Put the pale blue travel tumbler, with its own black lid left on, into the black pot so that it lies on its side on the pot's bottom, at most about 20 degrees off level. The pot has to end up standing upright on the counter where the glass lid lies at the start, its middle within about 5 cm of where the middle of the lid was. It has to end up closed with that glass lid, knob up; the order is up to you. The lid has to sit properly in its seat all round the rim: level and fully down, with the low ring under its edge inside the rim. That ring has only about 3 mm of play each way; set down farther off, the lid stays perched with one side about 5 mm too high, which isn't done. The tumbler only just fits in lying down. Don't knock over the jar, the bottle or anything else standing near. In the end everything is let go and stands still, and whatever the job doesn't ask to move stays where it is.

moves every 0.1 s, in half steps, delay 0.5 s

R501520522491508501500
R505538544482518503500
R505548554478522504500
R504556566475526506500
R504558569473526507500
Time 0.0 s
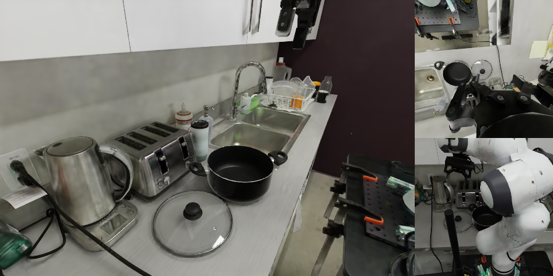C527 R539506351485597483439477424087e667435336

R502552560473524507500
R503552562473524507500
R500552564473526507500
R501546559476522508500
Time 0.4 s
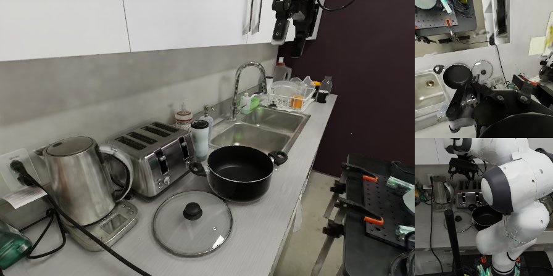C527 R540512358482595476432470433087e666435338

R499550563473524507500
R500552567473526507500
R498546561476524508500
R498550566475524506500
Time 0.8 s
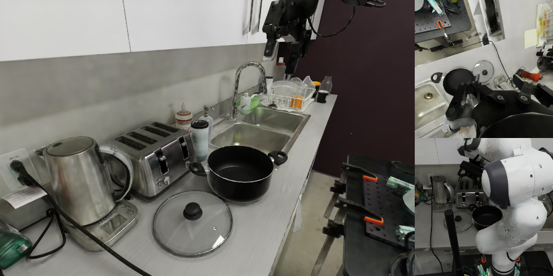C527 R541520367476591466425461447087e663434341

R498550568473526507500
R496544562476524505500
R497548567476526505500
R495550571474528504500
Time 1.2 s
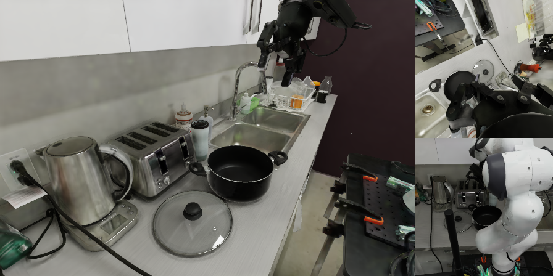C527 R542528378468585457420452465087e658433345

R492540563476524505500
R492542573476526505500
R489542577474526504500
R490534567476522505500
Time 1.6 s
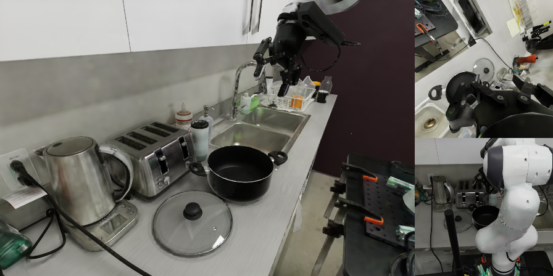C527 R543535386461579452417448480087e653433350

R489536573472522506500
R487538577469526505500
R487530567474522504500
R486536572472522503500
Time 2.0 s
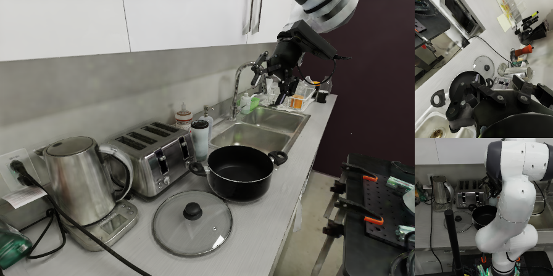C527 R543543397452571449416445502087e645433356

R484538576471524504500
R484530566474522504500
R482538573472524503500
R477542577471526504500
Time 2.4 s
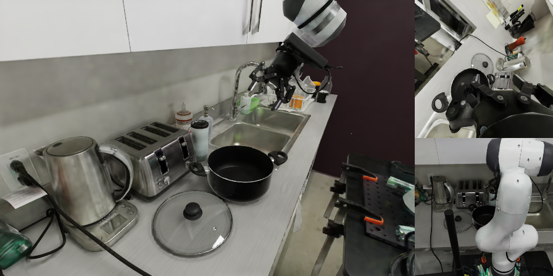C527 R543549405445565447418445518087e638435362

R475536568474522502500
R470542571471524501500
R465546575468526501500
R466540569471524501500
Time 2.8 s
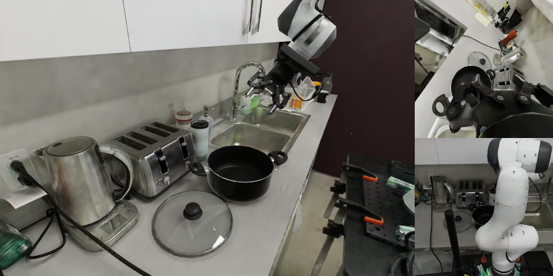C527 R542555415437557447423449537087e629439371

R463546572470524500500
R460548574468526501500
R459544570471524501500
R456548569470524500500
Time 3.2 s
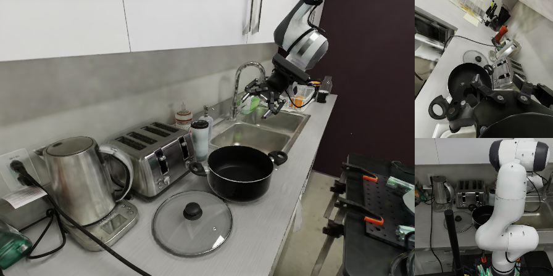C527 R540561423431551449428453551087e622444378

R452552570468524501500
R451548568468524501500
R446552569468524501500
R445556570468524501500
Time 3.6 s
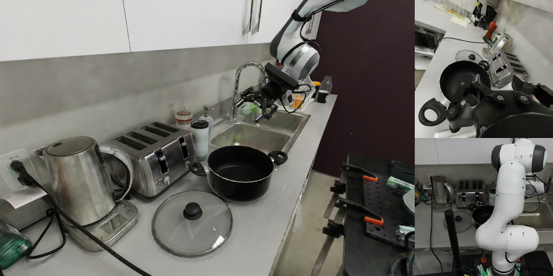C527 R536568433424545452435461565087e616452387

R444554569470524502500
R442556570470524502500
R442556570470524502500
R442554567470524502500
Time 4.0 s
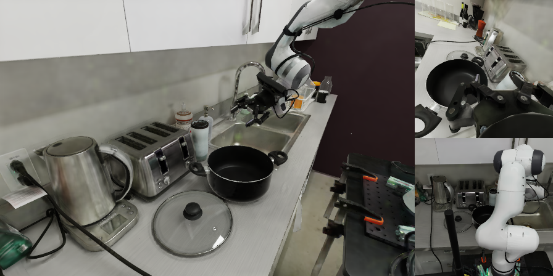C527 R530576441419539456444470577087e610461394

R455540553477518502500
R458536548478516501500
R461528546483514500500
R463524544483514500500
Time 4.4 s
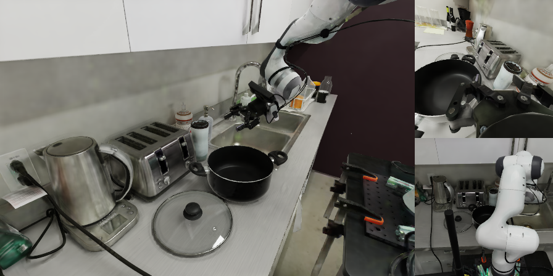C527 R523585450414534462454481587087e606471401

R467522539486514501500
R472522536487512499500
R475520530490510500500
R477516529490510500500
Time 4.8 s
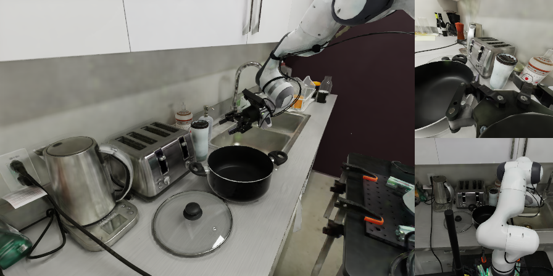C527 R518591455411531466461491592087e604479405

R478514528491510501500
R480512527491510501500
R482514526493508500500
R485510523493508500500
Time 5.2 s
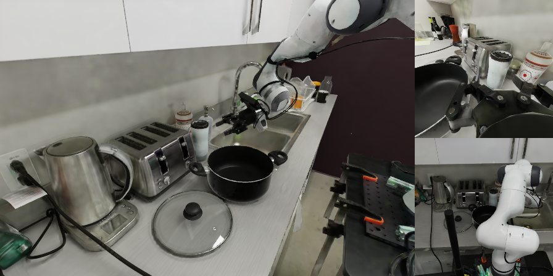C527 R515595458410529468465495594087e603484407

R487506519494506499500
R490502517496506501500
R492500516496504501500
R493500515496504501500
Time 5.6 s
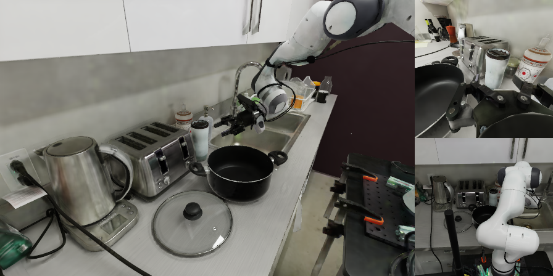C527 R513597460409528470468498595087e603487408

R492500513
R494502512
R496502508
R498502504
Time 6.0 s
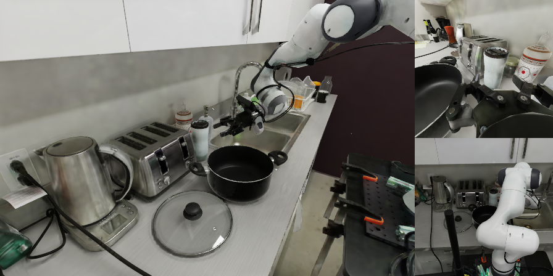C527 R512597461409528470469499595087e603488408

hold
hold
hold
hold
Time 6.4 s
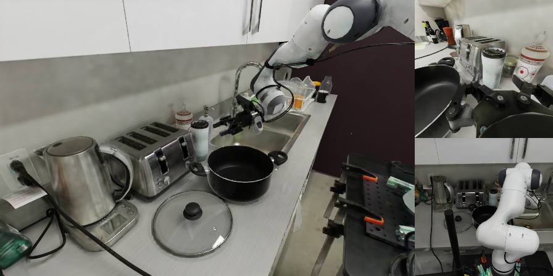C527 R511597463408527471470500595087e603489409

R476508488
R451516477
R453516477
R447522475
R449526481
R455522486
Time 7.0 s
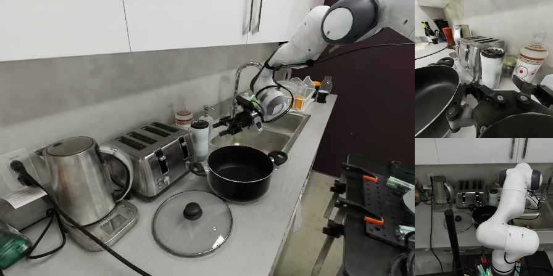C527 R511598463408527471471501596087e602490409

R458522486
R463520490
R469518491
R474514492
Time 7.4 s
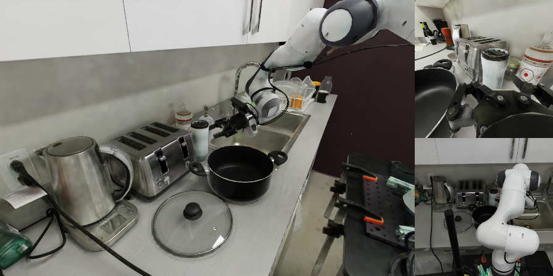C527 R503600460408527472471501596087e600492408

R477514492
R478512494
R480512493
R479512491
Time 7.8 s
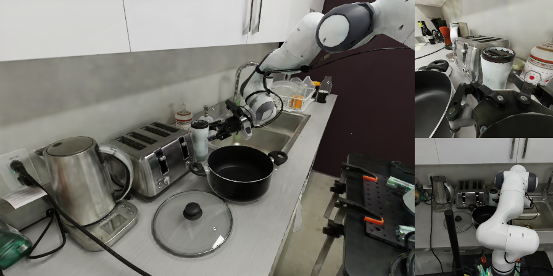C527 R497602458408527472471501596087e598495407

R481512491
R485510493
R491508494
R495506496
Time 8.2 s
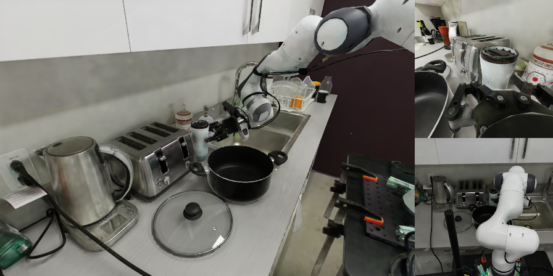C527 R495603457408526472471501596087e597497407

R495506496
R496506495
R496506495
R498504497
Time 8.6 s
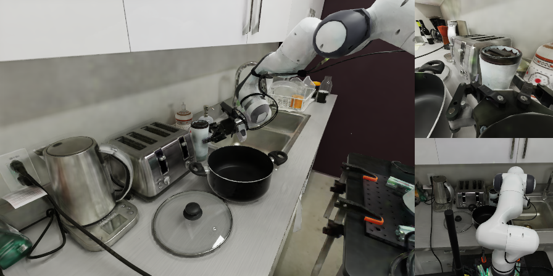C527 R493604457408526472471501596087e597498407

hold
hold
hold
hold
hold
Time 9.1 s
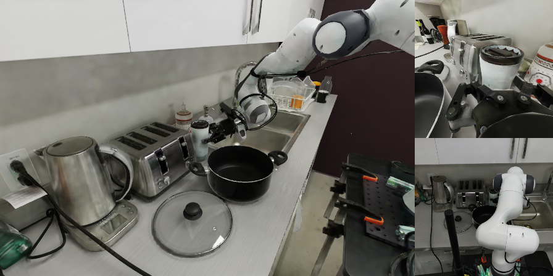C527 R492604456408527471470501596087e596499406

hold
hold
hold
R500500497500500500462
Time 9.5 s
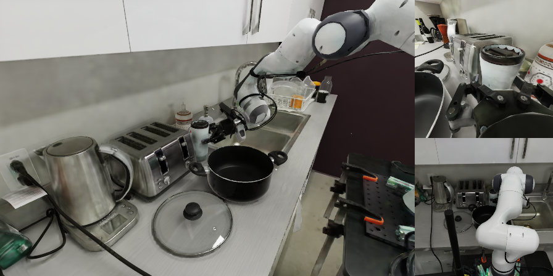C527 R492605456408528471470500596087e596499406

R500500497500500500462
R500500497500500500465
R502500499500500500475
R502500499500500500477
R502500499500500500477
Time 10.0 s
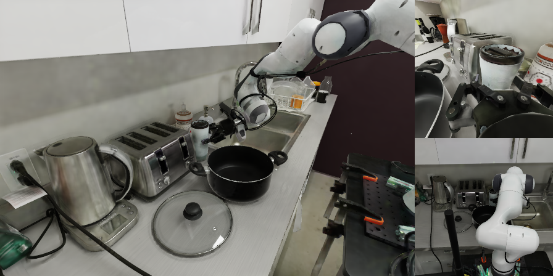C527 R492605456408528471470500596084e596499406

R502500499500500500477
hold
hold
hold
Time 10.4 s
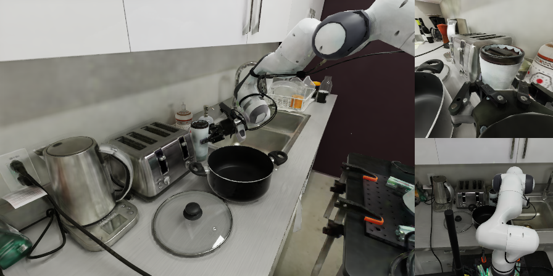C527 R492604456408528472471500596073e596497406

hold
R505460496514508505490
R509418496524516509490
R536386481535516504490
R562360462541512495490
R557378459530506493490
R580384444528500484490
R600394434529498479490
R611412429527494473490
R612418426525490470490
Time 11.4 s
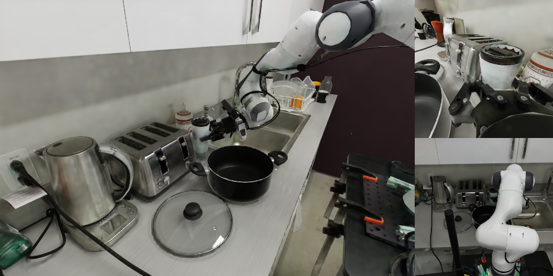C527 R495595457406530482477486596073e598486402

R605424426523488471490
R599432425524486468490
R595440423524484462490
R571452438519486471490
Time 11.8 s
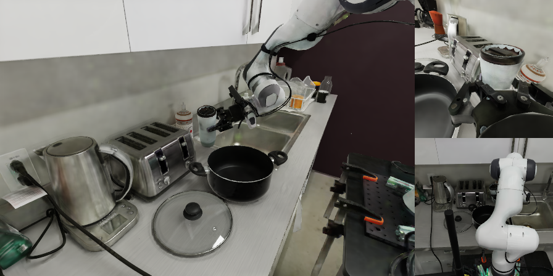C527 R504585453409539488477477595073e602470395

R560458439518486470490
R555466440517486465490
R554476438519484459490
R548478437520484456490
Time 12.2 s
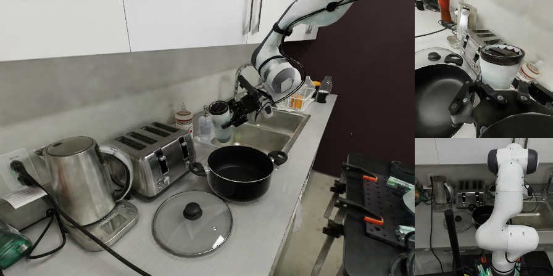C527 R519579444419558489467472590073e609454384

R540482439521484455490
R534486441523484456490
R529492444521484457490
R525496447521484457490
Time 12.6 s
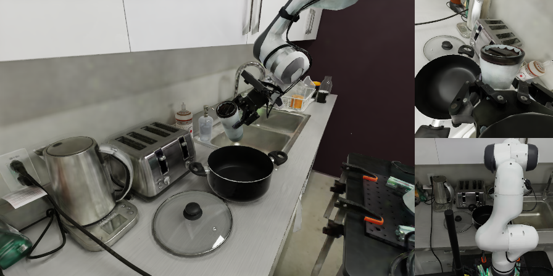C527 R527578436432573489456472586073e613448376

R522500452520484456490
R517504453521484457490
R511506455521484457490
R508510457521484457490
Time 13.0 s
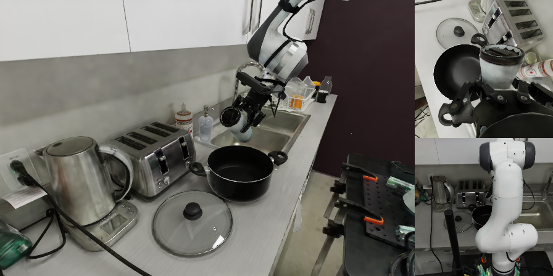C527 R531580429451587492445476580073e614445370

R504514462519484459490
R502518466517486463490
R499518476514488468490
R495508494511490477490
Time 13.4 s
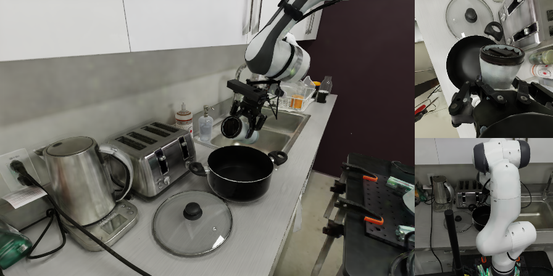C527 R534583421474596497434484574073e612444364

R493504500509492481490
R492502503507492482490
R493502500506492481490
R490502497507490480490
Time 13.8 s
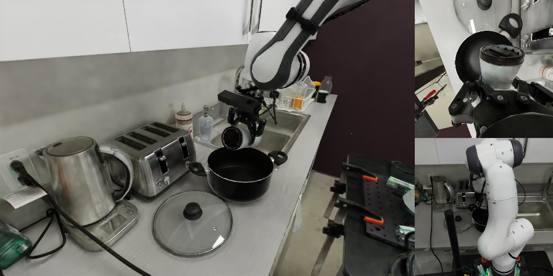C527 R535587414492600505428491569073e609445359

R490502497507490480490
R490502497509490481490
R493498500507492485490
R494494505505494489490
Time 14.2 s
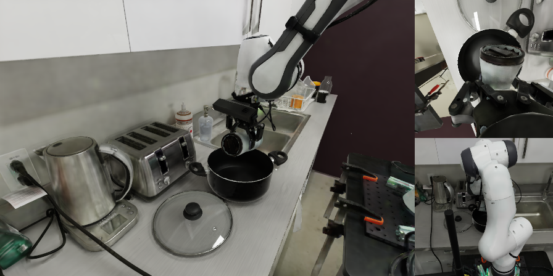C527 R535589413500600508426495567073e605447356

R494490509502494493490
R495488511504494495490
R497486510502494496490
R496488508502494496490
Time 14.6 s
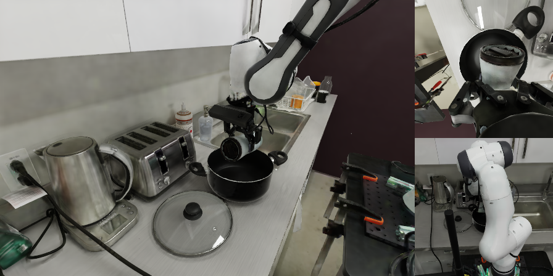C527 R534591410508599511424499565073e602449354

R496488505
R497492502
R500494500
hold
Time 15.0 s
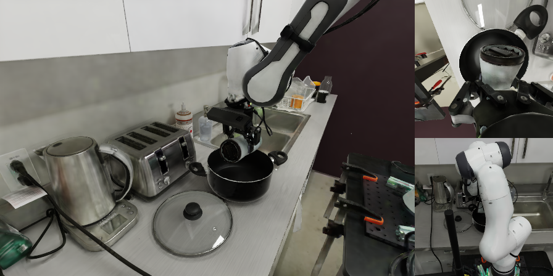C527 R534591411509599512424499565073e601449354

hold
hold
R502528496
R502558493
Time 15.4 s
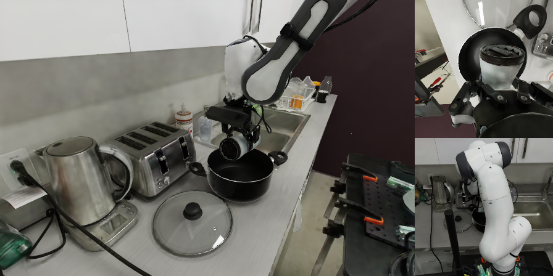C527 R533590412510599513422500563073e601450354

R503586490
R500608493
R498620497
R494616502
R491592504
R486578508
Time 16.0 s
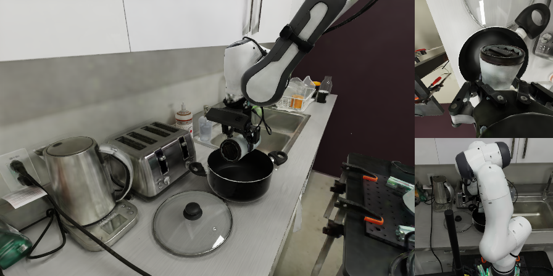C527 R534595411511599513422501563073e598452354

R485566506
R485558506496498505490
R488554507496498505490
R489542505496498505490
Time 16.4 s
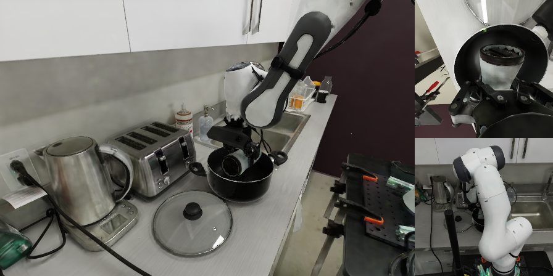C527 R536608410512598513423501564073e591458355

R490538503498498507490
R488534501499498506490
R490534500
R490534500
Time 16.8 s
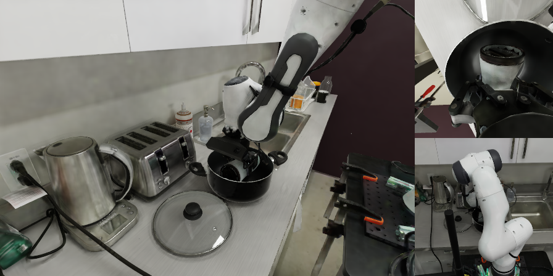C527 R535616410513598513423502564073e587464356

R492536499
R492536499496500505490
R492530499496500505490
R493524500496500505490
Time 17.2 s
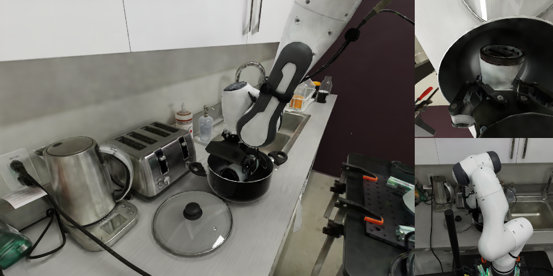C527 R535619410512598513423501563073e585466356

R492520503498500507490
R494516502498500507490
R494516502498500507490
R498514501
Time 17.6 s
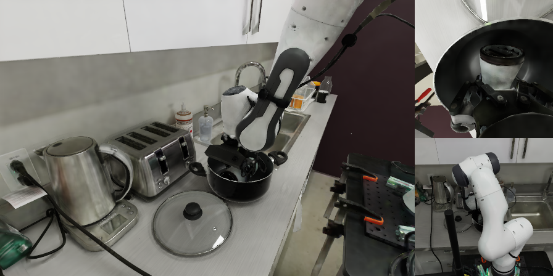C527 R534622410513598513423502563073e584468356

R498510501
R501508502
R503508500
R503508500
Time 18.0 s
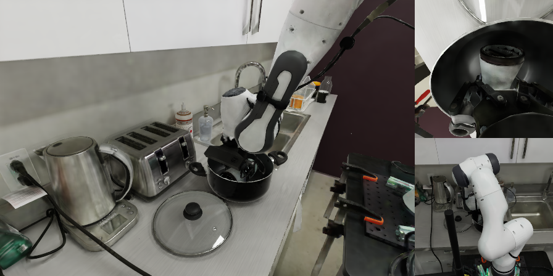C527 R533623410511599513423501564073e583469357

R503508500
R503506500502500499515
R504506499500500497515
R504506499500500497515
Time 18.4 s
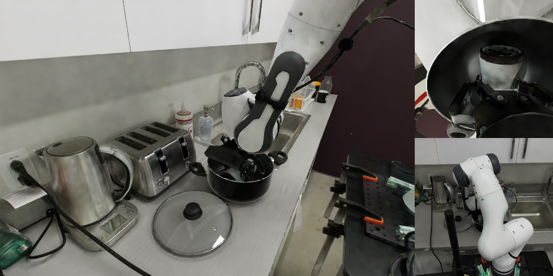C527 R533623410510599512423500563073e583469358

R502504499502500499508
hold
R496494498
R496492498
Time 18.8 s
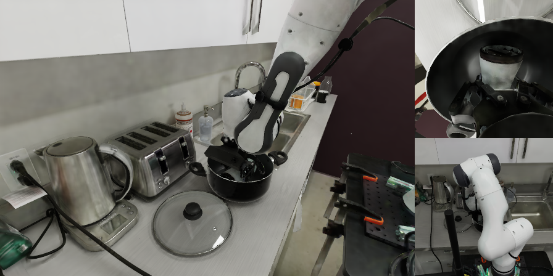C527 R533624410510599512423500563083e583470358

R498492497
R500494497
R502494496
R503494498
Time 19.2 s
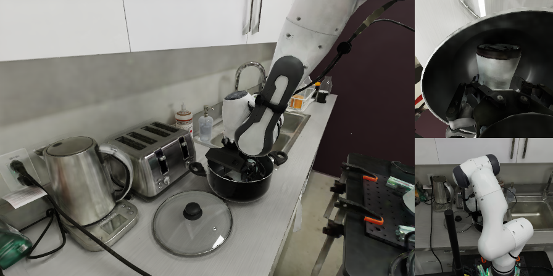C527 R533625410510599512422500563087e582471358

R494450485498500501500
R486406471497500502500
R469376444494496505500
R459362421489494505500
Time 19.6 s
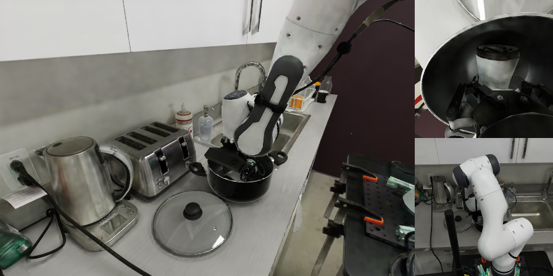C527 R533625410510599513422500563087e582470357

R458382412489494505500
R464410417491494504500
R469436426491494501500
R486464451494496499500
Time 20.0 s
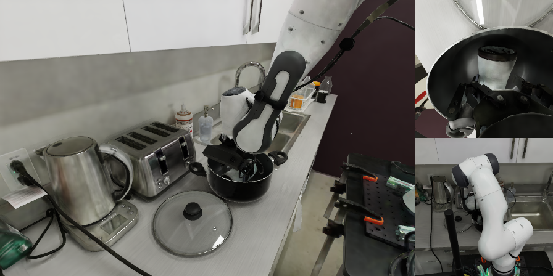C527 R527615407507599512421498562087e586465354

R476482451494496499500
R464494447
R447498437496498501500
R453500450
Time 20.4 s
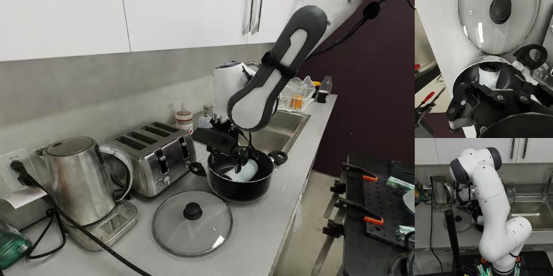C527 R519601394503600507419498559087e592457351

R449512451496498501500
R445526451494498499500
R439536450
R446536460
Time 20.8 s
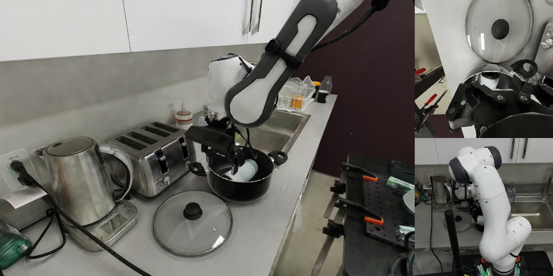C527 R514599387502600505418499557087e593456349

R450538465496500498500
R456536470
R461532474
R463530477
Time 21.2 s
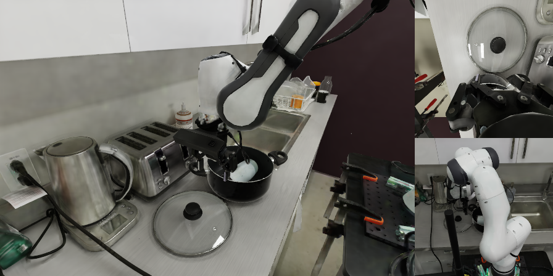C527 R506600377500600503417499556087e590459347

R469526481497502500500
R474524484
R478522487
R482520489
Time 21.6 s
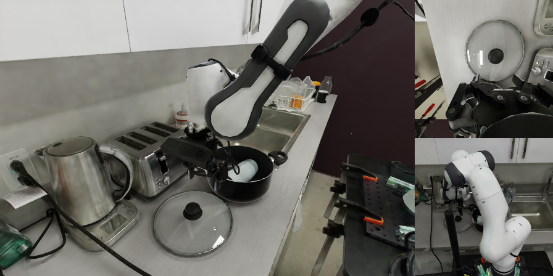C527 R501603373500600502416499555087e587463346

R482520489
R483520487496500498500
R486518491
R490516493
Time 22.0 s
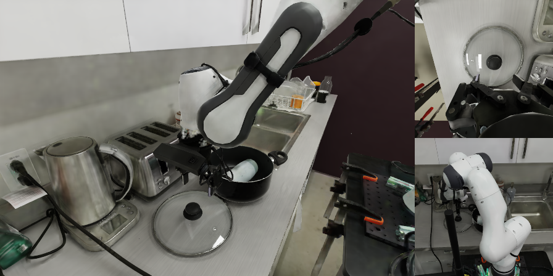C527 R497605370499600501416499555087e585465345

R493514498
R494512499
R497512500
R497512500
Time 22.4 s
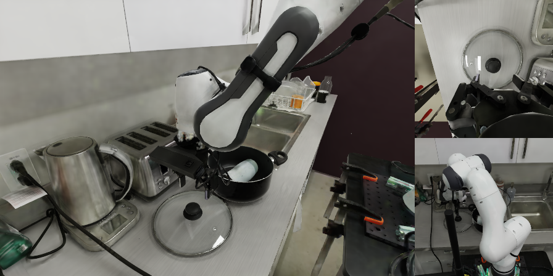C527 R495606368499600501416499554087e584467345

R498510501
R497508502
R498504504
hold
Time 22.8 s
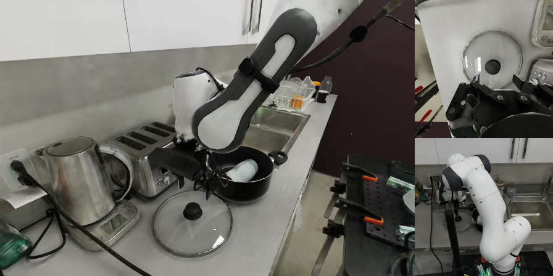C527 R495607368500600500416499554087e583468345

hold
hold
hold
hold
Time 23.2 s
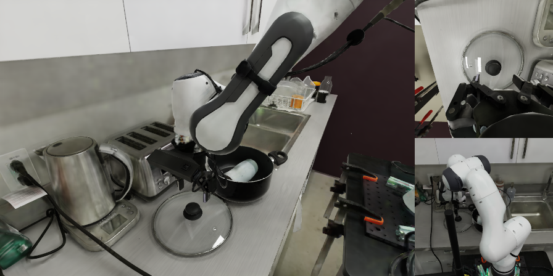C527 R494608368500600500416500555087e583469345

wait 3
R500518497
R499536496
R499548496
R495552496
R490540500
R487534502
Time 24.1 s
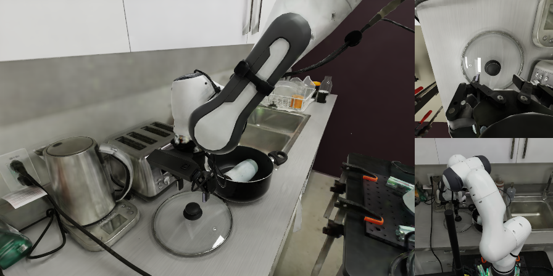C527 R494608368500600499416501555087e582470345

R486528505
R486526505
R486526505
R486526505
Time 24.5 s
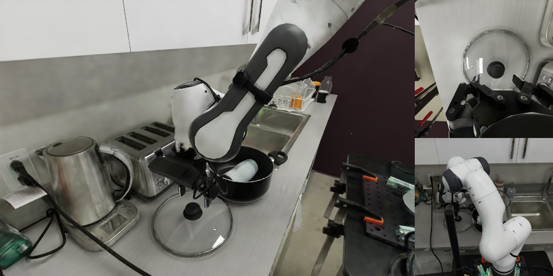C527 R496614367502600499416503554087e581472345

R486526505
R488524504
R488518504
R488512504
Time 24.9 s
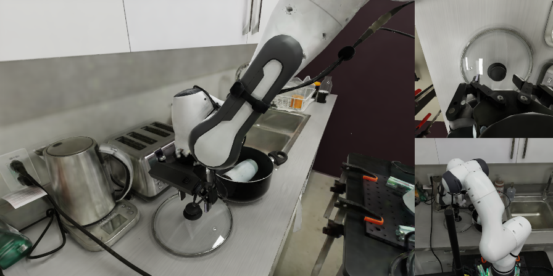C527 R496617367502600499416503555087e579475345

R488508504
R488506504
R492506503
R494506502
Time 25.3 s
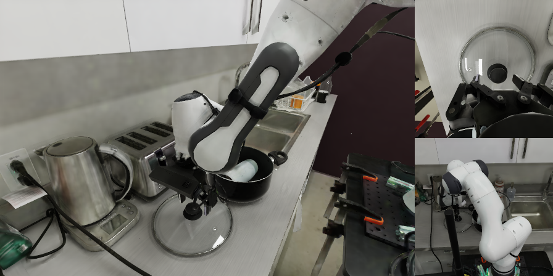C527 R496620367502600499416503555087e578476345

R498504501
hold
hold
hold
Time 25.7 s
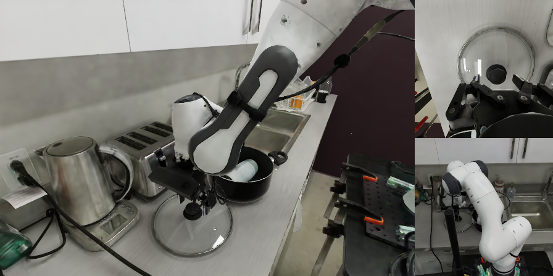C527 R494620367501600499416501555087e578477346

hold
R500498500500500500460
R500498500502500499460
R500498500502500499460
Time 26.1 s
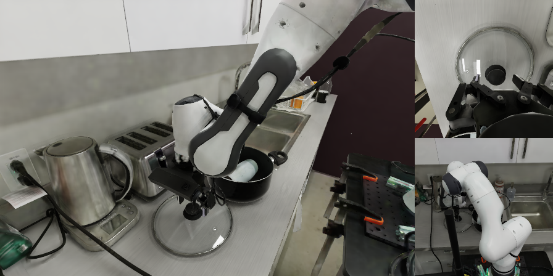C527 R494621367500600500416500555087e577477346

R502498499502500499460
R502500499502502499460
R502500499502502499464
R502500499502502499473
R503500500502502499473
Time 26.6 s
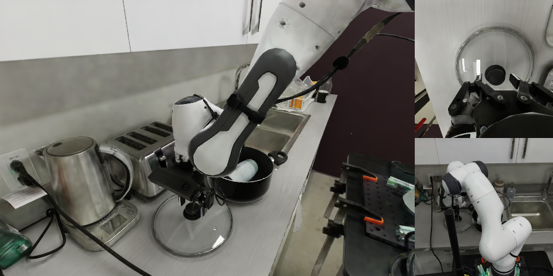C527 R494621367500600500416500555060e577477346

R503500500502502499473
hold
hold
hold
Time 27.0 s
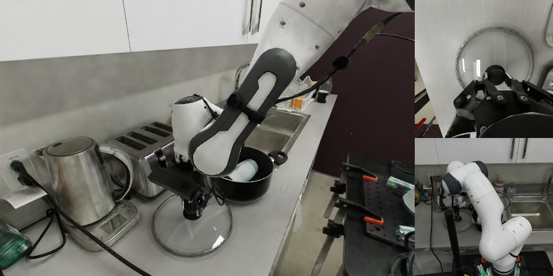C527 R494621367500600500416500555046e577477346

hold
R499474481
R494450462
R498416447
R505382439
R526346451
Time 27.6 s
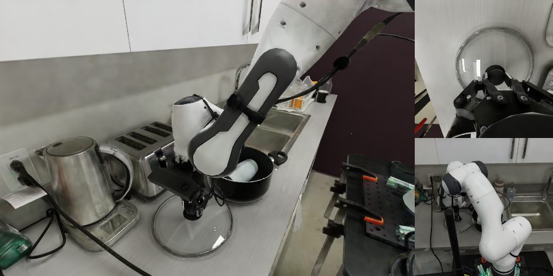C527 R494621367500600500417500555046e578477345

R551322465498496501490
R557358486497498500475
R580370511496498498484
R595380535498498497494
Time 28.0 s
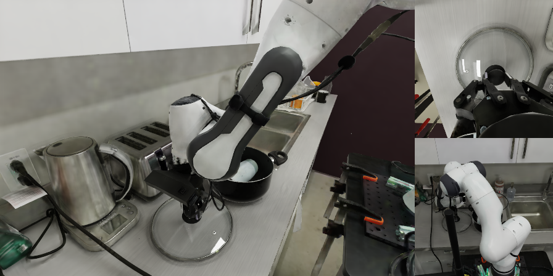C527 R492615360500600501417500556046e581472341

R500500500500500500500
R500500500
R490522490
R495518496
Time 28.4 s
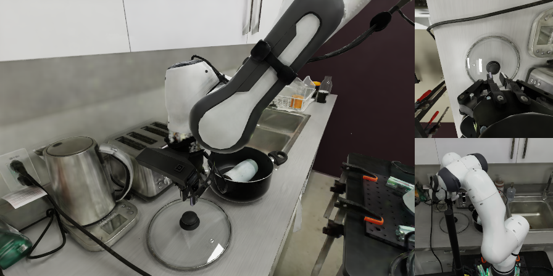C527 R494596356499600500417499555019e588462339

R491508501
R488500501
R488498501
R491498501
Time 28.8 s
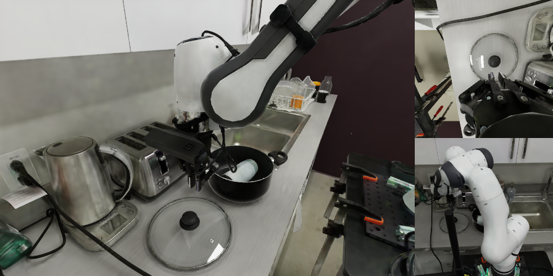C527 R498591358500600500417500556019e593457340

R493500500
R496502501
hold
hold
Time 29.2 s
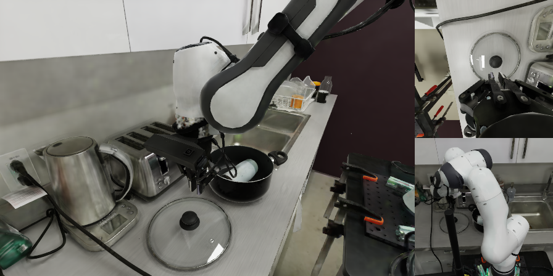C527 R498592358500600501417500556019e592458340

hold
hold
hold
hold
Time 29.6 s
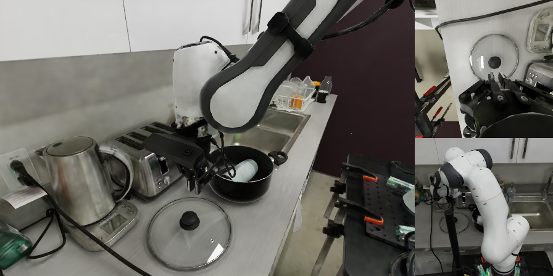C527 R497592357499600500417499556019e592458340

hold
hold
hold
R490526503502498499540
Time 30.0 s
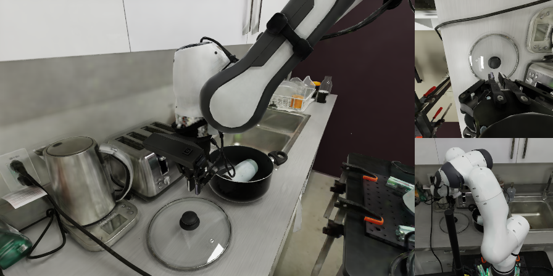C527 R497592358499600500417499556019e591458341

R484546505502498499540
R478560504502500499540
R482552503500500500540
R482546503499500498540
R483538500497500500538
R482530499497500500529
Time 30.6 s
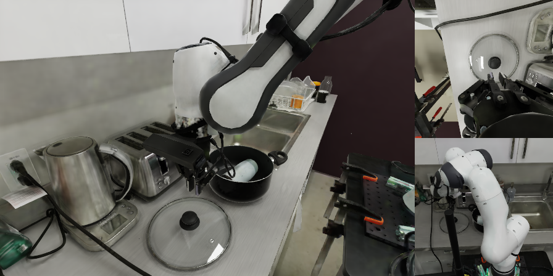C527 R496595358499600500417499555036e590460341

R482528499497502500520
R485524496497502502511
R488522497
R489520495
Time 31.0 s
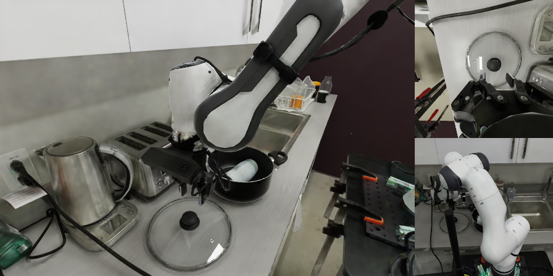C527 R494602359500600501416499554067e586464341

R489520495
R489518495
R491512494
R494506495
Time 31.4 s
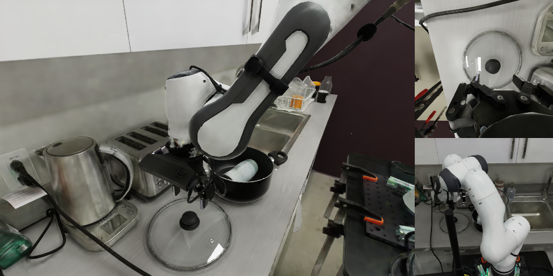C527 R493606359500600502416499554087e583468341

R495502494
R497500492
R498500494
hold
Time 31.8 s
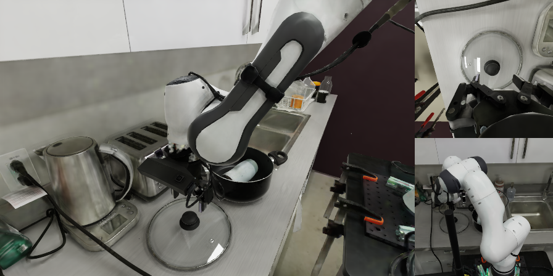C527 R492608359500600502416499554087e582470341

hold
hold
hold
R503520500
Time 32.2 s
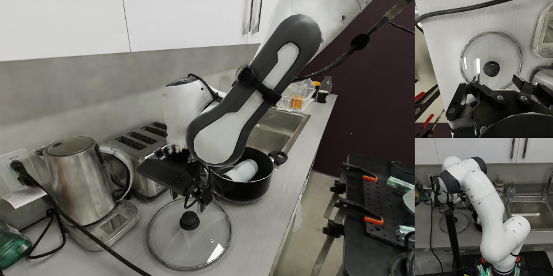C527 R491609359499600500416499555087e582470341

R503536500
R503546500
R503548500
R501532502
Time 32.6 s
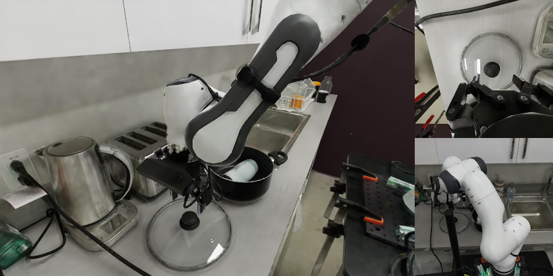C527 R491609358499600500416499555087e581471341

R498524501
R496518501
R496516501
R496518501
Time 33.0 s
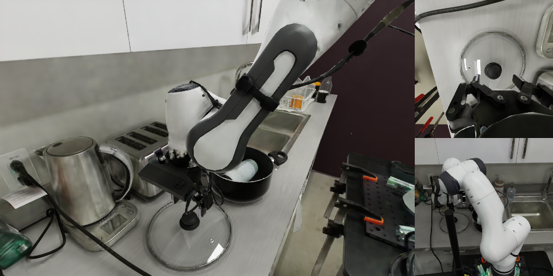C527 R492614358499600500416499555087e580473341

R496520501
R497520500
R497516500
R498510501
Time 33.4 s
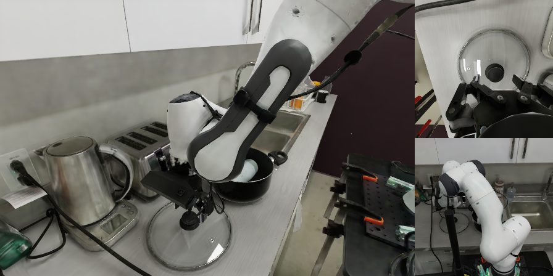C527 R492618358499600500417499555087e579475341

R497504502
hold
hold
hold
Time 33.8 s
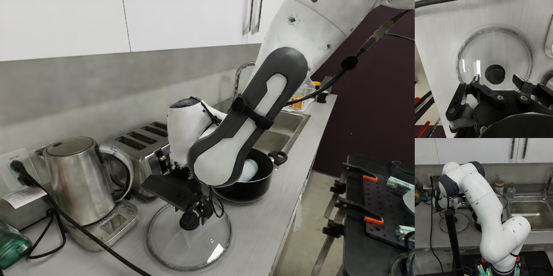C527 R492621358499600500417499555087e578477341

hold
hold
hold
R502500499500498497460
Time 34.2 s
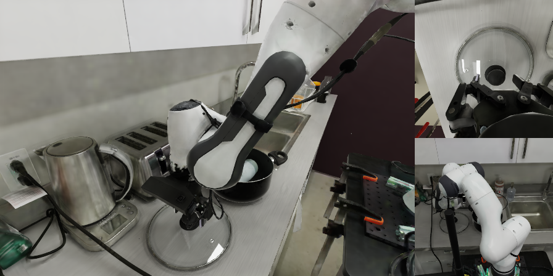C527 R492621359499600500417499555087e577478341

R502500499500498497460
R502500499500500497460
R502500499500500497460
R503500500500500497460
R503500500500500497464
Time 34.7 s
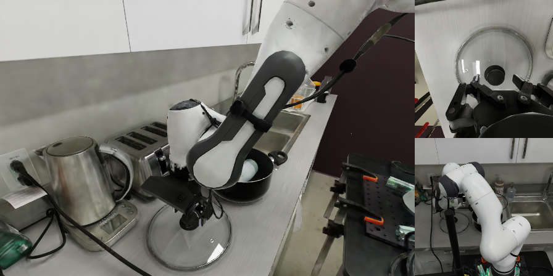C527 R492621359499600500416499555084e577478341

R503500500500500500473
R503500500500500500473
R503500500500500500473
hold
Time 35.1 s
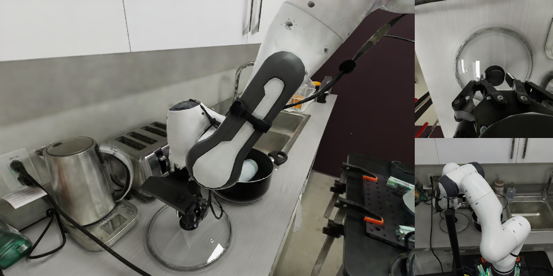C527 R492621358499600500416500555046e577478341

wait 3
R511456492
R520412483
R532370479
R541332478
R537354483
R550352498
R563354511
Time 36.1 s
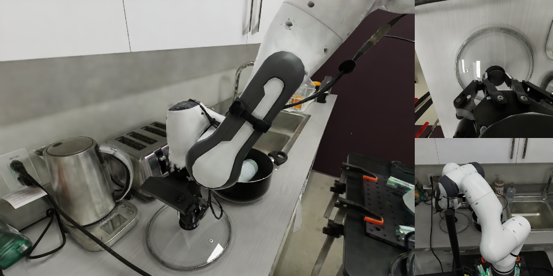C527 R492621358500600500416500555046e579476341

R580362541
R590366563
R590394576
R587420578
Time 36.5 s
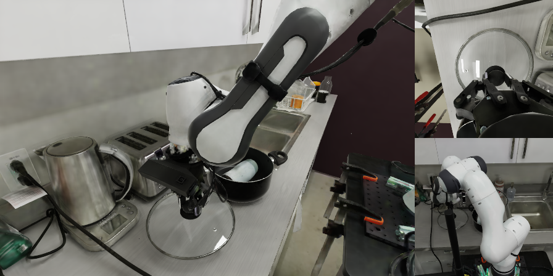C527 R494603355500600499415501553046e586465340

R578442577
R571458577
R564464577
R557466578501496504490
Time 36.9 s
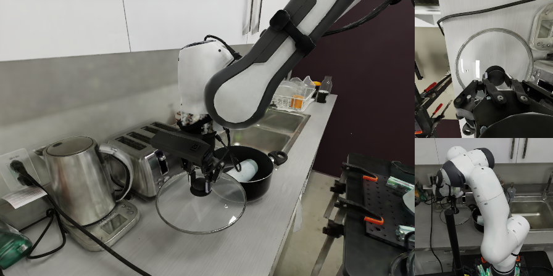C527 R504588365501600500416501555046e596454343

R551468579502496506490
R549470581501496509490
R547474582501496509490
R547476582501498509490
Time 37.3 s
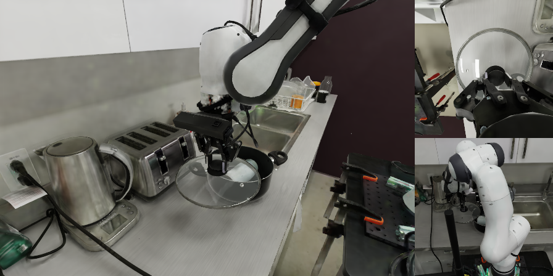C527 R514585376503600499417503555046e602449347

R546478583501498509490
R541480577501498509490
R527478554501498509490
R520478545500498510490
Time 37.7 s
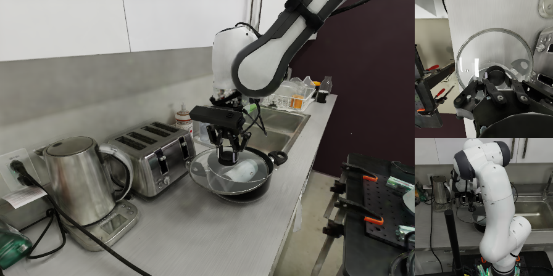C527 R522586389504600499416503555046e604447352

R513476535501498512490
R511478532501498512490
R510478530500500510490
R507478527500500510490
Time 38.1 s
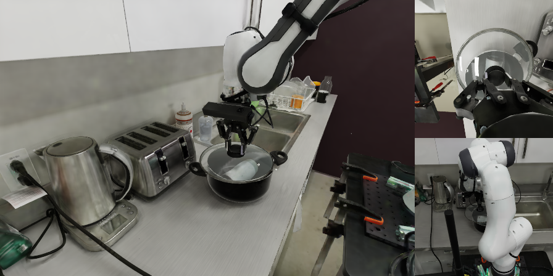C527 R530587402504600500416504555046e605447356

R504476522500500510490
R501478519501500509490
R500478517501500509490
R500480517501500509490
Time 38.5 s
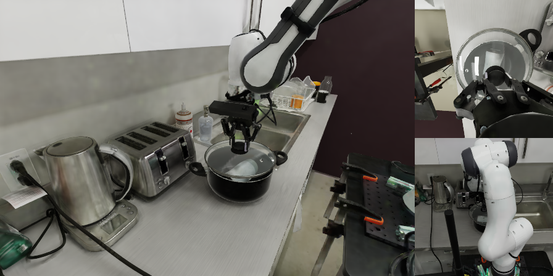C527 R533588407504600500416504554046e606447358

R500480520501500509490
R497480517503500510490
R494480512503500510490
R492480506501500509490
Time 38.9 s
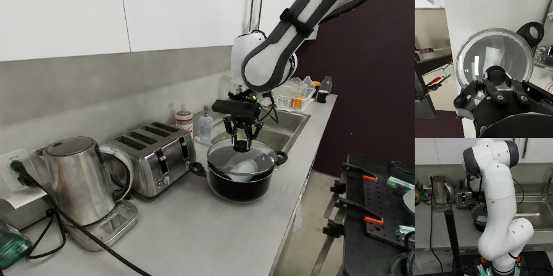C527 R535588410504600499416504554046e606447359

R491480504500500510490
R490478503500502510490
R492480503501502509490
R497482500
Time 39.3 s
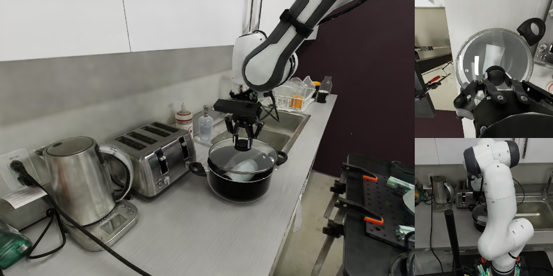C527 R536588412504600500416503554046e606447359

R500486497
R504490495
R502496496
hold
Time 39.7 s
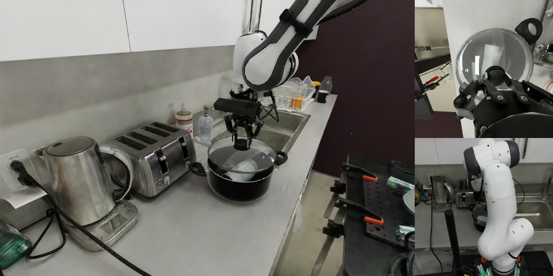C527 R534587413501600500416501554046e607446359

hold
R497504500
R497502500
R497502502
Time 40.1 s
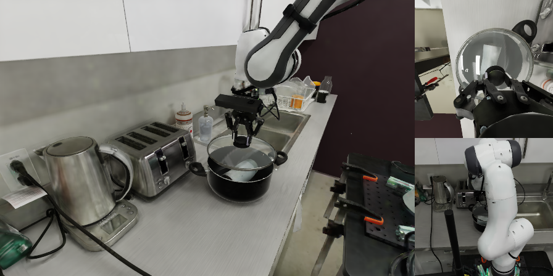C527 R535585412499600500416499554046e608445359

R497502502
R498502504
R498504504
R498522501
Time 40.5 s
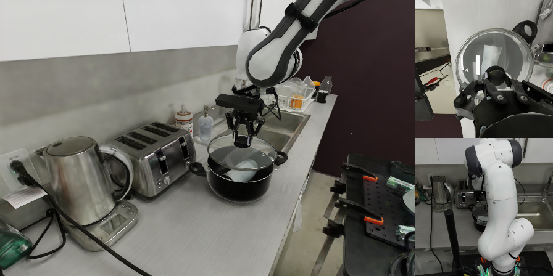C527 R535585412499600500416499554046e609445359

R497536500
R496542498
R495546496
R495544496
R494538499
R494530499
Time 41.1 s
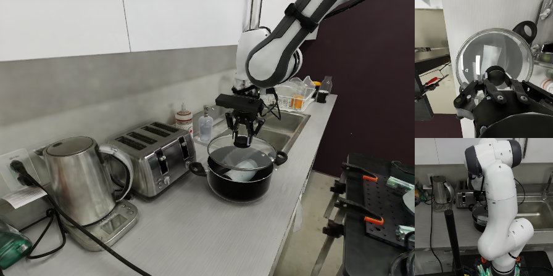C527 R535586412499600500416499554046e607446359

R494526502
R492524503
R492522503
R494522505
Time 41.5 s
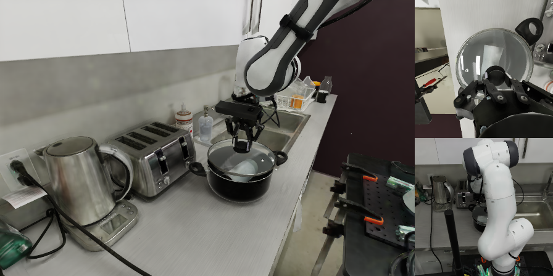C527 R535592411500600501416499554046e604448359

R494522505
R494518505
R494516505
R494514505
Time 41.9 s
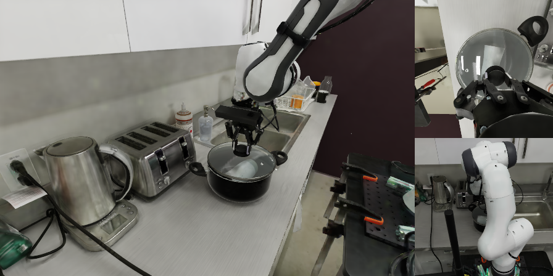C527 R535594411500600501416499554046e603449359

R494514505
R494514505
R494514505
R494514505
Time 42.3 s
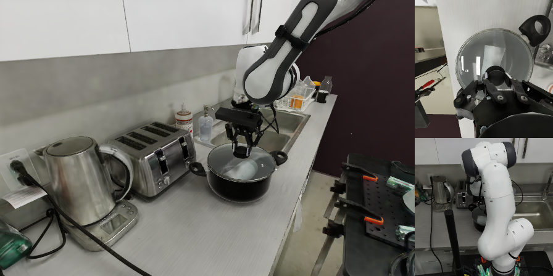C527 R535595411500600501416499554046e602450359

R495512506
R497508502
R500506500
R503506498
R503506498
R503506498499500498517
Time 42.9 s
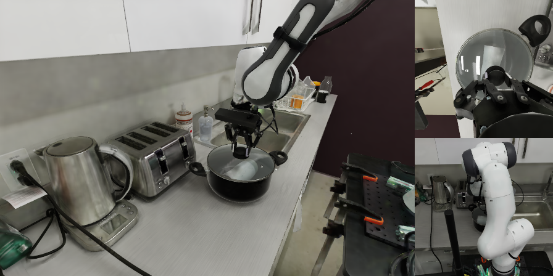C527 R534596412499600500416499554046e602450360

R503506498499500498517
R503506498499500498517
R505506496499500498511
R506504495
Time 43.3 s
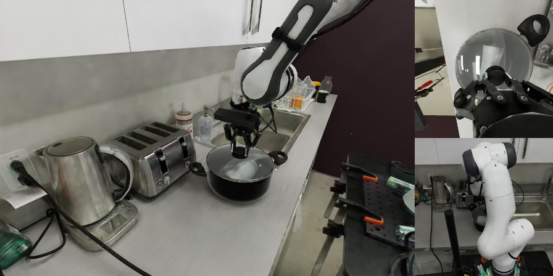C527 R534596412499600500416499554046e601450361

R505502496
R505498496
R503498498
R503498498
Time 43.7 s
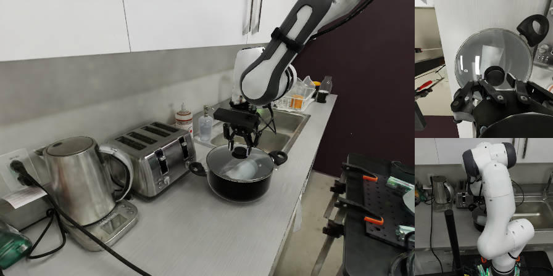C527 R534597412499600500416499554063e601451361

R503498498
R503498498
R503498498
R517494523492498503524
R529490550483498507524
R541486569478496511520
R544482584475496513512
R543480585472496516500
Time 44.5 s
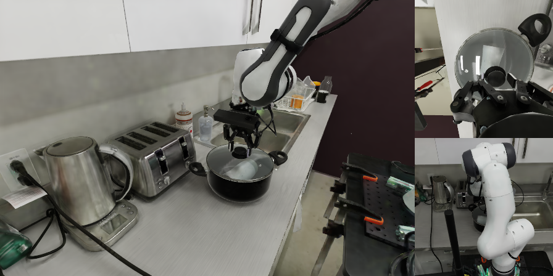C527 R534597412499600500416499554065e601451362

R535482576472496516500
R533492572470496517500
R530504572470496517500
R526514566472496516500
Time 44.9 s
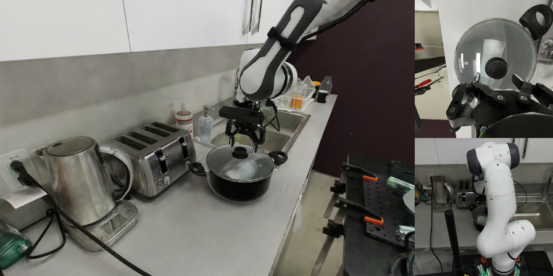C527 R540597422494599490415501553087e603451369

R526540563470496517500
R524560559469496518500
R517562547473498514500
R509580536473498514500
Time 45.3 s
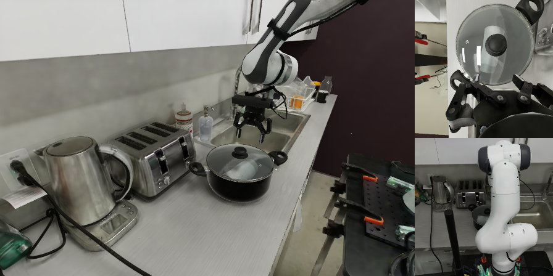C527 R547594434485596475414501552087e607453379

R499588523473498514500
R492586513474498512500
R490582507477500509500
R490574503481500509500
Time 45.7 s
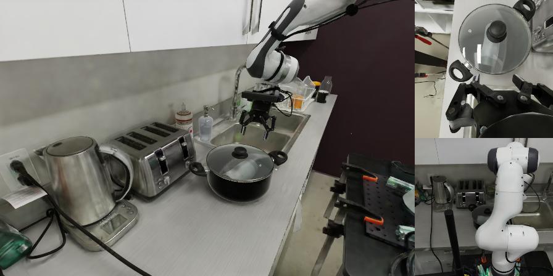C527 R553600441477589461414500550087e609459390

R488562501485500506500
R490550500488500504500
R493540500490500503500
R494534502491502501500
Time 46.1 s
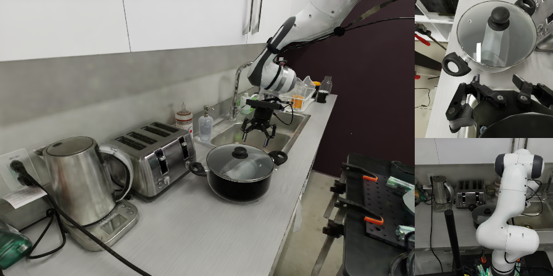C527 R553610442470581450413499550087e608469400

R496532501493502500500
R498530501493502500500
R500530500493500500500
R502530499493500500500
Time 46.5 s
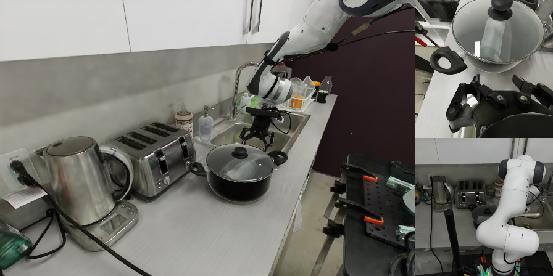C527 R552616442468577446413499550087e607475405

R503524500
R503520500
R503516500
R503512500
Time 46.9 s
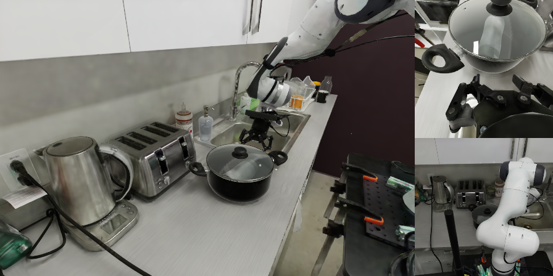C527 R551619441466575443413498550087e607479407

R503512500
R504510502
R506508501
R504506502
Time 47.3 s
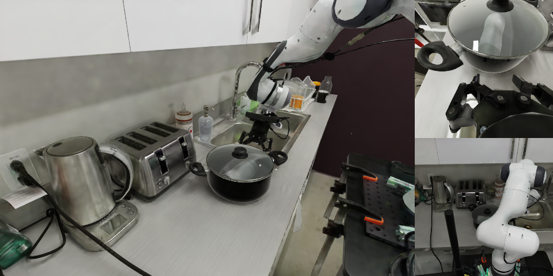C527 R551621441465574442413498550087e607481408

R504502502
hold
hold
R504498499
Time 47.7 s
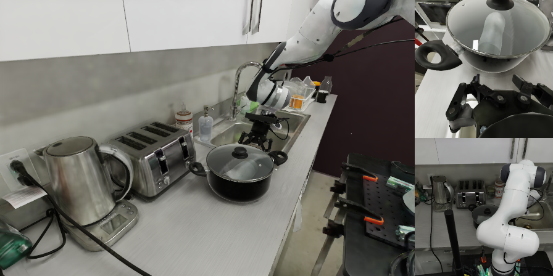C527 R551622441465574442413498550087e607482409

R504498499
R504498499
R503498498
R503498498
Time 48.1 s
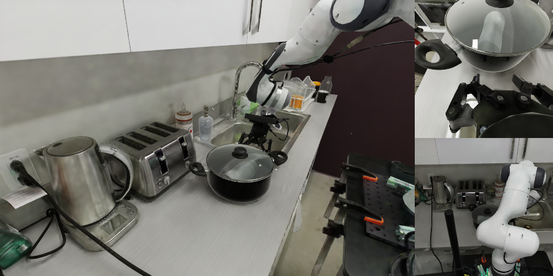C527 R551622442465573442414499551087e607483409

hold
hold
hold
R491498487
R482498476
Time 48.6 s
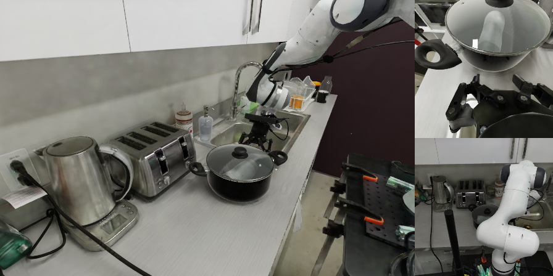C527 R551622442466574442414500550087e607483409

R476498468
R474498462
R474498457
R473498456
R464496447504506502500
R453494433504510502500
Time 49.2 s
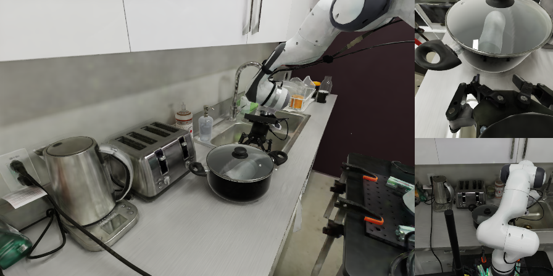C527 R550622440467574441413500549087e606483408

R439494416502510503500
R432494404501510502500
R440492415501508502500
R441492416503508500500
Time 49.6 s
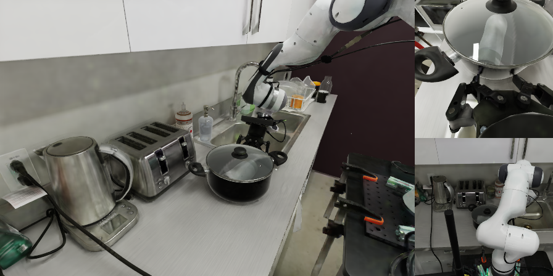C527 R547623435468574440412501548087e604482406

R441492416503510500500
R449492426501510502500
R445490421501510502500
R443490418501508502500
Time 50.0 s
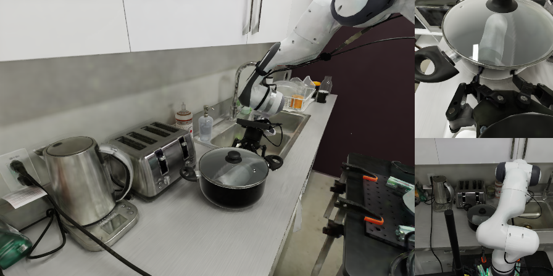C527 R539623425467574441413501550087e602480403

R446492426501508502500
R442492421501508502500
R439492420501508502500
R446492426503508500500
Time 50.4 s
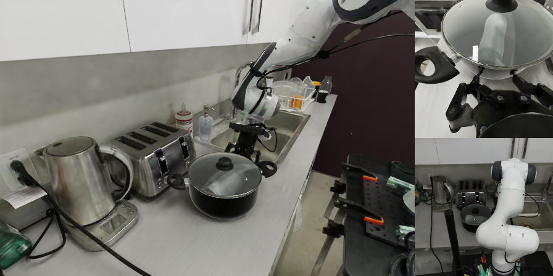C527 R530623414466574442414501551087e598479399

R450494432503508500500
R456494440503508500500
R463494450501506502500
R469494458501506502500
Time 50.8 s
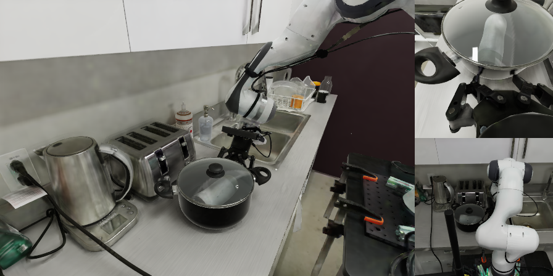C527 R522623405465574442415500552087e595478395

R476494468501506502500
R480494473501506502500
R480496473501506502500
R478496474501506502500
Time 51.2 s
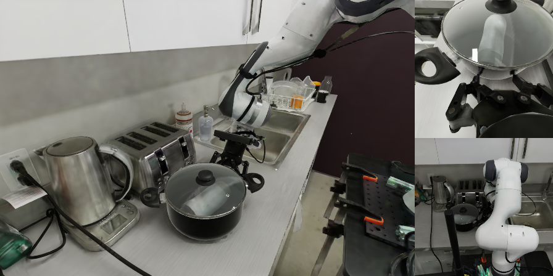C527 R516623397465574443415500552087e593478393

R477496472501506502500
R476498471503506500500
R476498471503506500500
R480498475501506502500
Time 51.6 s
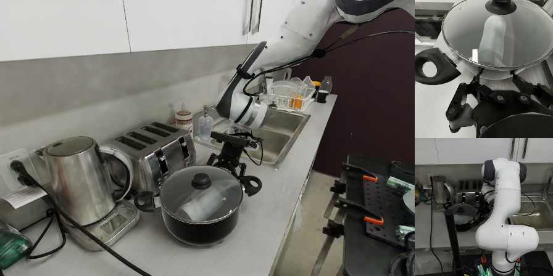C527 R514622395465574442415500552087e592478391

R483498480501506502500
R487498485501506502500
R489498488501506502500
R489498488501506502500
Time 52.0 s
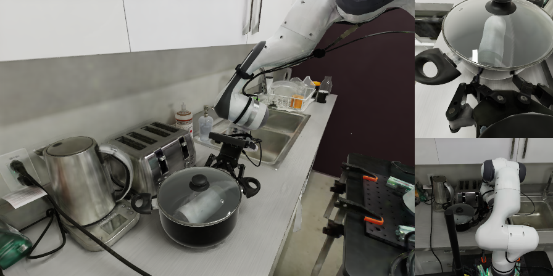C527 R513622393465574443415500552087e591478391

R489498488501506502500
R490498490
R494498492
R499498496
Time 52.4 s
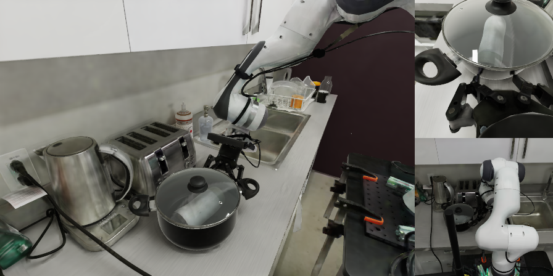C527 R512622392465574443415500552087e591478390

hold
R504498502
R504498502
R504498502
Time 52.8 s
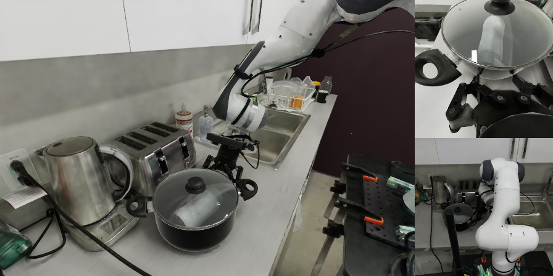C527 R510622391463574444416500554087e591478390

R524476532
R542454561
R555422579
R563396583
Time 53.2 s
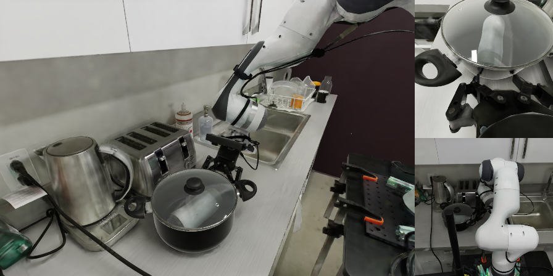C527 R510622390463574444416500555087e591477389

R563376573
R560368558
R546404533496498495500
R537444513497498492500
R530480500497496492500
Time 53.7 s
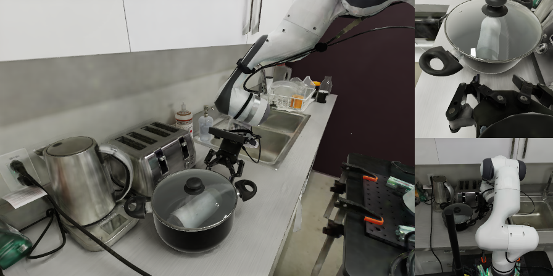C527 R513615399461574446417498556087e595472389

R525504497496496491500
R522510499497496492500
R520508503497496492500
R512506506498498494500
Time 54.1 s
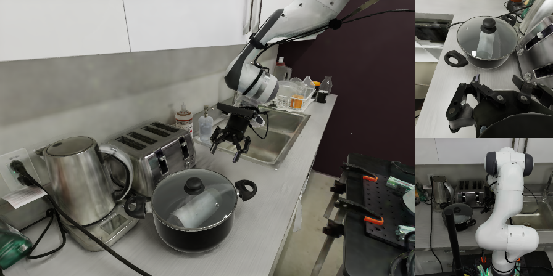C527 R517598407459574446417496556087e602463388

R506504508
R500502507
R496502505
R494500505
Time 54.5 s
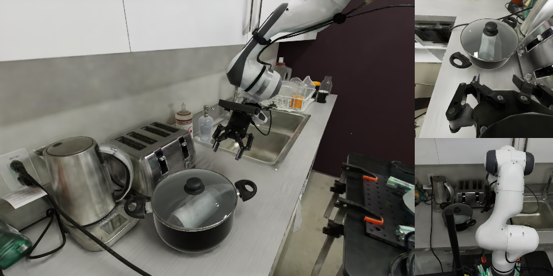C527 R520598405462574445417498555087e603461387

R494500505
R495502504
R497504502
R498504501
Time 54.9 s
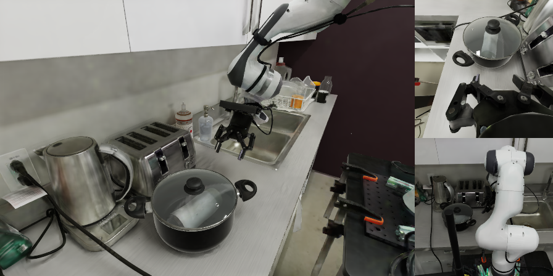C527 R521598406463575444416500555087e603461387

R498504501
hold
hold
hold
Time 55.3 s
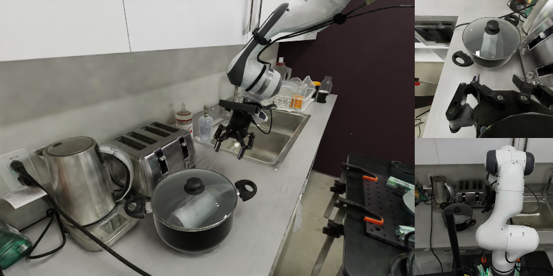C527 R521598406463574444416500555087e603461387

hold
hold
hold
hold
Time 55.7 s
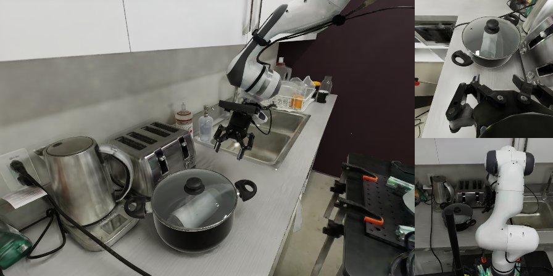C527 R521598406463574444416500555087e603461388

hold
hold
hold
hold
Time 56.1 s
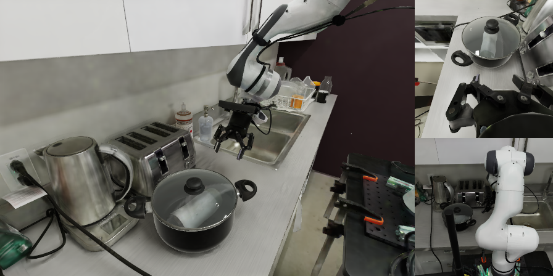C527 R520598406463574444416500555087e603462388

hold
hold
hold
hold
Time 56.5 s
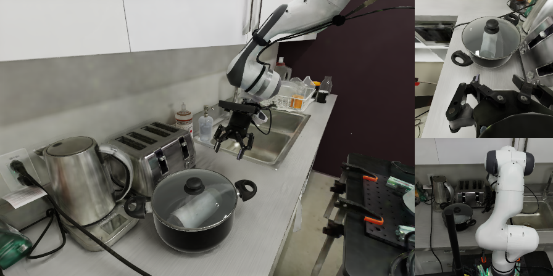C527 R520598406463574444416500555087e603462388

done
